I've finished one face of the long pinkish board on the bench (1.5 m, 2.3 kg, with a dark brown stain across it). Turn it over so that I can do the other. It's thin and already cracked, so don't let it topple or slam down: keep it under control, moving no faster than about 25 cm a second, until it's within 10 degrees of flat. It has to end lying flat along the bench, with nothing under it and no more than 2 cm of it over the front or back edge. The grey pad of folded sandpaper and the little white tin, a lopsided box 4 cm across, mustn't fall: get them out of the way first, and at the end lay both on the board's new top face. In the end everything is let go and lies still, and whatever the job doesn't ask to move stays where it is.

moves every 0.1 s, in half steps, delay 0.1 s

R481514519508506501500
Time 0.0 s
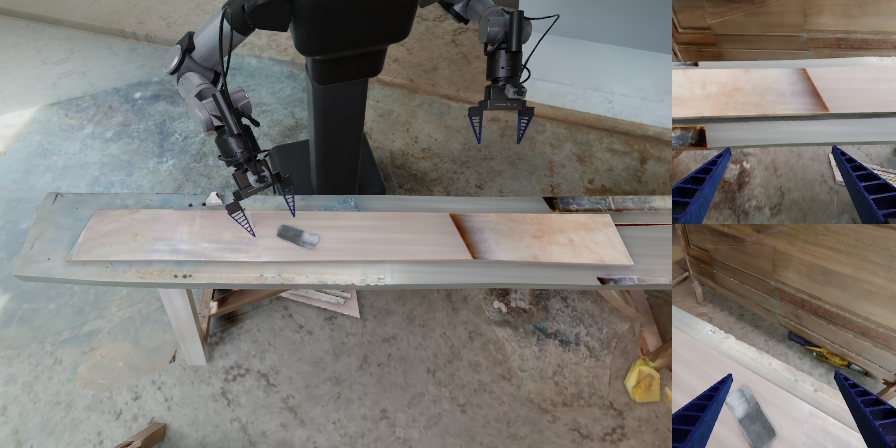C561 R464741383542556429414501450104e405716488 L611744449500559419400501501103e598717566

R459528538517512505500
R437542560527516509491
R425546572531520509491
R420552578533522510489
R420552576533522510494
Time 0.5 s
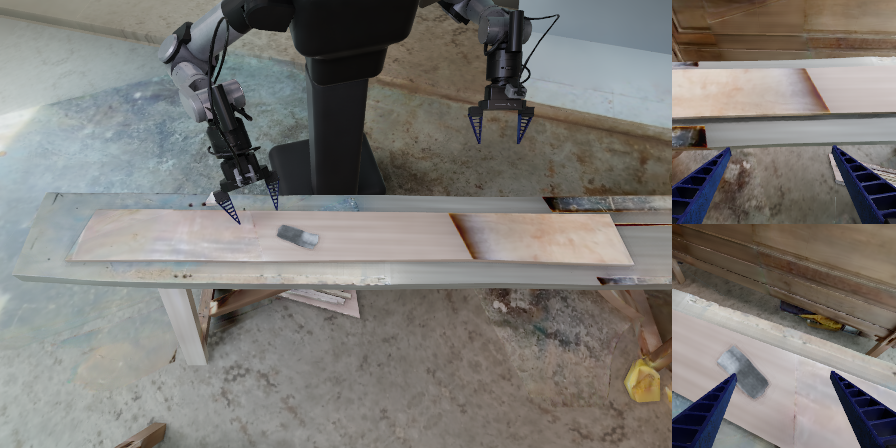C561 R449751398528574439407506465093e402712494 L611744449500559419400501501103e598717566

R420552578533522510491
R420552578532522512494
R420554578533522510491
R418554577533522510494
R418552577533524510491
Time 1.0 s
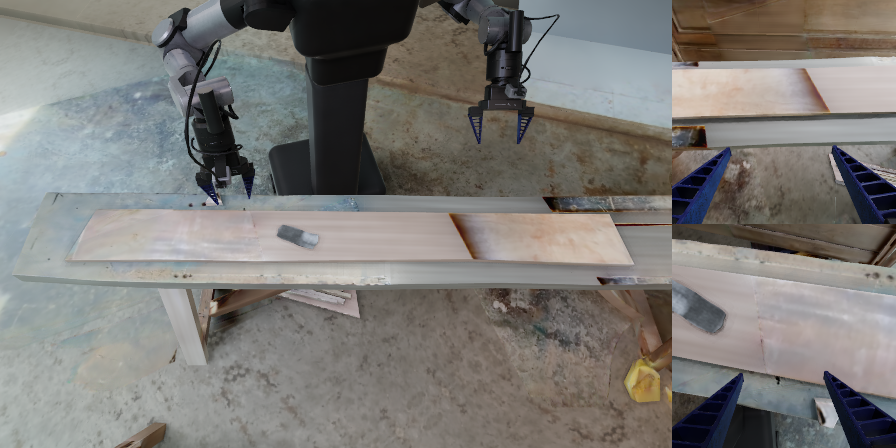C561 R428765418510591460401505485080e398708501 L611744449500559419400501501103e598717566

R422550576533522510494
R435542562527518509493
R449534550521514506500
R473518528512508502500
R490508510
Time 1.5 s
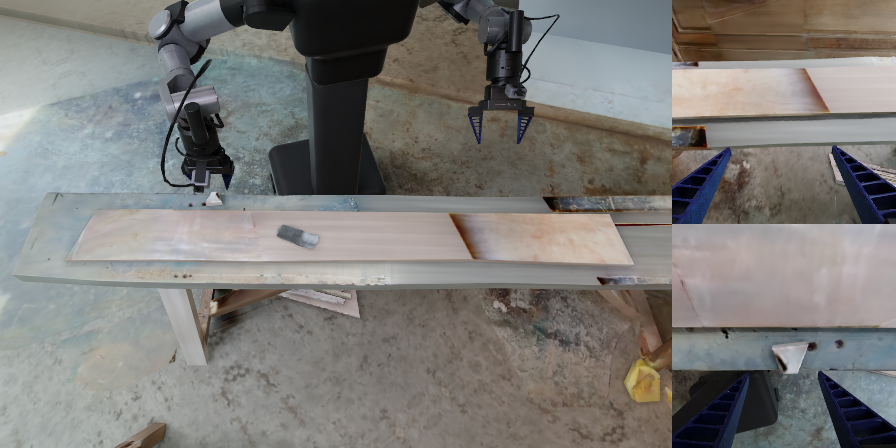C561 R414774431500598479400500500071e397705504 L611744449500559419400501501103e598717566

hold
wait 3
R496518499500502500495
R492538497500502500495
R494546497500502500494
R497544495
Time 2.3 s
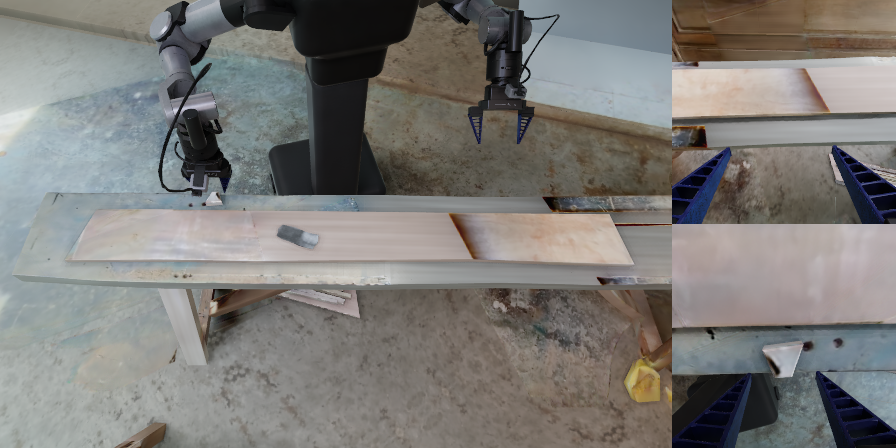C561 R413780431499598479400500502065e398707504 L611744449500559419400501501103e598717566

R500534498
R502526498
R502514498500500500460
R502504498500500500460
R500500498500500500460
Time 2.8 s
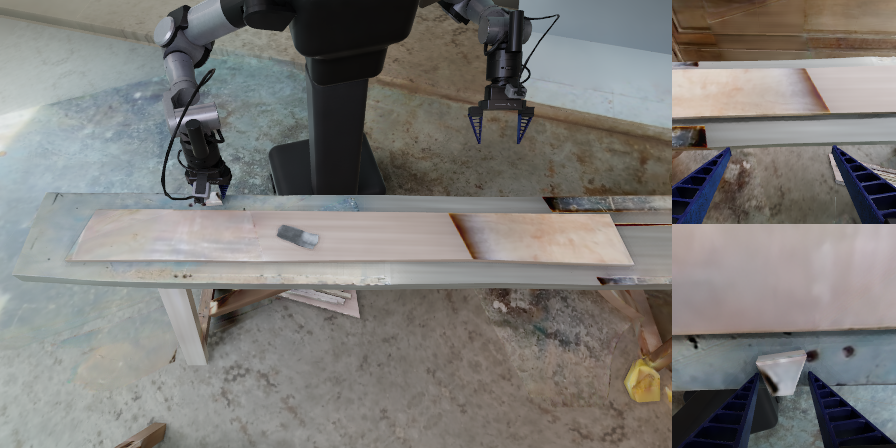C561 R413786431499598479400500502034e399709504 L611744449500559419400501501103e598717566

R500500500500500500466
R500500500500500500466
R500500500500500500466
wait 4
R500468498
R503438496
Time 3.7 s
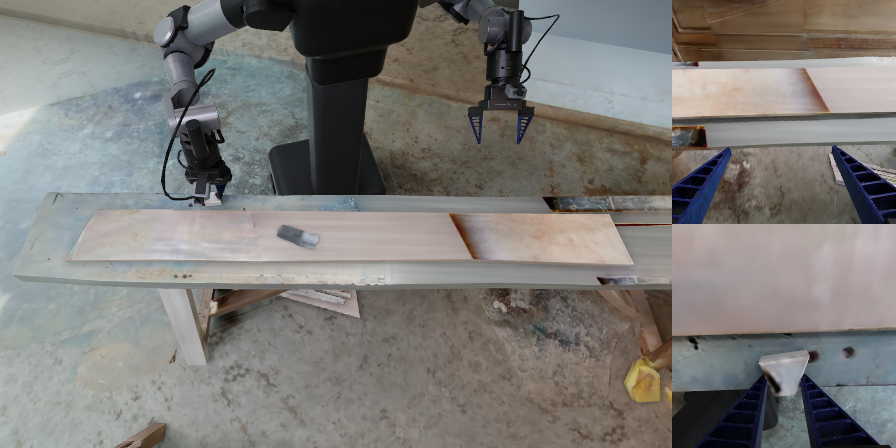C561 R413784431500598480400500502034e399709501 L611744449500559419400501501103e598717566

R519442448
R536464411500502500490
R548482384498504500490
R549494383
R550498385500502500490e537494380
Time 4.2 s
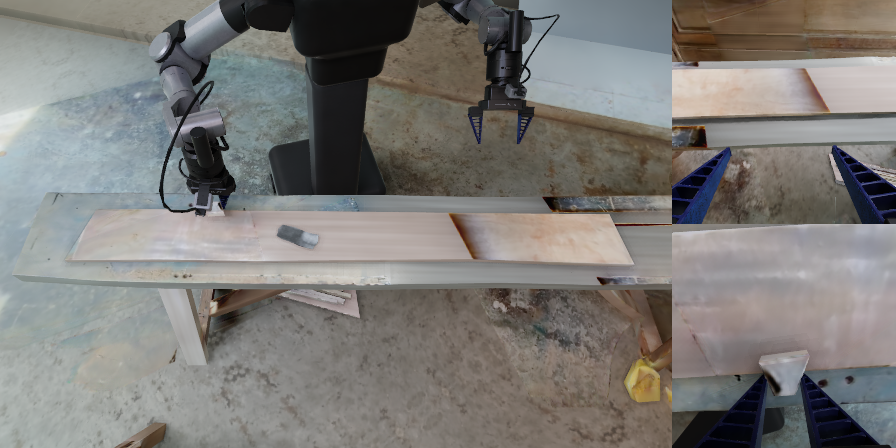C561 R421775410499598480400500504034e402708481 L611744449500559419400501501103e598717566

R551496383500504500490e547488382
R549496383500504500490
R551496383500504498490
R545500392500504500490
R542504400500504500490
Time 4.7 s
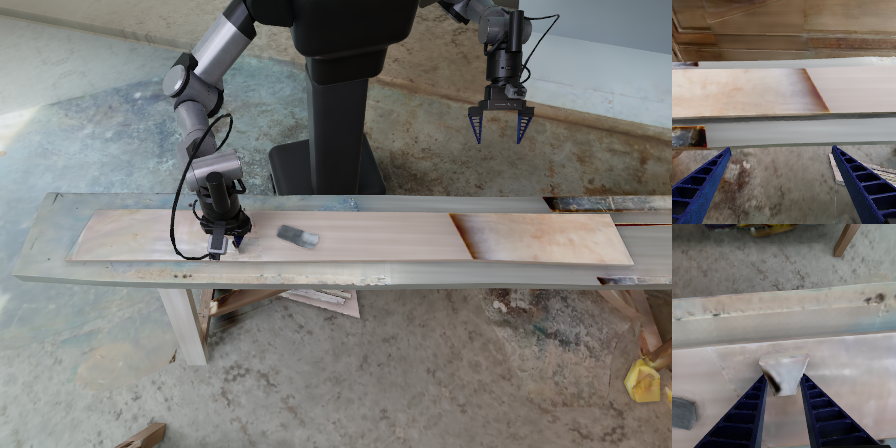C561 R433775381498598480400500507034e416707456 L611744449500559419400501501103e598717566

R527524438
R513540472
R501542496
R500530498
R498518498
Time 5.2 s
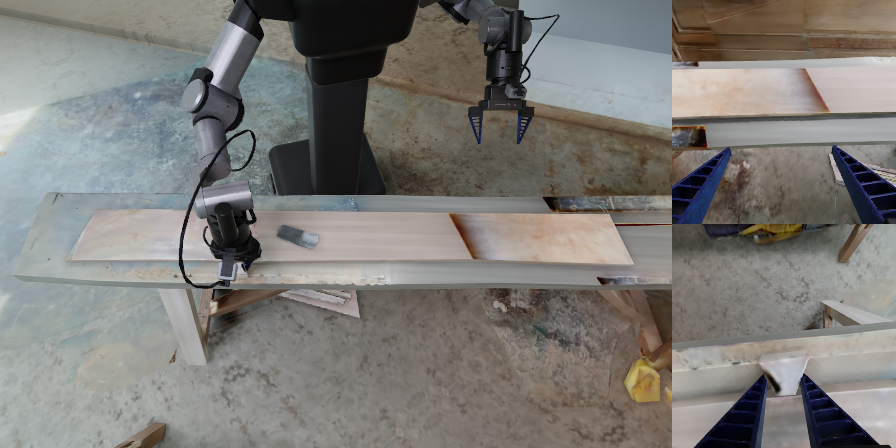C561 R437783373498598480400500508034e428706446 L611744449500559419400501501103e598717566

R500516500
R500508498
hold
hold
hold
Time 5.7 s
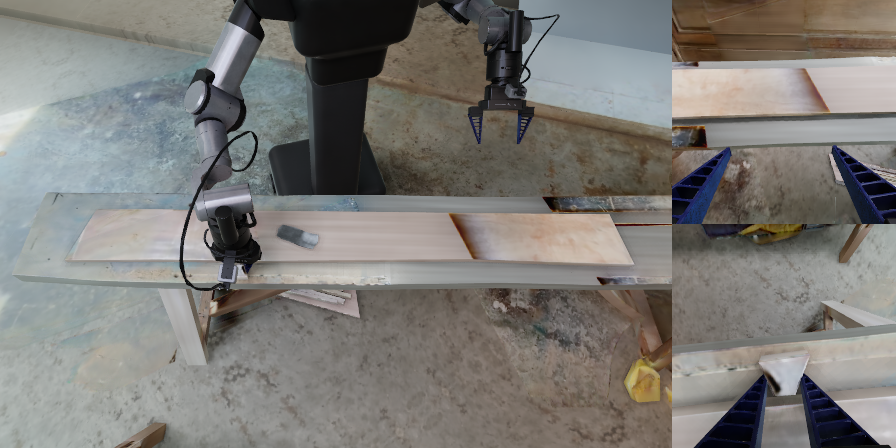C561 R437784373498598480400500509034e428706446 L611744449500559419400501501103e599719564

R500500500498500500520 L481514470504500501489
R500500500498502500520 L461526441510500500489
R499470506500500500518 L435536408514502500477
R501438506 L423542391516502501482
R522434516494480497500 L414546384516504503473
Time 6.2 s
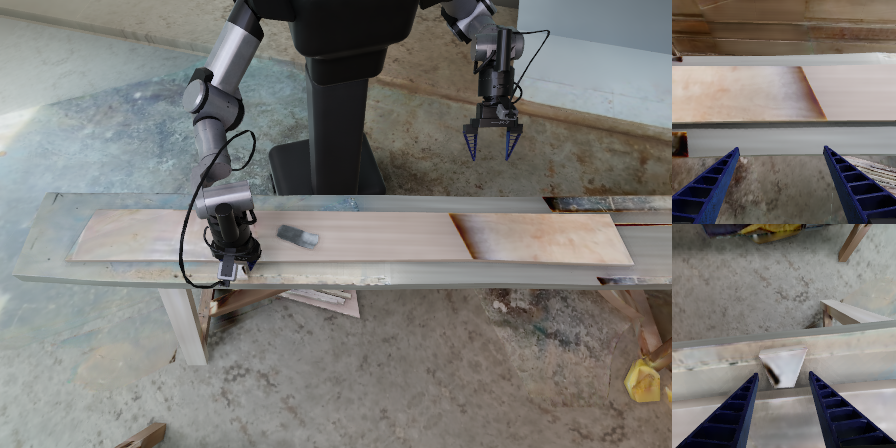C561 R437779373498598480400500509053e426706448 L601752433501567425400501499078e601725544

R541446531492460497500 L416548384518502501482
R550474539492448497507 L418548385518502501473
R553492535491446494507 L418546385518502501482
R552502539493448495508 L422550387520500501473
R552500539491448494505 L422550387520500501482
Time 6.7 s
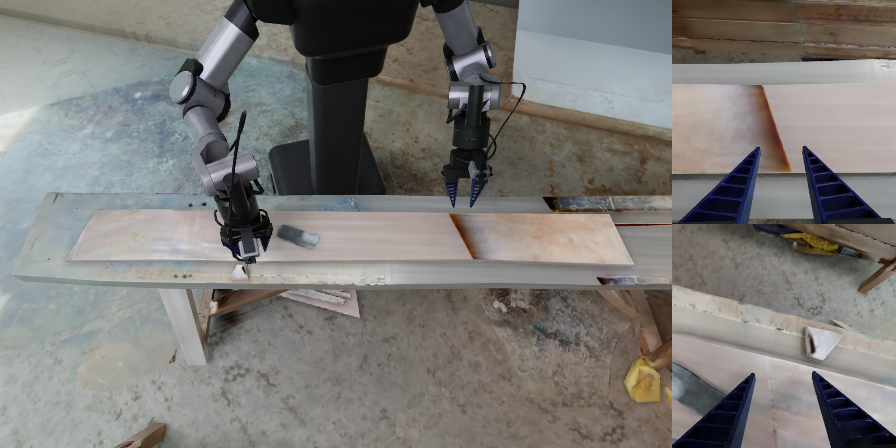C561 R449772382512596476406503465061e418707454 L581764404500578437400500500037e593728506

R554500538491446494506 L424550390520500499473
R550500539493446495500 L426548390518500499482
R552500539493448495506 L438540410514500500480
R552502539491448494505 L455534431514500498489e452428413
R552502539491448494507 L480520464508500499500e482450450
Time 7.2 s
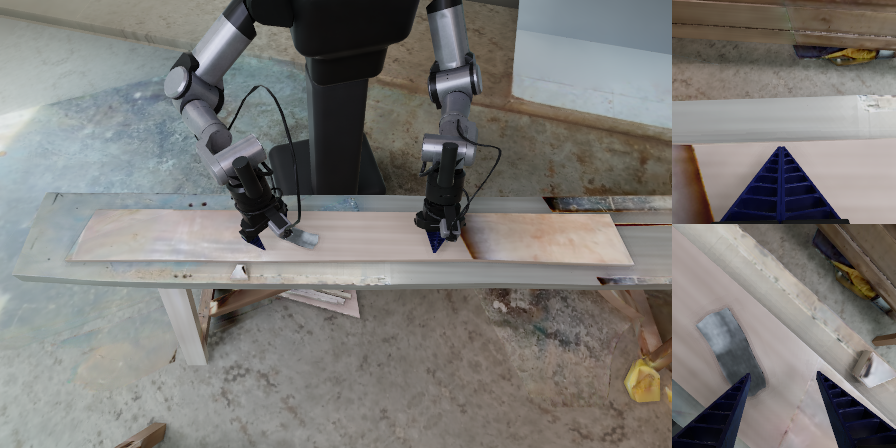C561 R463772391529593478435503424070e414708460 L563775379499586449400499500000e579719479

R548500539492450497500 L498504489
R541500533494460497500 L506504503
R532500526496468497500
R516502515498484498500
R507500505 Le509492497
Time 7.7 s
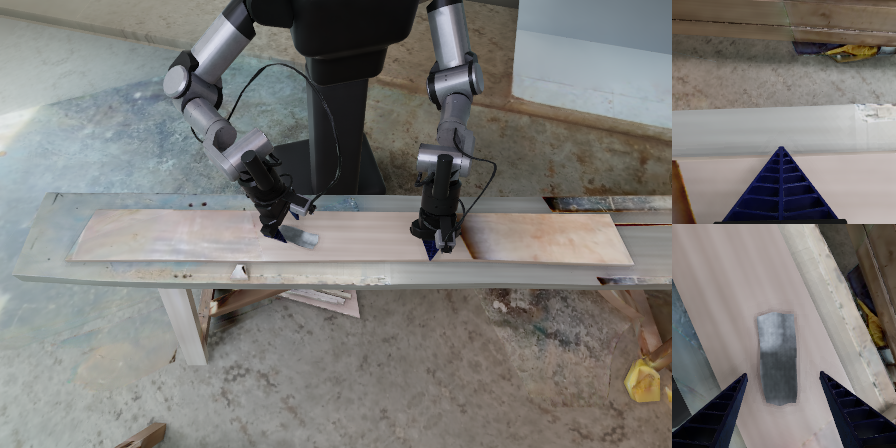C561 R472773398537591485462500407075e413709461 L563776378499586450400500500000e577714474

R501498504 Le509492497
R501498504 L503498496
hold
hold
hold
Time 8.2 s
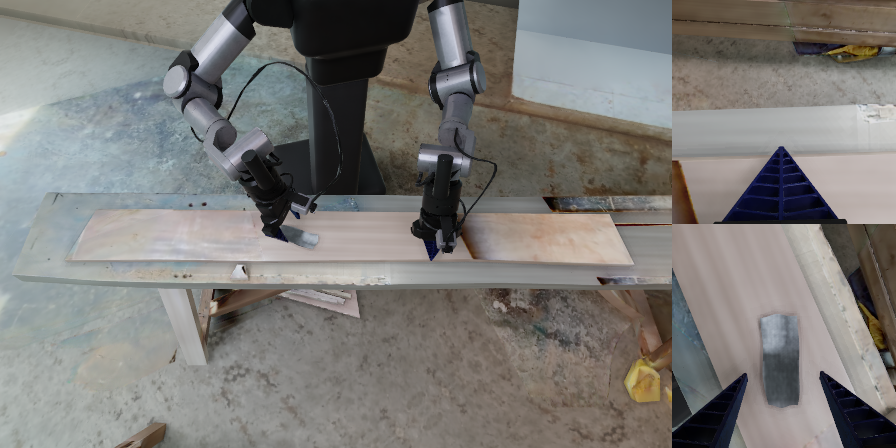C561 R472773398538591485462500407075e413709461 L563776378500586450400500500000e578713474

hold
hold
hold
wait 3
R504514501 L499510496
R508526501500498500500 L499522492
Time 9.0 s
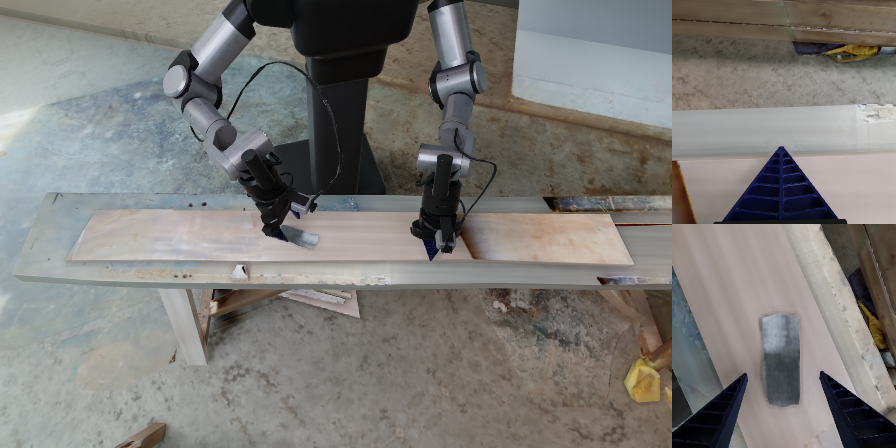C561 R473773398538591484462500407075e413709462 L563776377500586449400500500000e578713473

R510534504502496500494 L495530493
R508534501500498500494 L495532495
R507526497500500500495 L496528497
R504522499 L498524502e501492494
R503518496 L498520502e503490494
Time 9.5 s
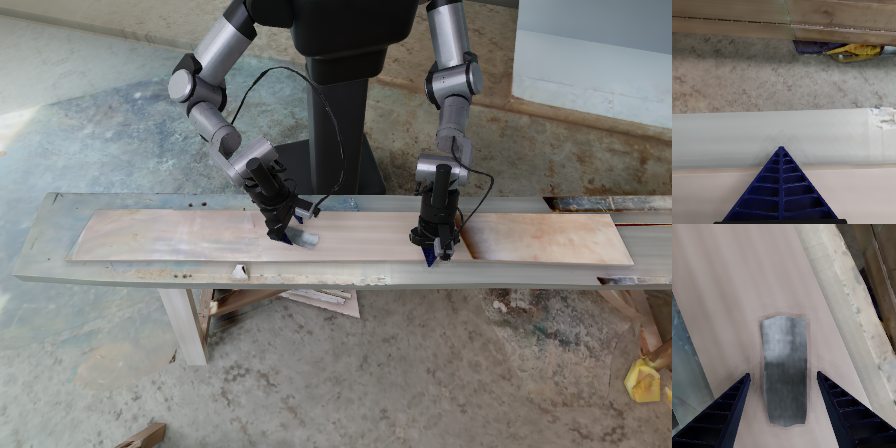C561 R474780398538591486463501407068e415712462 L562784376499586450400499500000e576712472

R505514497 L504516501
R502508498500500502460 L502510500
R502502498500500502460
R502500500500500500460 L494500501
R502500500500498500460 L494500501
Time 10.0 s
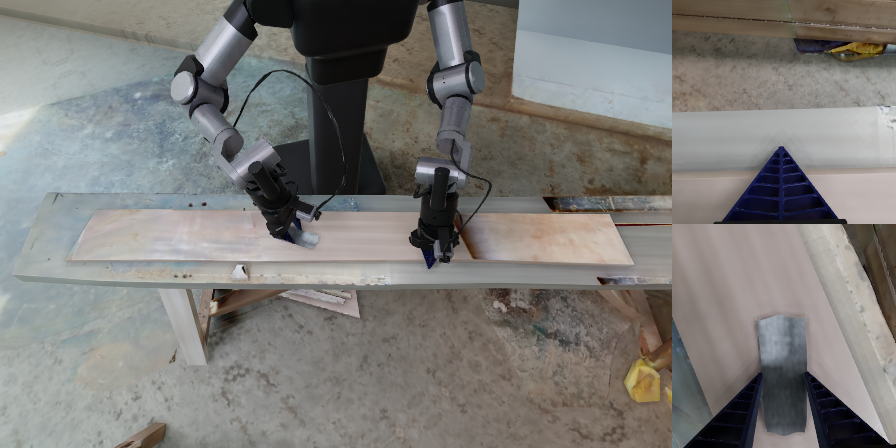C561 R475782398537592485463500407044e416713462 L564786376500586450400500500000e576711472

R502500500500498500460 L494500501
R502500498500500500460 L496500501
hold
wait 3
R500488500 L500500502
R500476500 L499500504
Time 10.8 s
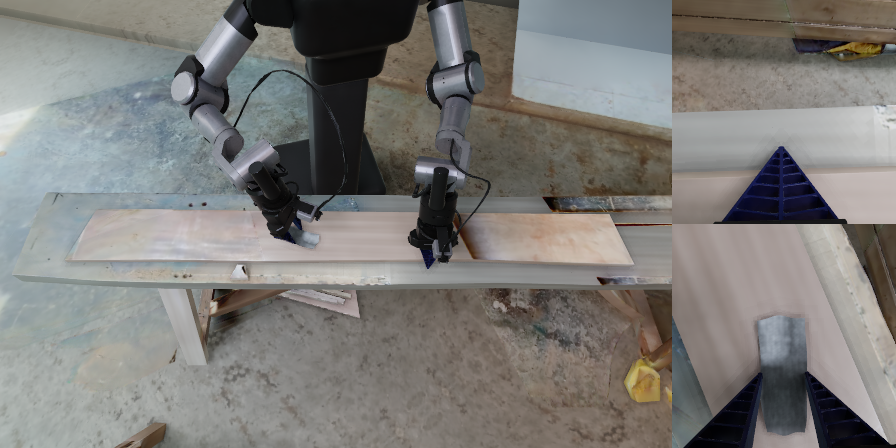C561 R475782398537592486463501407044e416712461 L562785376499586450400499500000e577712472

R501470484 L503500509
R501472470 L504500515
R500482453 L506500523
R500492443 L503500529e533512520
R502498443 L503504541e540516527
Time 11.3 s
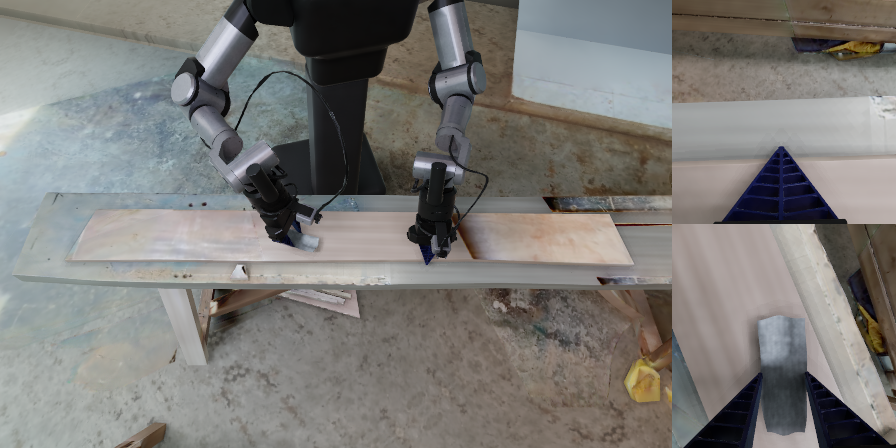C561 R475776390538592486464500407044e419710456 L562784379499586448400499500000e580715476

R502498443 L505510556
R502502452 L503514563
R501506460 L505518568506498499500
R499512469 L505518568506498499500
R500512476 L505520568507500497500
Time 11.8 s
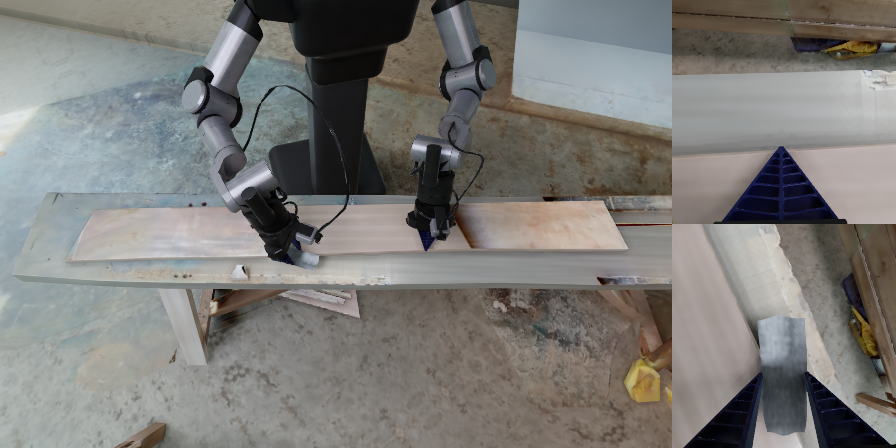C561 R475778378538592486464500407044e427708448 L562783390499585447400499500000e588720484

R500508488 L506522560507500497500
R501502494 L505522554508500499500
L505522539508500499500
L505522527508498499500
L506522521508498499500
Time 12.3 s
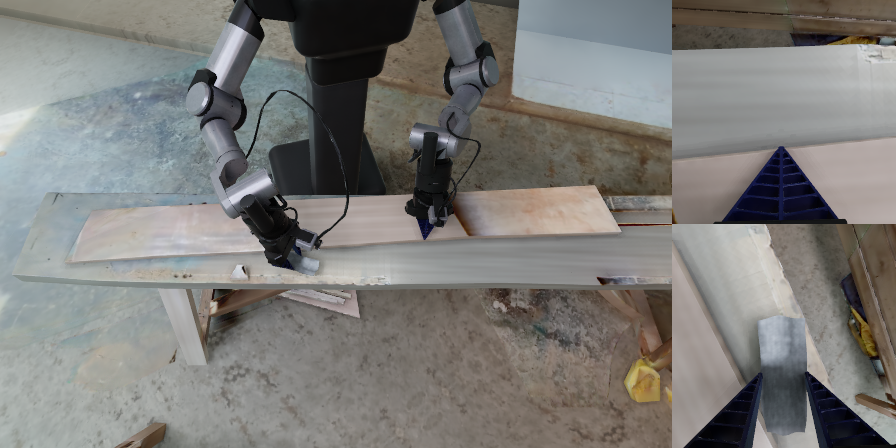C561 R475779377537592486463501407044e429707447 L562782396499585447400499500000e592722489

L506522521508500499500
L506522521508500499500
L506522521508498499500
L506522521506498499500
L506522521506498499500
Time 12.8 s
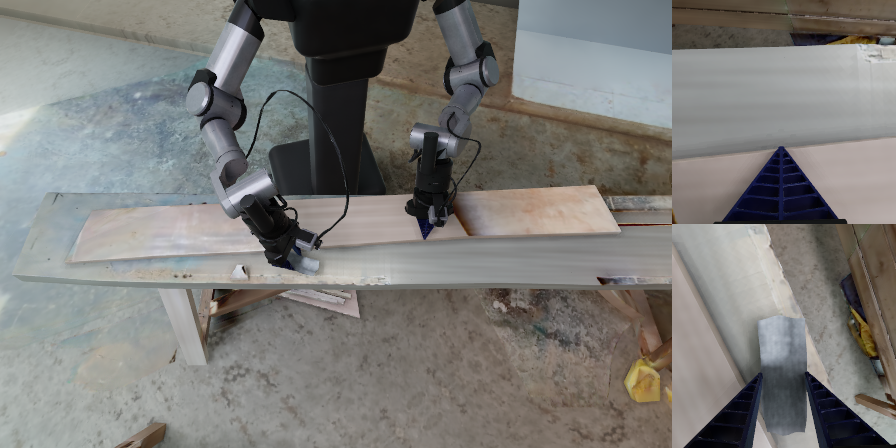C561 R475779377538592486463500407044e429707447 L562782396499585447400499500000e592722489

L506522521509498497500
L506522521509498497500
L507522519508500499500
L505522519508500499500
L505522519508498499500
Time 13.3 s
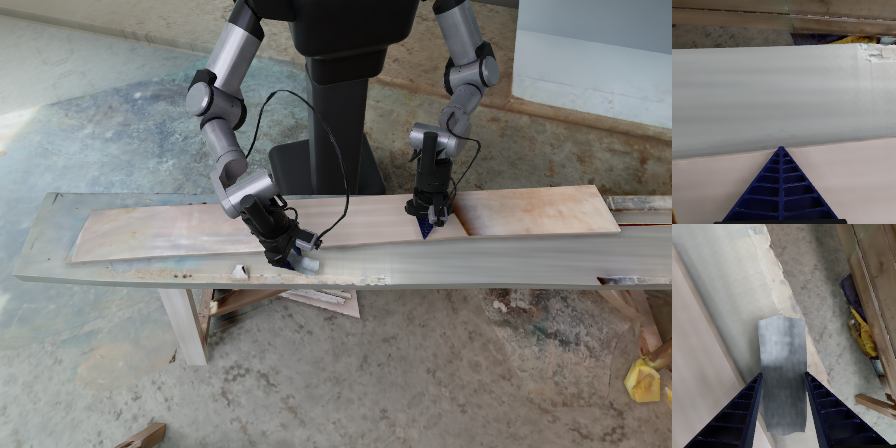C561 R475779377538592486463500407044e429707447 L562783397499585447400499501000e592722489

L507522519506498499500
L507522519506498499500
L503508509509500497500
L500494498513500498500
L500496486525498498500
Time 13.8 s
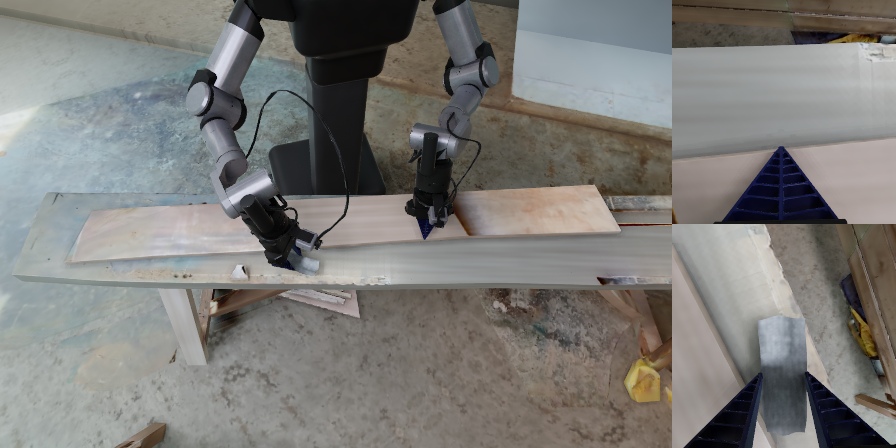C561 R475779377538592486463500407044e429707447 L562782397500587451400500500000e589720485

L501500472535498500500
L504508474533498499500
L509518483529498499500
L506522499520498499500
L506514503508496499500
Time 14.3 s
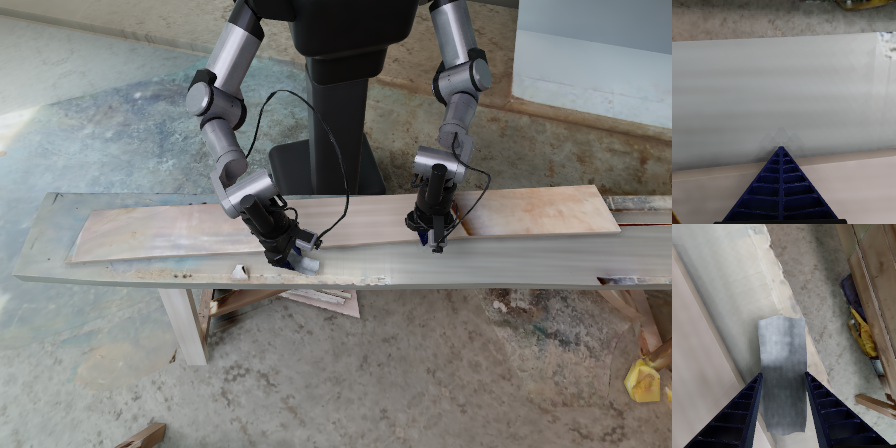C561 R475779377538592486463500407044e429707447 L562785393500597474400500500000e579710471

L502510513506498501500
L499504516508500501500
R498512500 L500502522508500499500
R498522500 L500500524506500499500
R498528502 L501504533508500501500e521500506
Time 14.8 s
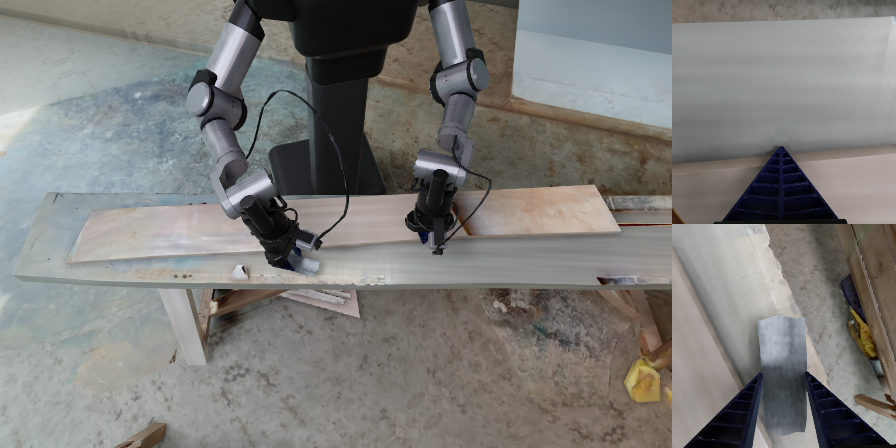C561 R475780376538591485464500407044e430708447 L562786396500598479400500500000e578708470

R498528502 L504508537510500500500e519500505
R498524502 L506508536511500498500
R498520502 L505508531510500500500
R498510502 L504508523508500501500
L503508517
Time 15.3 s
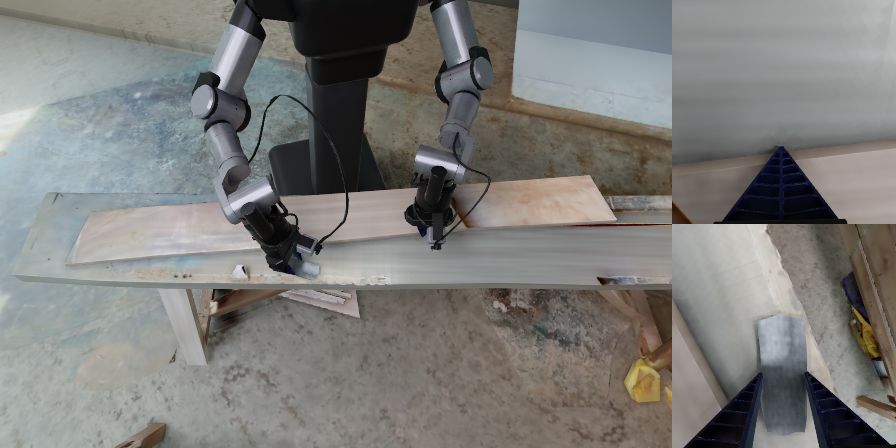C561 R475785376538592486464500407044e431709447 L561786401500599483400500500000e581708471

L504508513
L504508513
L504508513
L504508513
L504508513
L504508513
L504508513
R500500500500500500520 L502496502
R500500500500500500520 L500484490
R493468503500500500517 L501454494502498500514
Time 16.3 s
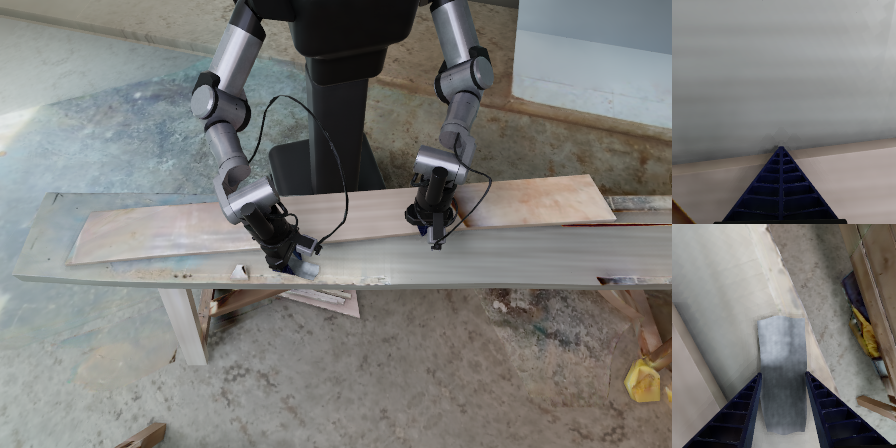C561 R475785377538592486464500407061e429709448 L562785401500599485400500500000e583708472

R487436506500502498500 L502428502498498500511
R481424515506528491500 L530434527487484514517
R481430529513554486500 L554452550481470529509
R482450535515564484505 L580478566478464533511
R486462534513566482505 L570488565476464536507
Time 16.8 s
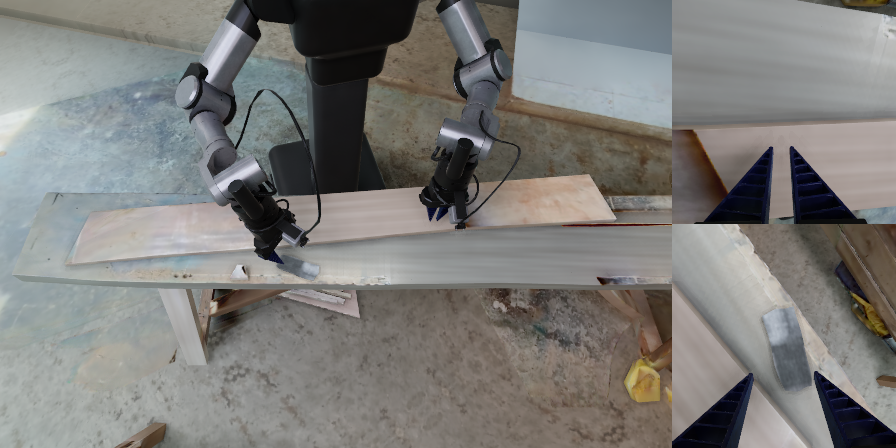C561 R471769381540590480435512425065e420708453 L571772409487596473403482483021e598712486

R486472536515566482505 L574496567476462536509e581538656
R484472536515564482500 L578494566476460534506e560528660
R486472534515564482500 L578494568476460534509
R484472534515566482500 L578496568478460535507
R486470534515566482505 L582496569478460535509
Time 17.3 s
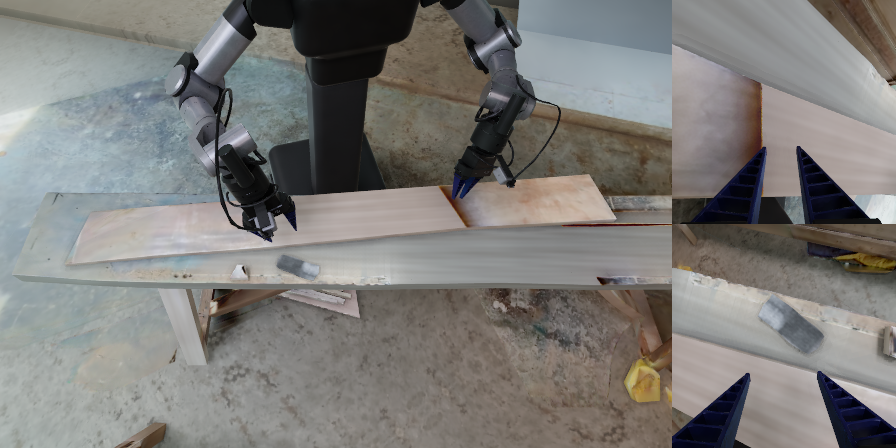C561 R466762390538587468408533481069e412712465 L589770425472579446426446460036e610721524

R486472536515566482505 L584494567478460535506
R488472534515566482505 L584498569478458535509
R488472534515566482500 L584498569478458535507
R486470534513566482500 L582504569478458535509
R486470534513566482500 L582508565478456535506
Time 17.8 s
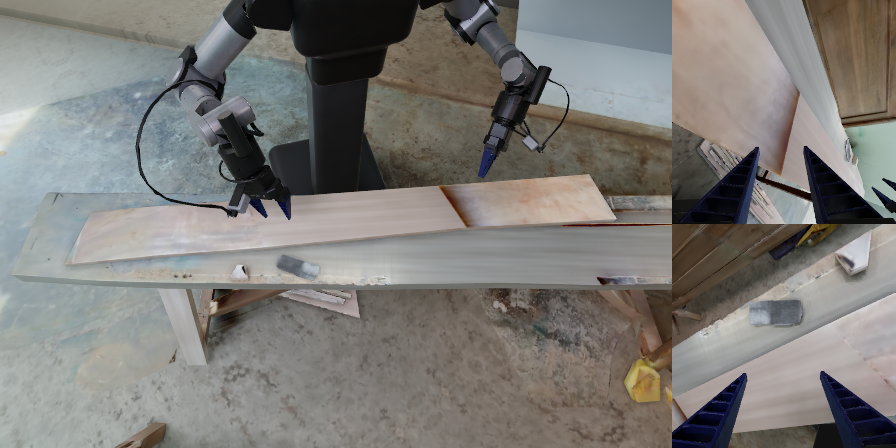C561 R462755399529587460423546544076e410716475 L608768441473555421463418456049e601724551

R486470534515566482505e490500525 L570534551479458537505
R488470534515566482505e482490519 L559558536479460537500
R486472536515564482505 L539566521485466530500
R486474534515564482500 L525560510488474522500
R487476526513552486500e485486504 L512532502492486513500
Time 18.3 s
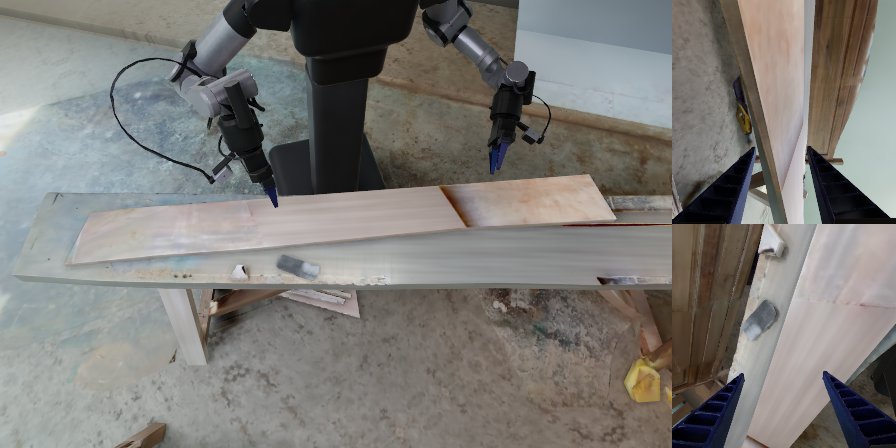C561 R458748409518589459474545586082e408716480 L620780449487534407500406465054e587731555

R493478519508540489500e476472500 L506512501499494506500
R494490511505520497500 L504498499
R499498504 L502498498
hold
hold
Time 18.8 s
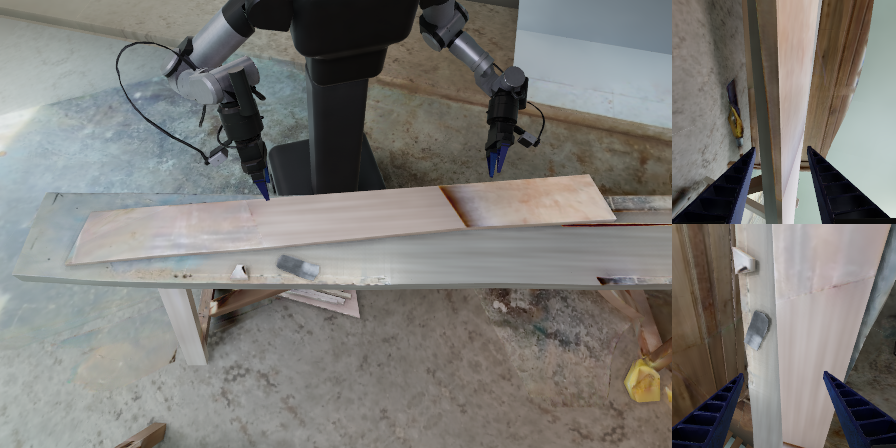C561 R457745411515590459491542590082e405713480 L620782450489534406504406466054e585733552

hold
L499504480
R502500500 L497512459
Re475470504 L495514446
Re467460504 L495516446
R497504504 L494514454
R502502502 L494512464
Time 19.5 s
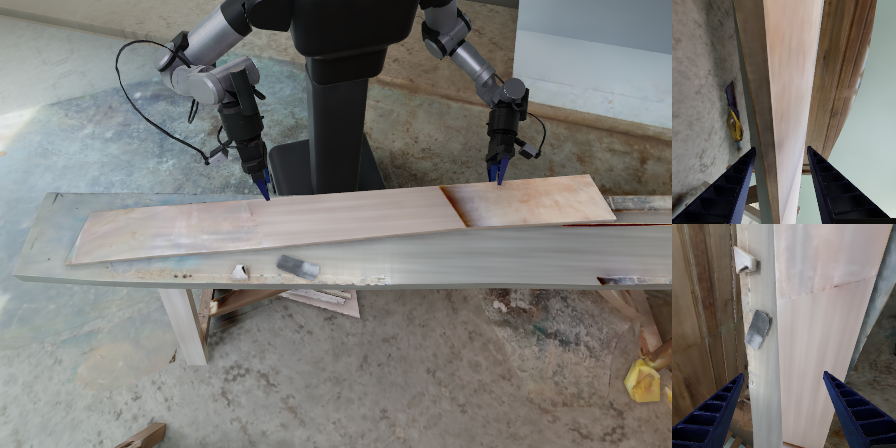C561 R457746411515590460491542590082e402709480 L620785438489534406503406466054e586734546

Re475464504 L497502479500500500488
Re469456503 L498492489500500500488
R500504502 L498480498500500500479
L500472502500500500485e512490522
L501452494496502499478e516486523
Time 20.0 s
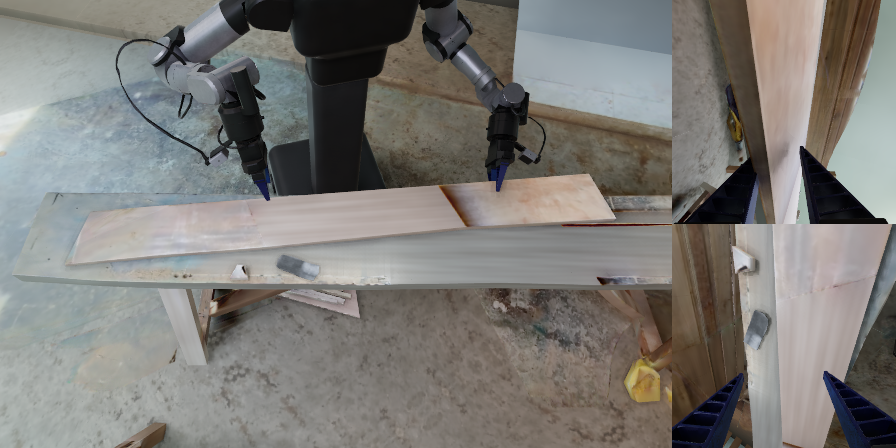C561 R457746411515590460490542590082e400706480 L619784436489535407504407464032e589734545

Re481470503 L502442486496502499484
Re481470503 L504438478510500500474
L503436472526500500480
L501436468532502501482
L500454474520502499483
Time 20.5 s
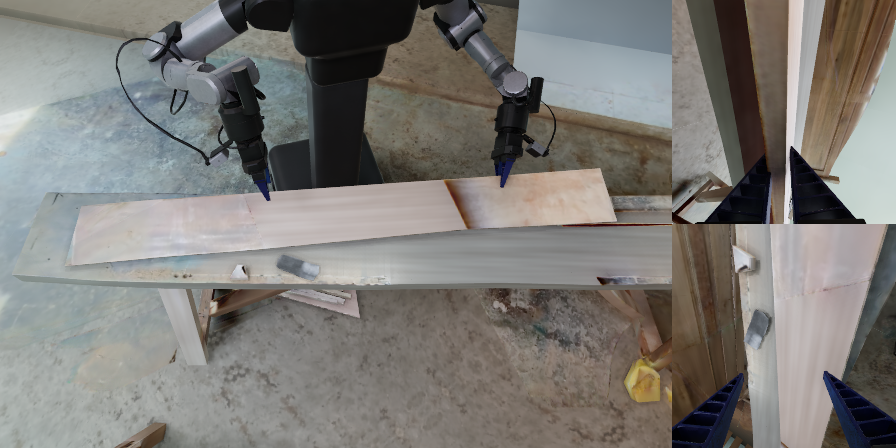C561 R458746411515590459491542590082e398703480 L620773433488551415507415448017e600726548

L501458472525504498484
L502460466540502503486
Re491484503 L502452456546504502484
Re491486503 L502458452546502502484
L503462450548502504485
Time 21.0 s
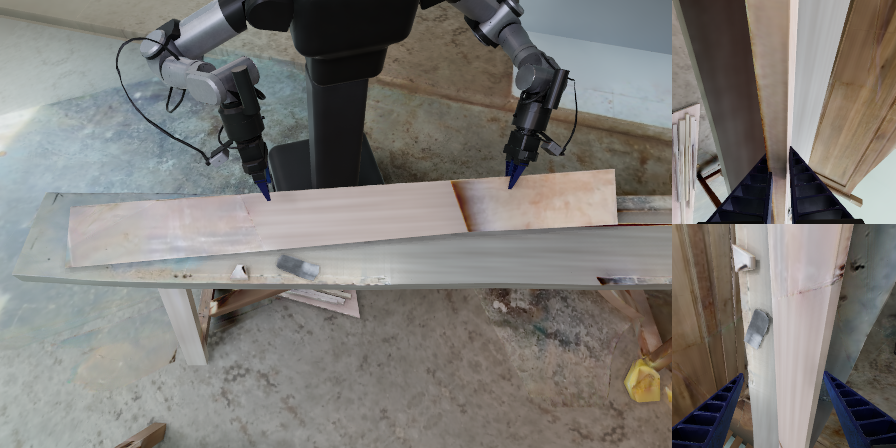C561 R458746411515590459491542590082e398702480 L621763425486577438508439421016e617713533

R503518492 L502474456538502504490
R505534483 L502482464530500503490
R510546477500500498488 L501494482516500501490
R511548473500500500488 L499500494
R511540471500500500470 L497504504
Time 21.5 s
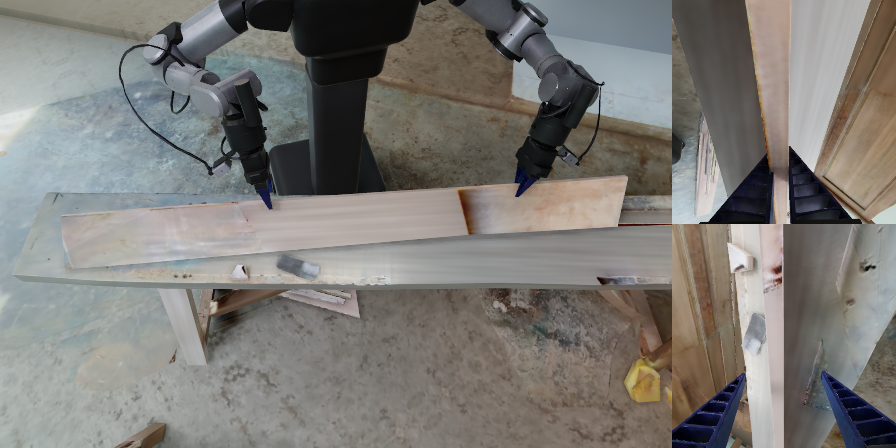C561 R459754407514590460491542590071e400704479 L621759417484588456509457410014e622704512

R509530469498500500476 L499504504
R506520475498500500466 L499504504
R505516481500500498478 L497504504
R502506486500500498460 L497504504
R501500494500500500471 L499504504
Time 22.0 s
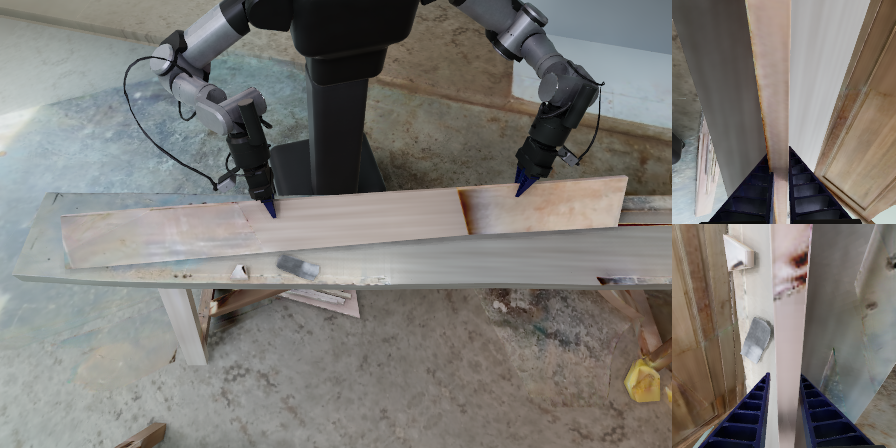C561 R460760402515590460491541591016e402707477 L621759417484588456509456410014e622704512

R501496496498500500484 L499504504
R503496496498500500484 L499504504
R502498498498500500484 L499504506
R502498498 L499504506
L499504506
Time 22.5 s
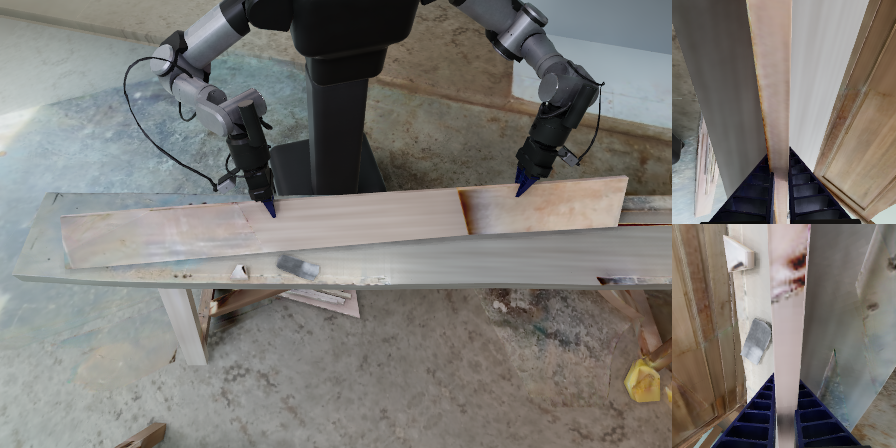C561 R460760402515590460491542590016e402707476 L621759417484588455509456410013e623704511

L499504506
L499504506
L499504506
L499504506
L499504506
L499504506
R501490506502500500490 L498496510506500501490
R502482514506502501490 L500488512510502502490
R503476529510502500490 L503482517514504502490
R506472534512502500490 L505476517514502502490
R508470534512502500490 L507474515514502500490
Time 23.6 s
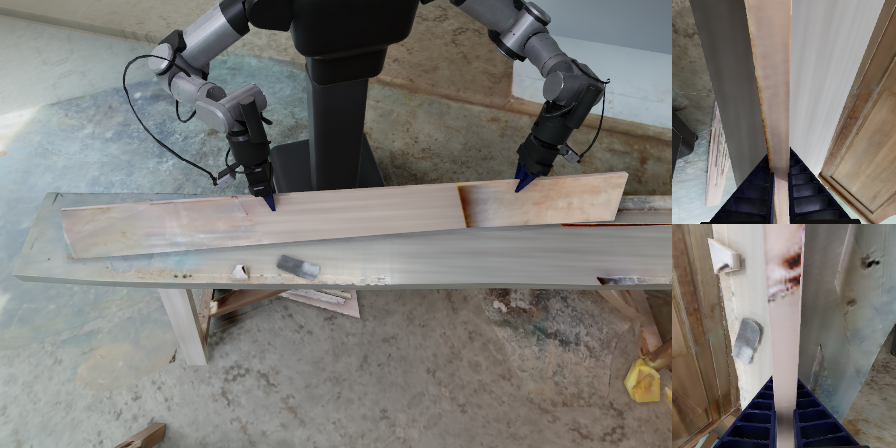C561 R460759409513594469493532594014e402705475 L621757422482592466508467406013e623701508

R509470530510504500490 L509472510512504500490
R509474530510504500490 L507476505512504500490
R507478530512504500490e489464482 L507480509514504500490
R505482529512502500490e485456483 L505484509514504502490
R505486531512502500490 L505484509514504502490
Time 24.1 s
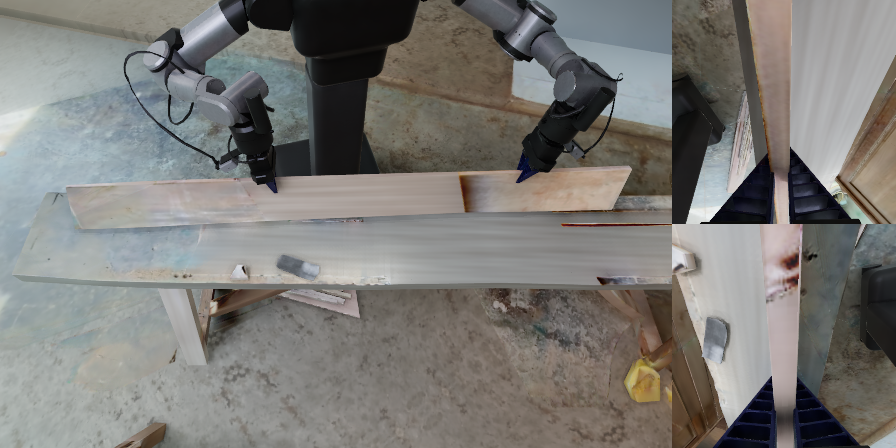C561 R461756420511598484496517599014e400700472 L622755428480596482504483402013e623695502

R504488535514504500490 L502486511514504500490e500466474
R504488535514504500490e488462490 L503486509514504500490e500464476
R505492531513502498490e485456491 L505490509512502500490
R503496527510502500490 L503494507512502500490
R503502521508502499490 L500498502508502499490
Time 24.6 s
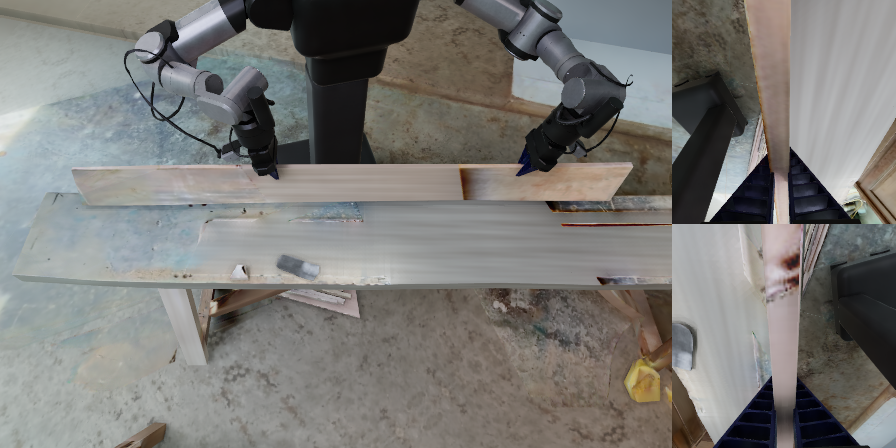C561 R461755431511599498499502600014e398694470 L623754433479598498501498400013e622690496

R502502513504502501490e492476497 L500500498504502499490
R502504502e492474497 L501502496e503482496
R501506496 L499506494e506482501
R505506493 L503504492
R505506495 L501504492
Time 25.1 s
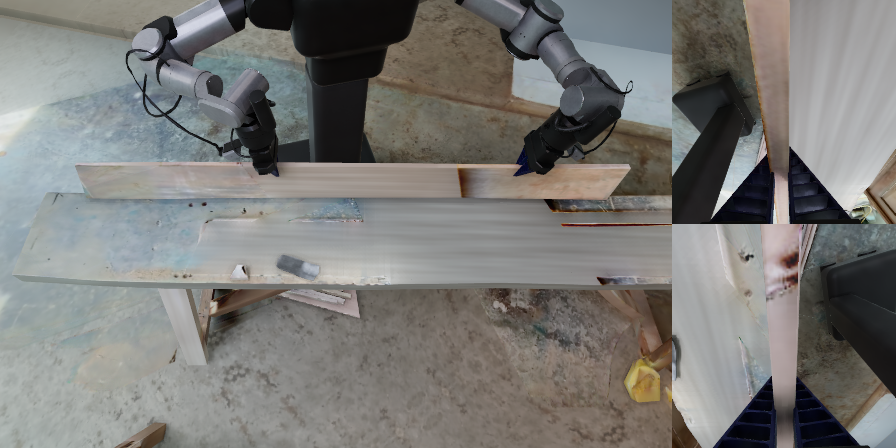C561 R461758433510600501500499600014e397691470 L623757433480598501500501400013e622688494

R503500494 L501500492
R503498494e496488499 L501500492
R503498494 L501500492
R503498494 L501500492
R503498494 L501500492
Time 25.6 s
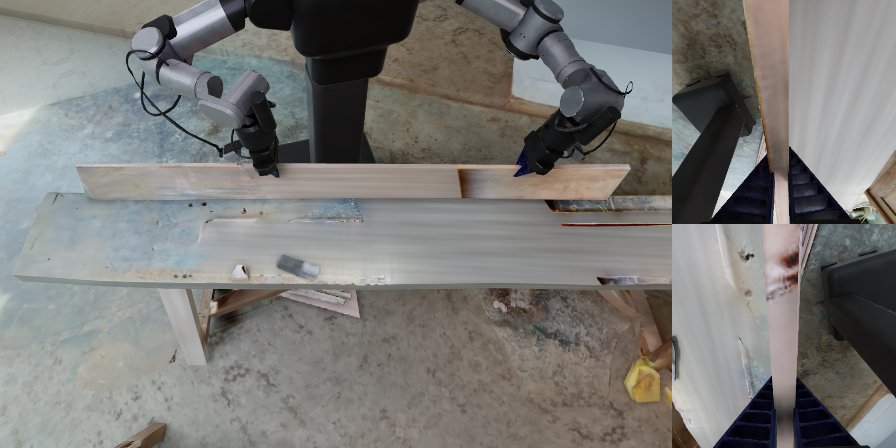C561 R461758433510600501500499600014e397691470 L623757433480598501500501400013e622688494

R503498494 L501500492
R503498494 L501500492
R503498494 L501500492
R503498494498500498514 L501500492498500500526
R503498494498500498511 L501500492498500500526
R503498496498502498509 L499498494498500502520
L499498496
hold
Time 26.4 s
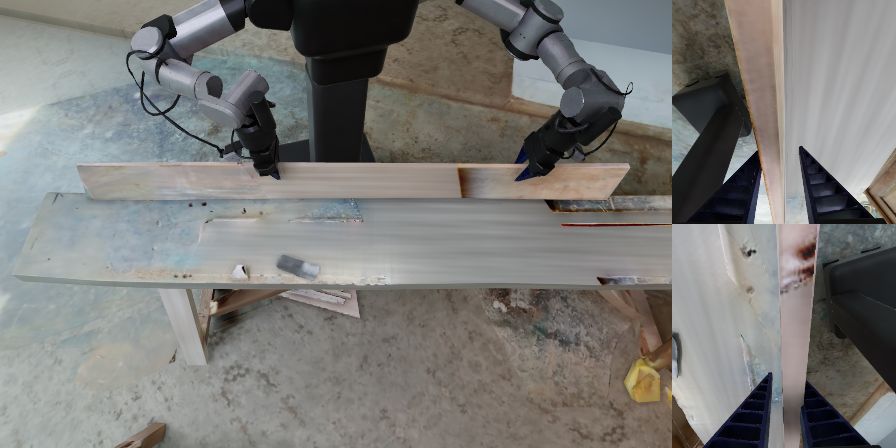C561 R462758432511599500500500600025e397691469 L623757433479598501500501400037e622688493

hold
hold
R516500501 L488470498
R535500500 L474442500
R569500502 L451418502496502499500
R589498501 L434412509494504499500
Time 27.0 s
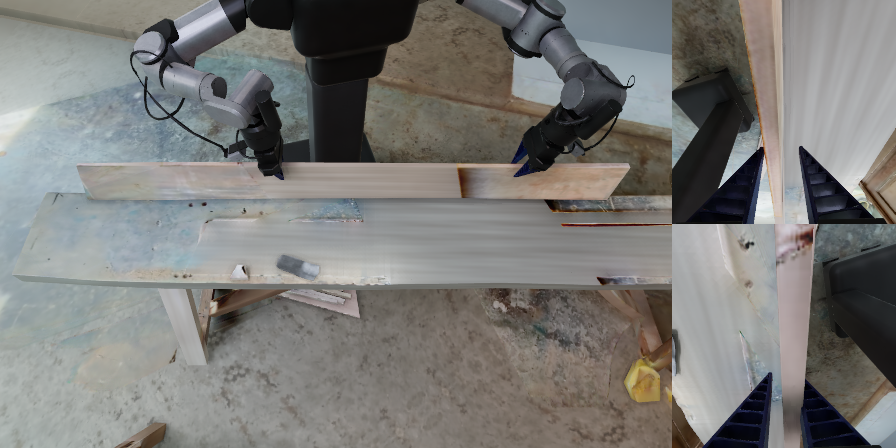C561 R467758432510599500502500600025e402694464 L617747432478598500501500400037e623685496

R603498501e568526424 L407448525488512498496e530470550
R605498502e574516423 L388488536486516500500e530478562
R597498502 L383518555486522500487
R591498503 L383520557482522501489
R567500501500498500489 L383528553480522501485
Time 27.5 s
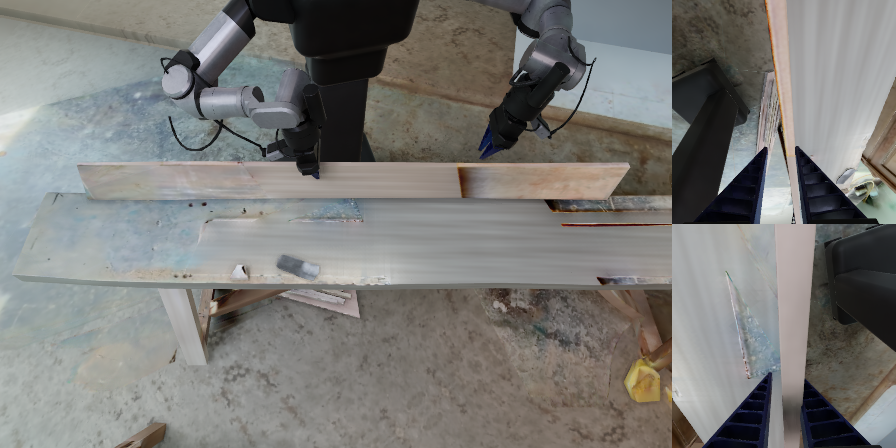C561 R492758433511599500501500600025e417699450 L589742441477597489489486402024e628683507

R547500500500498500489e537480464 L383536543480524501490
R521500494506500501478e515466472 L383548529479524503492
R504502489512500502484 L380556516479524505500
R501502484516500501485 L381560510479522505500
R501502482516502501485 L381562508479522503500e461590481
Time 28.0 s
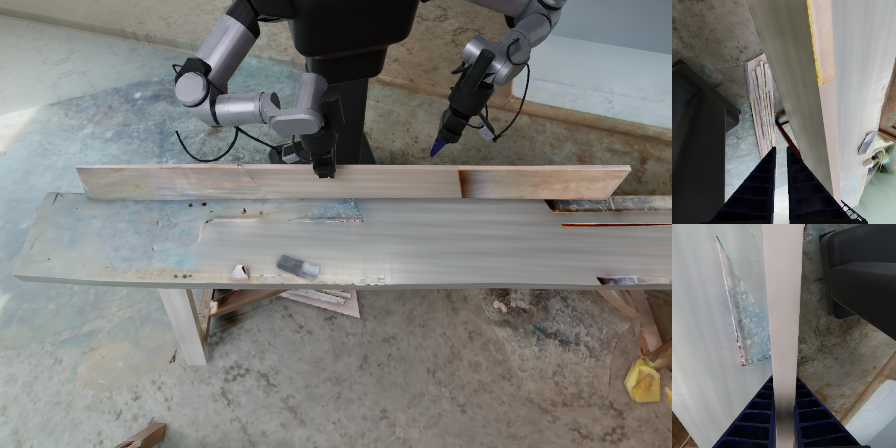C561 R498758431511599507500493600015e425697443 L560754445472592473471465411013e626694510

R499504480518502499485e511478484 L381562508481522503500e450596481
R499504480520502499490e514474480 L381562510481522505500
R499504482520502501514 L383562508481522505495
R501504484520500501506 L383562510481522503495
R500502486518500499516 L385564507479522503500
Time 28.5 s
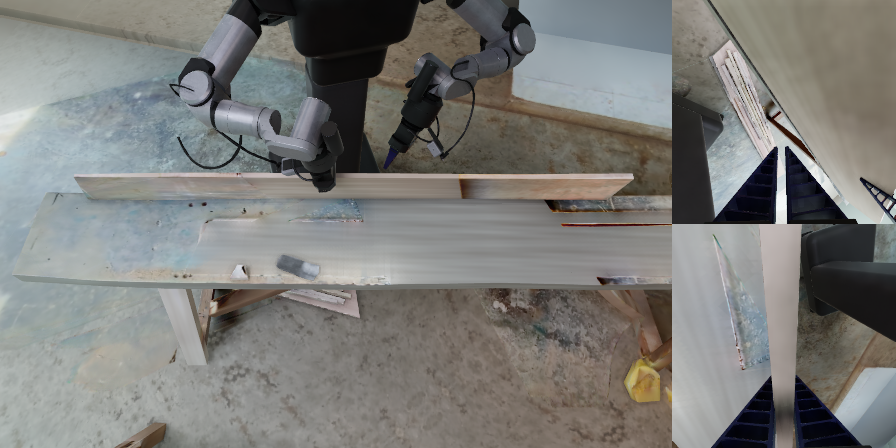C561 R498759427511597523500476597024e428694440 L530769444464585461456448427006e612715507

R500500486517502497509e517484487 L385566509481522503500
R501500484513502496520e512480488 L390566503484520501495e419568510
R499502480509502497514 L393562498484518501495e417562512
R501506480505502497522 L421544478489510502500
R503508482505502497515 L448528461496506499500
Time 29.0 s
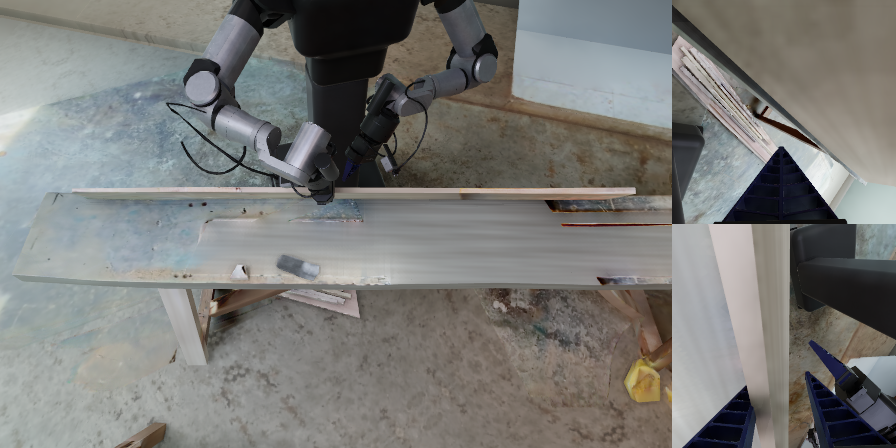C561 R498760422514594532500467595052e432692437 L503783443455577455447436445000e595729505

R503510482503502496524 L472512453
R501512482503502496516e507492495 L480506462
R501518482503500496527e509494495 L492502476
R501522484501500496518 L498500486
R502530486500500498519 L501502492
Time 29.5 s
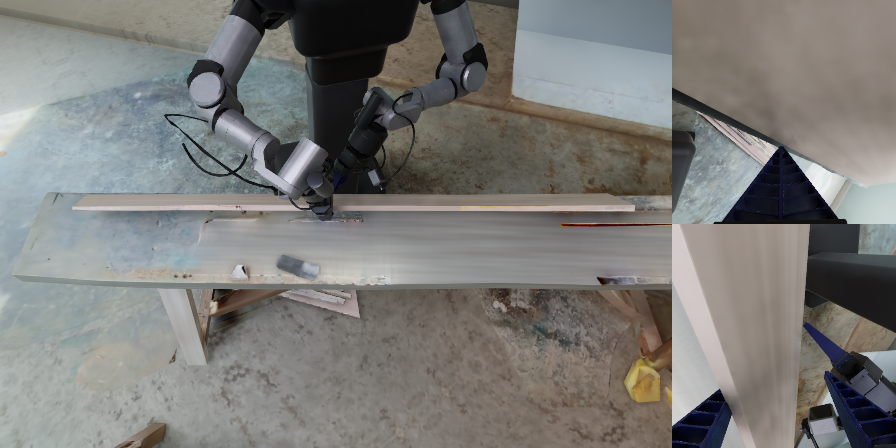C561 R498764416517593533500467594094e435693437 L498785435455577455446436446000e588730499

R502534488502500500509 L503500494
R504542490 L503500494
R504544490 L501500492
R503544492 L504500490
R505544497 L504498490
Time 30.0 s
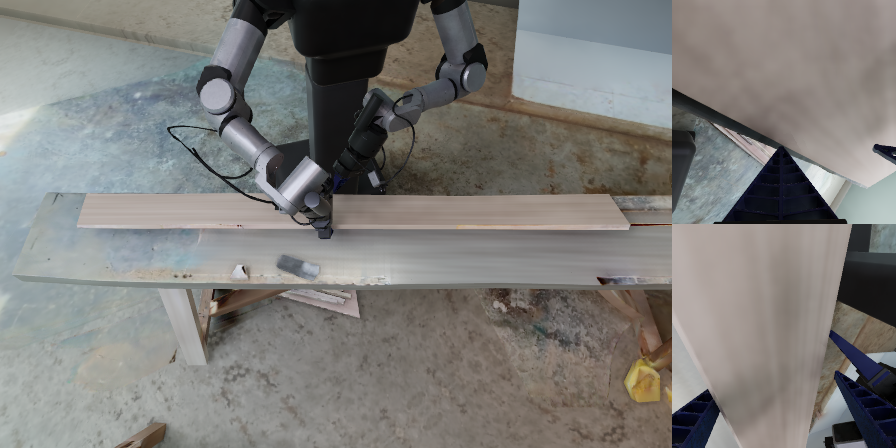C561 R498775411517593532501468595104e440696436 L498785434455577455446436446000e588730499

R504536499 L504498490
R505526495 L504498489
R506510491 L504498489
R505500485 L504496490
R505494481 L504496490
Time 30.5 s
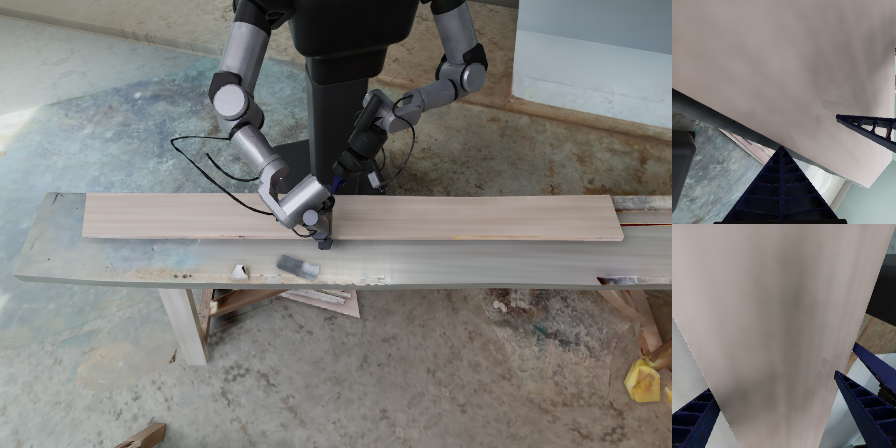C561 R497781408517593533501467594104e446698436 L498785434455577455446436446000e588730498

R505494481 L503498492
R507494485 L503498494
R500500500500500500500 L500500500
R500500500500500500500
R495504507
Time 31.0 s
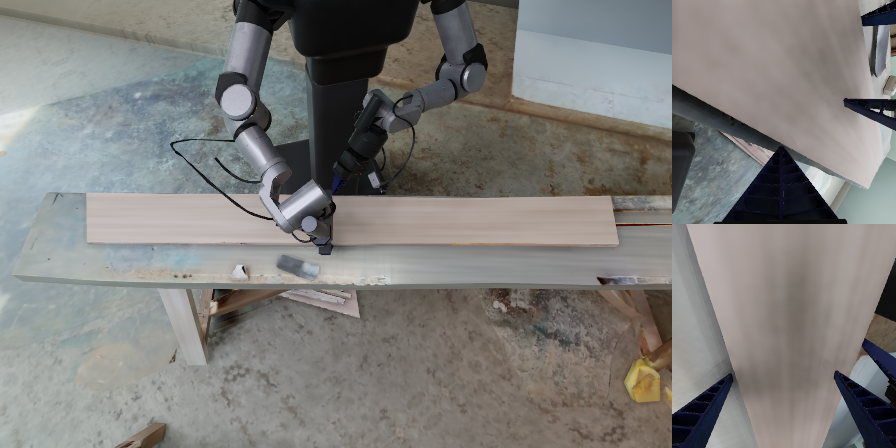C561 R497781405517593532500467594104e450698435 L498785433455577455446436446000e587730498

R504498501
hold
hold
hold
hold
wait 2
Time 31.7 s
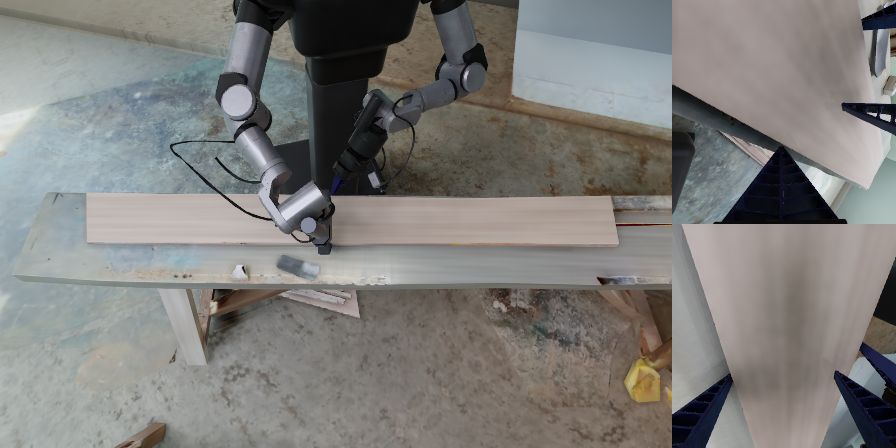C561 R497781405517593533500466594104e450698435 L498785433455577455446436446000e587730498

hold
R503496496
R503494492
R504492490
R504492490
R503494494
hold
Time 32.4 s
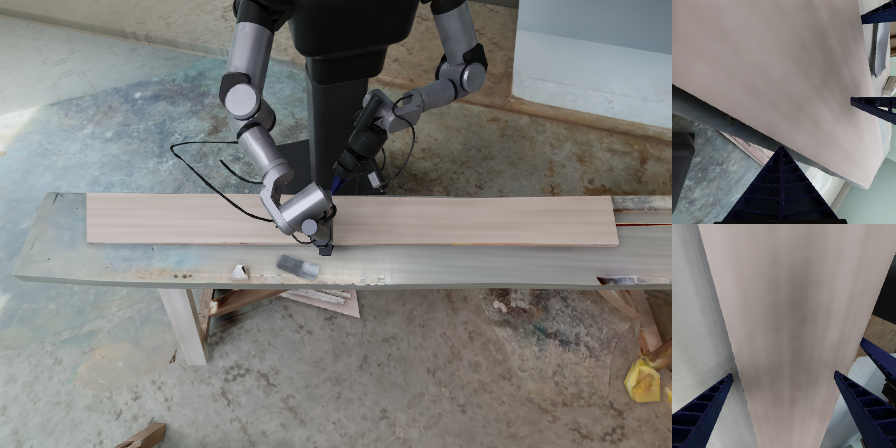C561 R498780404517593533500466594104e452696434 L498785433455577455446436446000e588730498

hold
hold
R497474495 L502476513502500500514
R495448491 L504454523502500500513
R477446466490508498494 L516426527500502502540
R460456447482518499494 L530410527500502500538
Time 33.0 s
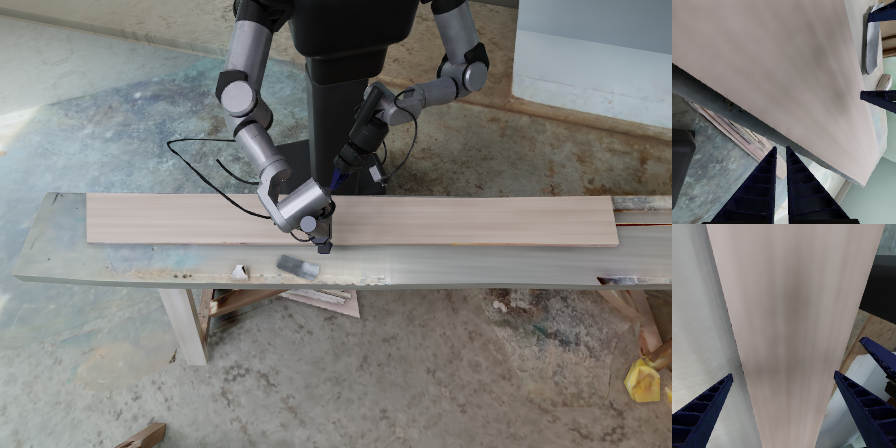C561 R496772401518594531502468595101e447694434 L500777437455577455446436445024e590729499

R436492434476526500488 L544408526500502500540
R433518430470530499490 L550416529500502502540e542484515
R426530433470532499486 L549438525500500500540e533490522
R432526434472530497491 L536452524500500500533
R444522448478524498491 L520476516500500500518
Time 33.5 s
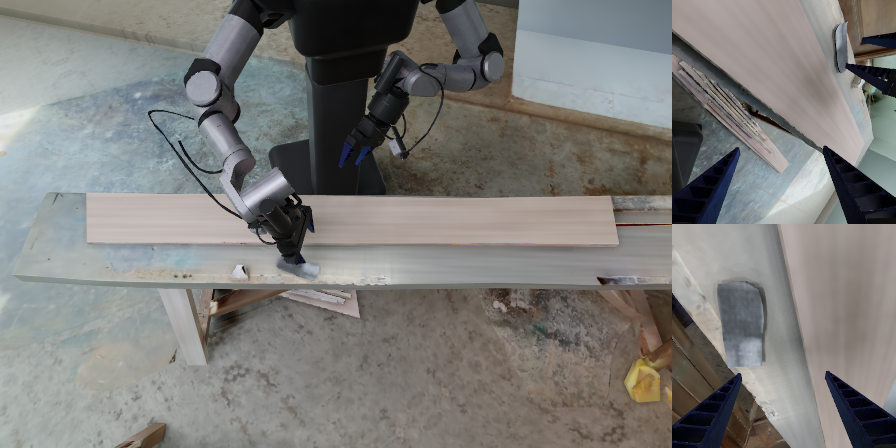C561 R479774382523597500529493596082e430692438 L511758442455577454446436446097e599725500

R456518460482518501495 L505494507500502500507
R479510480490508500500 L501504506
R495504495 L501504504
L499504504
L499504504
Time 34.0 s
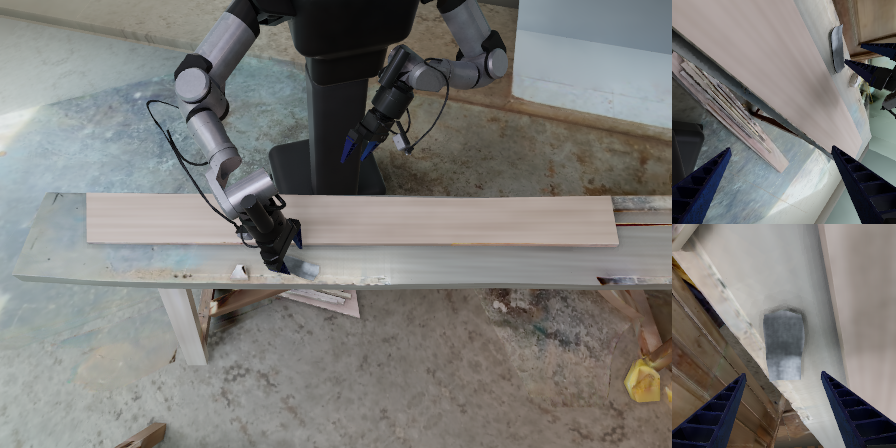C561 R473776377523597491536500593077e425693441 L512757443455577454446436446103e600724501

L499504504
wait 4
R502514500500500500495
R506528499500498500495
R506538501502498500494
R502538498
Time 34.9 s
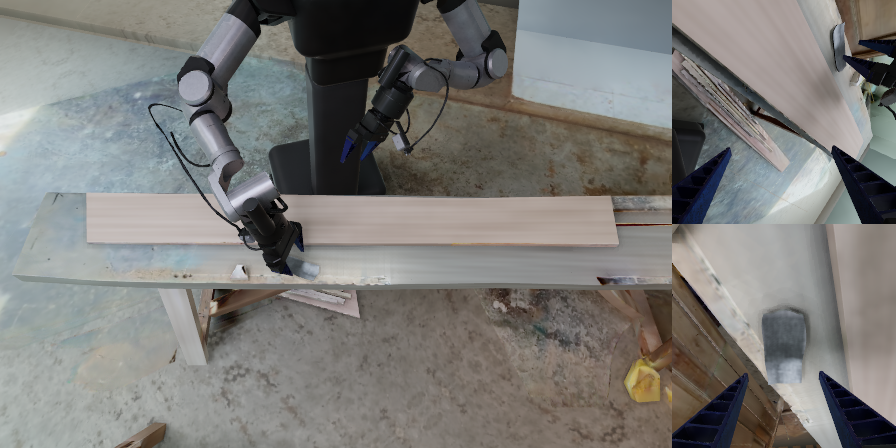C561 R475780376523597491535500594072e427695441 L512757443455577455445436446103e600724501

R500530498
R500522500
R500516500
R500516500
R498510500500500502460
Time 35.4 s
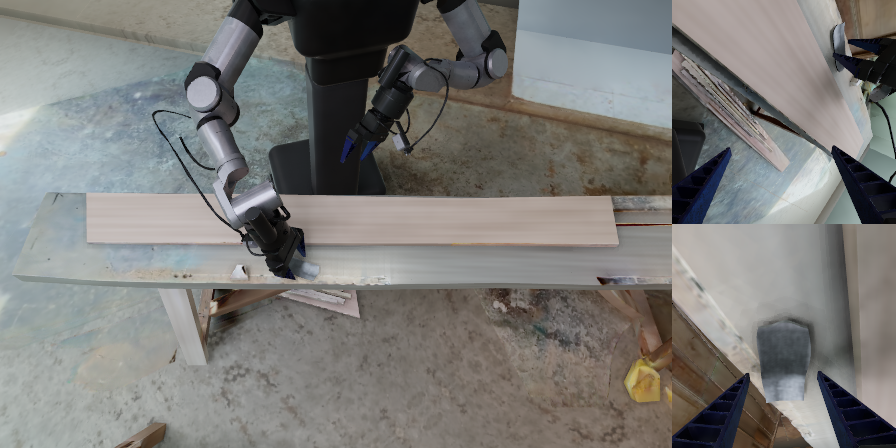C561 R476786376523597491535500594070e430698441 L512757443455577455445436446103e600724501

R498504502500500500460
R499504506502500500460
R499504506502500500460
R499502504502500500460
R499504504502500500460
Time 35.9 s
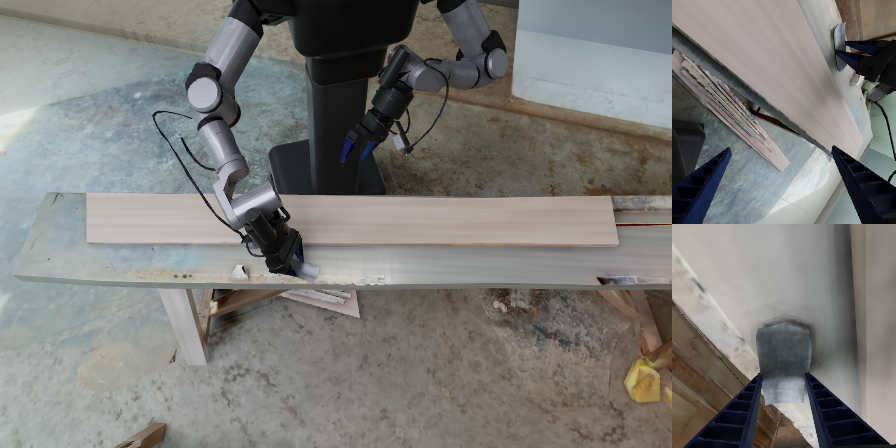C561 R475786375523597491536500593045e430698441 L512757443455577455445436446103e600724501

R499504504
R499504504
R499504504
R499504504
R499504504
R499504504
R499504504
R499504504
R499476506
R499448506
R501444541
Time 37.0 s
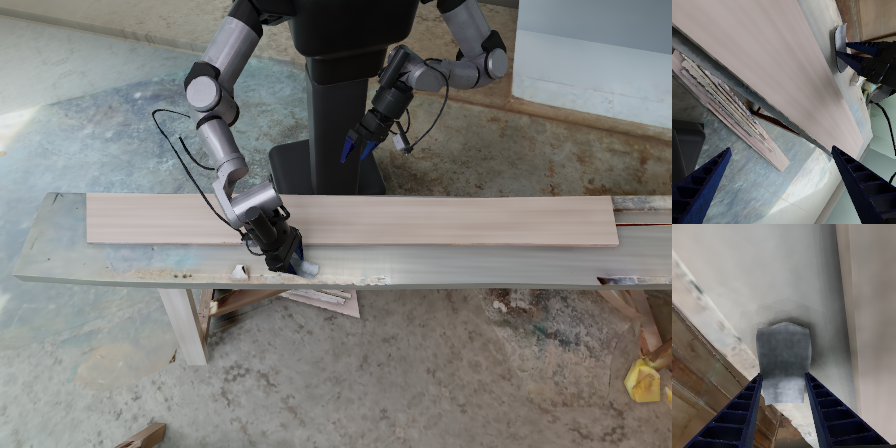C561 R475782377523597492536499593045e426696442 L512757443455577455445436446103e600724501

R505456578
R503482612
R504492616
R506498609
R504498596
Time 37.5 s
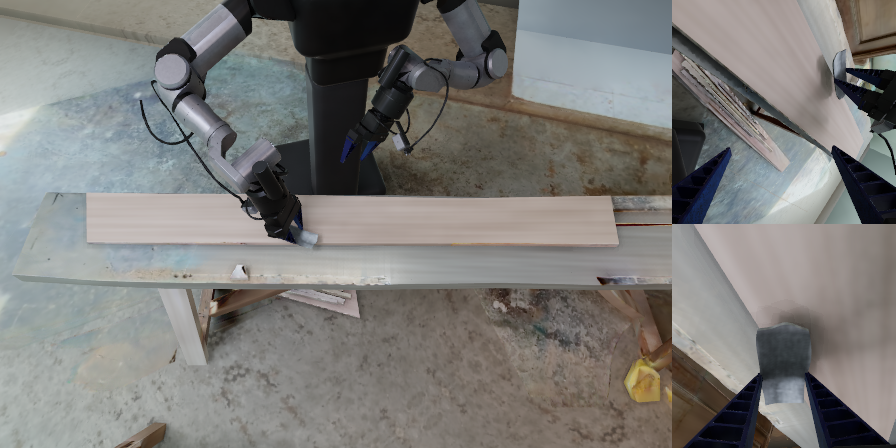C561 R475776400523597491537500593045e411690451 L512757443455577455445436446103e600724501

R505504568
R502512547e484508524
R500518524e493518515
R502520511
R502516500
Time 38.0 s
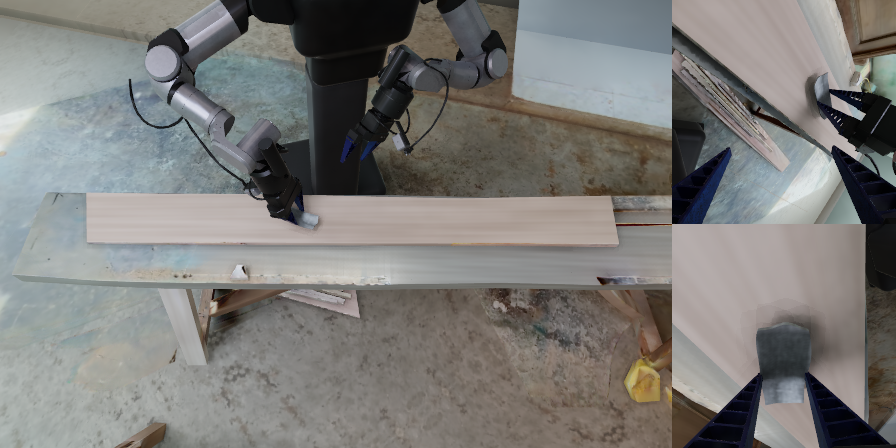C561 R475779411523597492535500594045e405690456 L512757443455577455445436446103e600724501

R498514500
R498508500
hold
hold
hold
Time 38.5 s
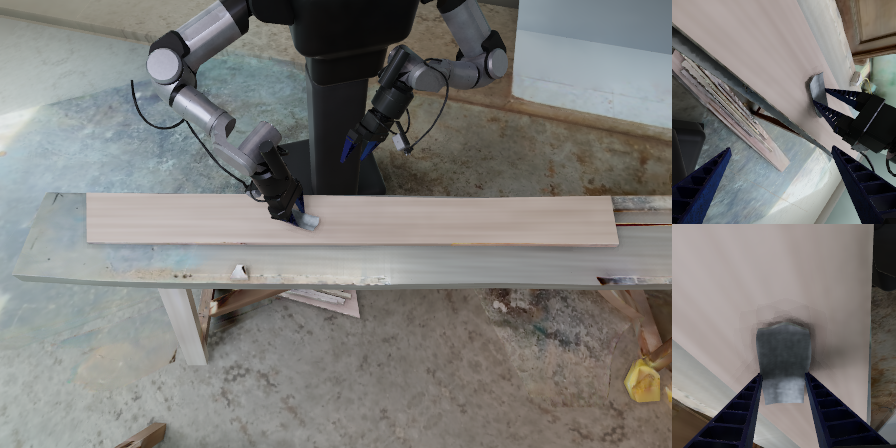C561 R475781411523597492536499593045e406691457 L512757443455577455445436446103e600724501

R500500498500500502520
R500498498500500502520
R498468500498500500517
R493440503
R468440474498492510500
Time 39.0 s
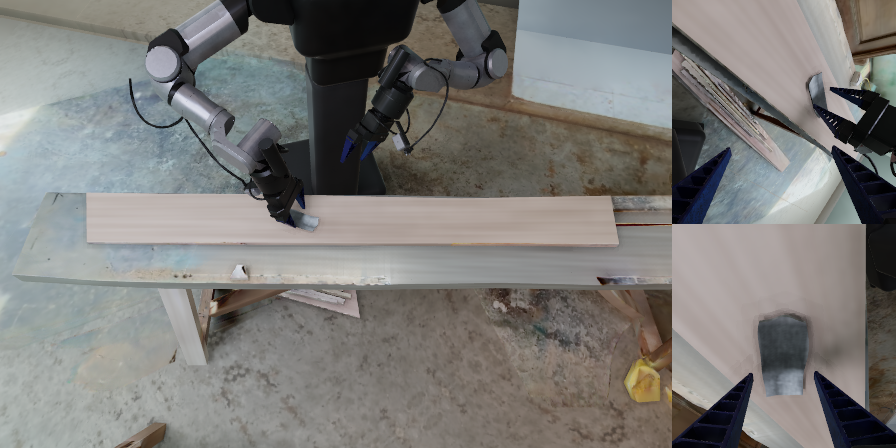C561 R474776411523597491536500593063e406689455 L512757443455577455445436446103e600724501

R446452446499484520500
R427478416496484526500
R422500410495482528500
R420512409499482530505
R421510407497484532505
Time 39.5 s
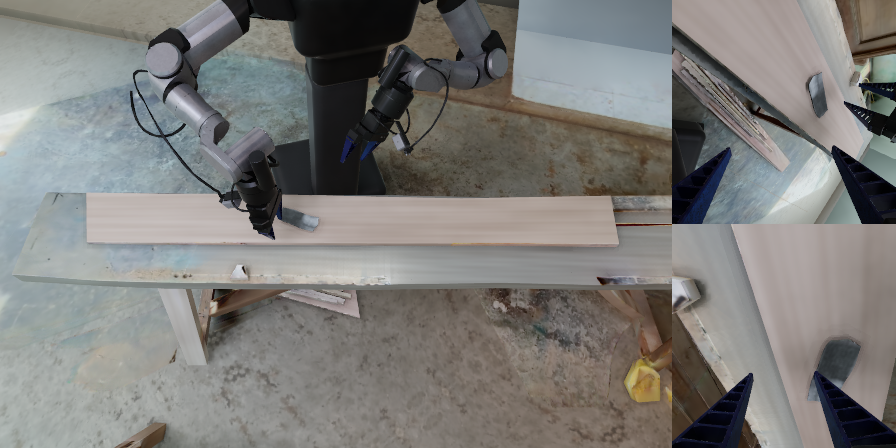C561 R457772393502600492517508598065e411686449 L512757443455577455445436446103e600724501

R422510410497484530505
R423510416499482528500e559520461
R437506430498488524500e554516471
R454504448497492518500
R474500471498496510500
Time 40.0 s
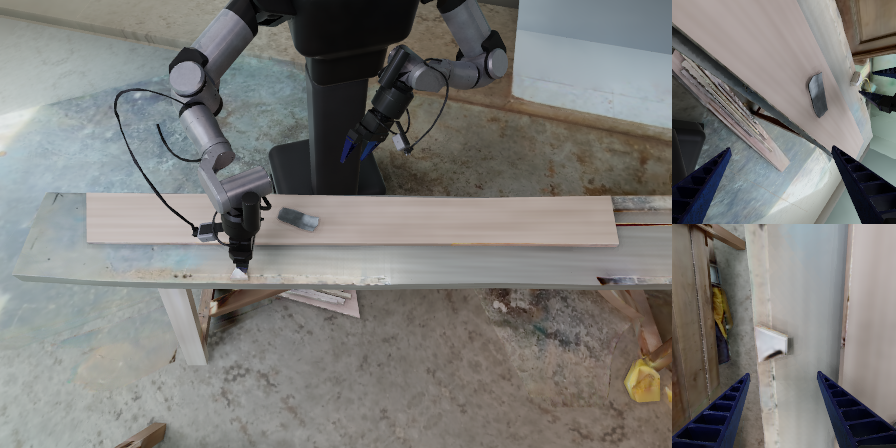C561 R440774374481597488500512599069e423689441 L512757443455577455445436446103e600724501

R491500490
hold
hold
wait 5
R496514497500498500500
R492530497500494500500
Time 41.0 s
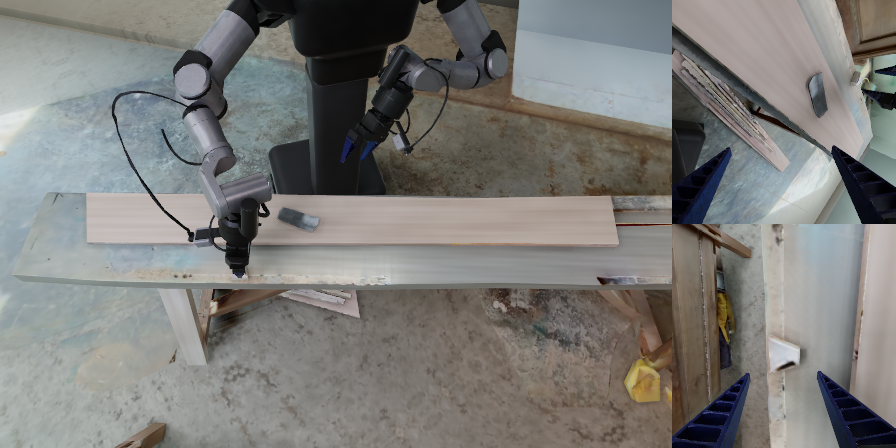C561 R439775372480597487499513599069e426690440 L512757443455577455445436446103e600724501

R490540498502496500493
R490542500502498500493
R492532501500500500494
R491526503
R496516501500500500460
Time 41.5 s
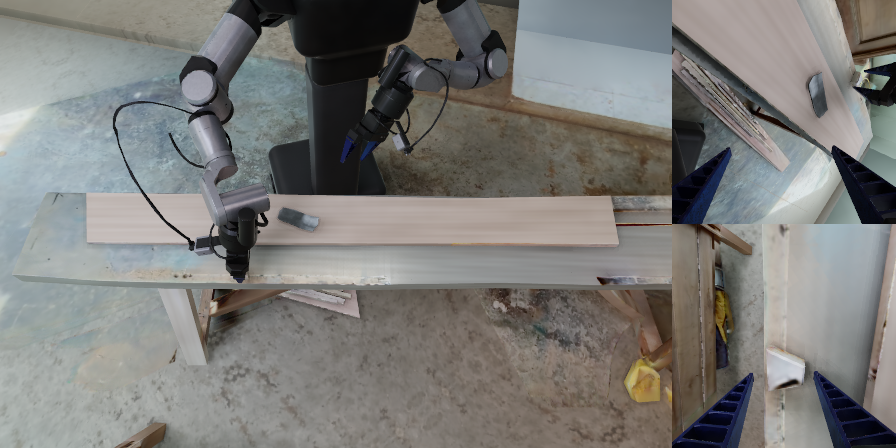C561 R437783371480597487497513599062e428693439 L512757443455577455445436446103e600724501

R500508502500500500460
R498502502500500500460
R500502502500500500463
R500502502502500500462
R500502502502500500462
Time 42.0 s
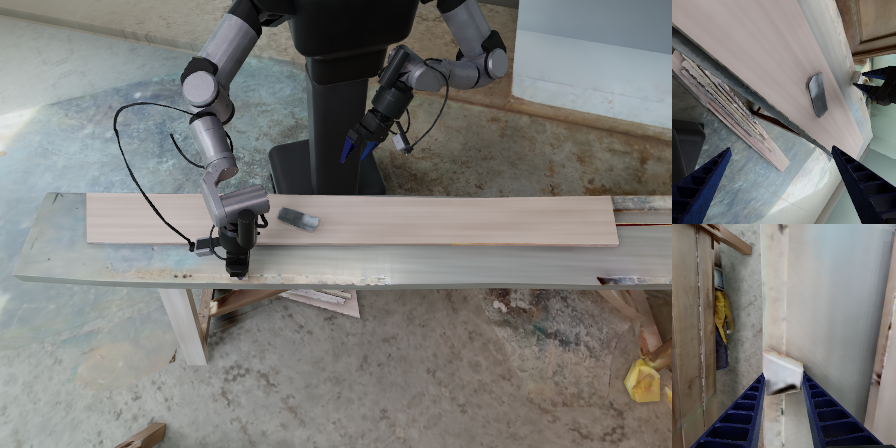C561 R437784371480597487497512599038e429694439 L512757443455577455445436446103e600724501

hold
hold
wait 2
R500474502
R499446504
R502442535
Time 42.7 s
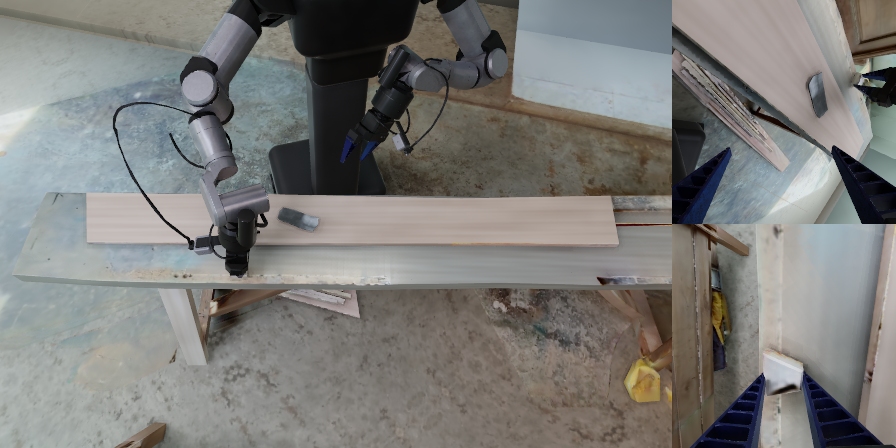C561 R436780373479597489498511599038e425692441 L512757443455577455445436446103e600724501

R508454572
R506480607
R509490611
R511496601
R509496587
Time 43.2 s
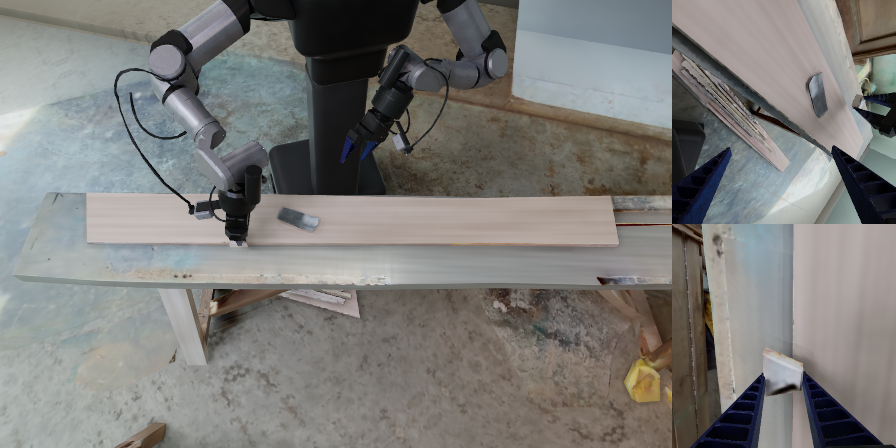C561 R437774397479597488498511599038e409685451 L512757443455577455445436446103e600724501

R506504560
R503514539e482506523
R503518517e494516513
R503518505
R503514496
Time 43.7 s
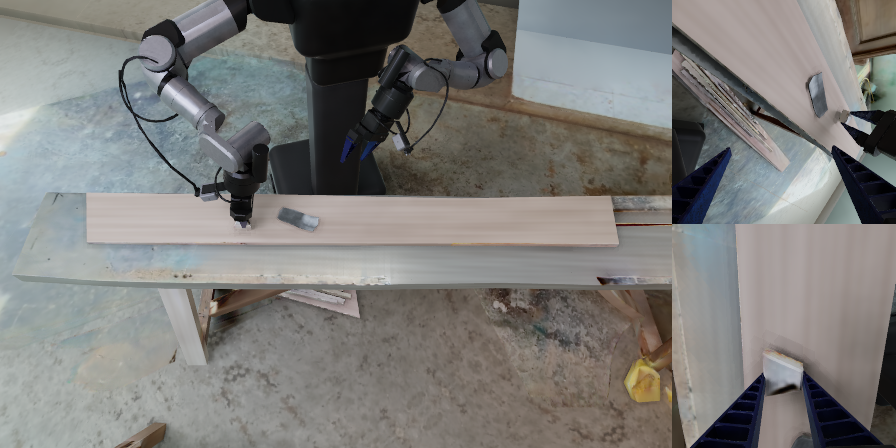C561 R438777406480597488497512599038e404684456 L512757443455577455445436446103e600724501

R499512496
R501506496
R501500496
R501498496
R501498496
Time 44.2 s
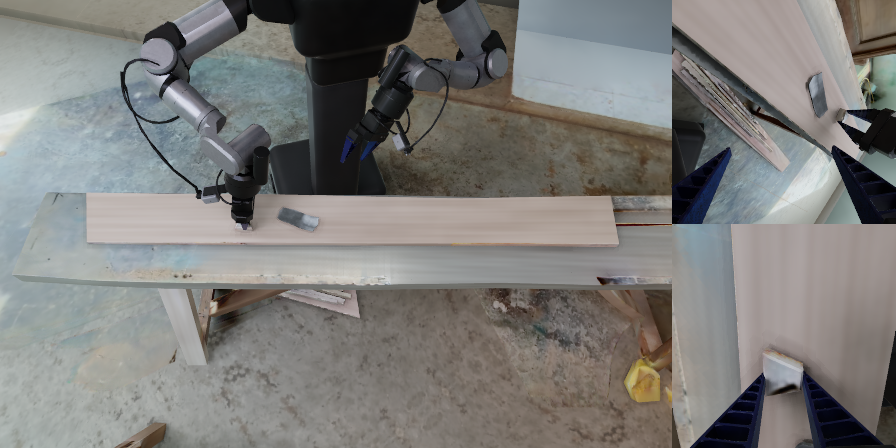C561 R437779406480597488497512599038e404685456 L512757443455577455445436446103e600724501

R501498496
R501498496
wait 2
R500498498498500500520
R500498498498500500520
R504466503500500500518
R507436505
R510408524498498500526
R508400550498498500526
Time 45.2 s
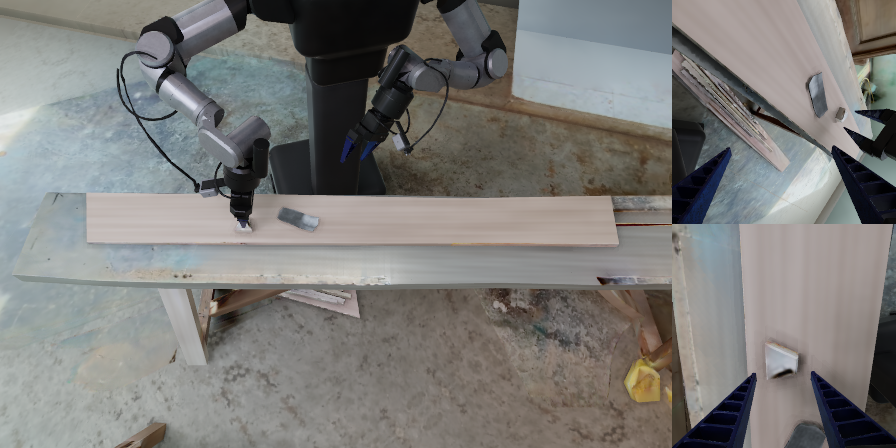C561 R438768408480597488498512599067e402679458 L512757443455577455445436446103e600724501

R505420556498498500536
R503444553500498500523
R501474533500498500512
R501492508
hold
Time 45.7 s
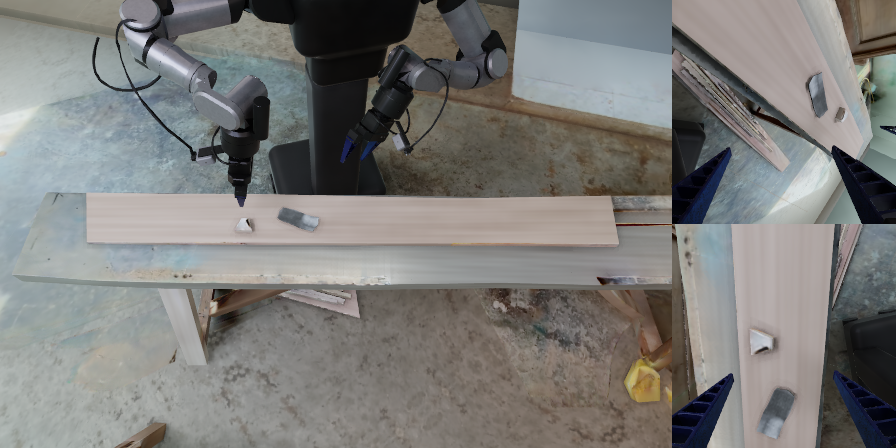C561 R439755418480597487497513599102e398666462 L512757443455577455445436446103e600724501

hold
hold
hold
hold
hold
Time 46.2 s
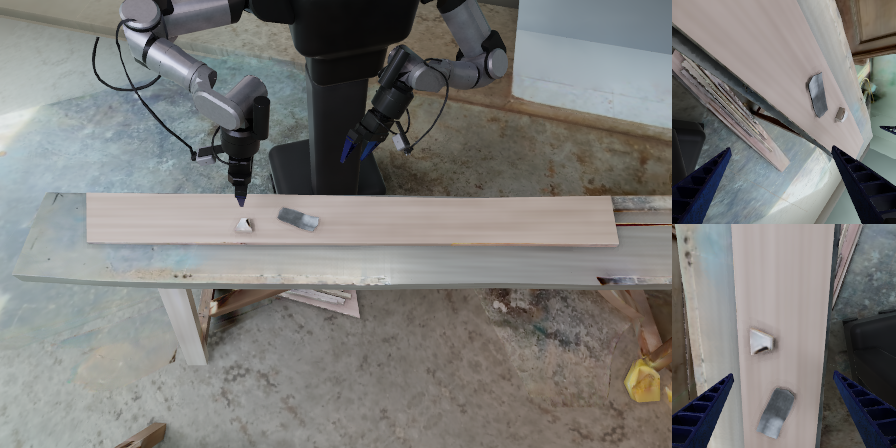C561 R439755418480597487497513599102e398666462 L512757443455577455445436446103e600724501

hold
hold
hold
hold
hold
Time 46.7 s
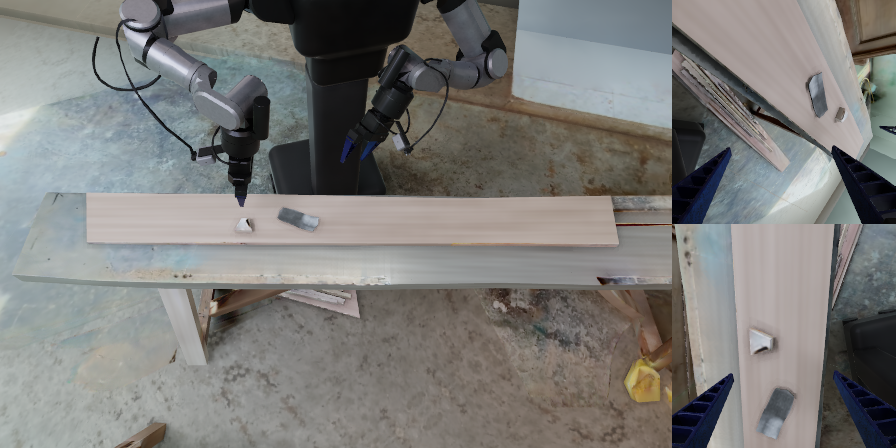C561 R439755418480597487497513599102e398666462 L512757443455577455445436446103e600724501

hold
hold
hold
hold
hold
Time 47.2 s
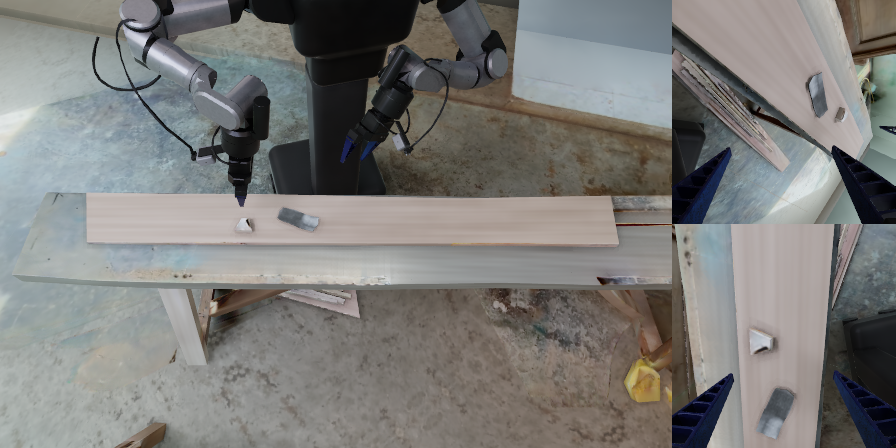C561 R439755418480597487497513599102e398666462 L512757443455577455445436446103e600724501

done
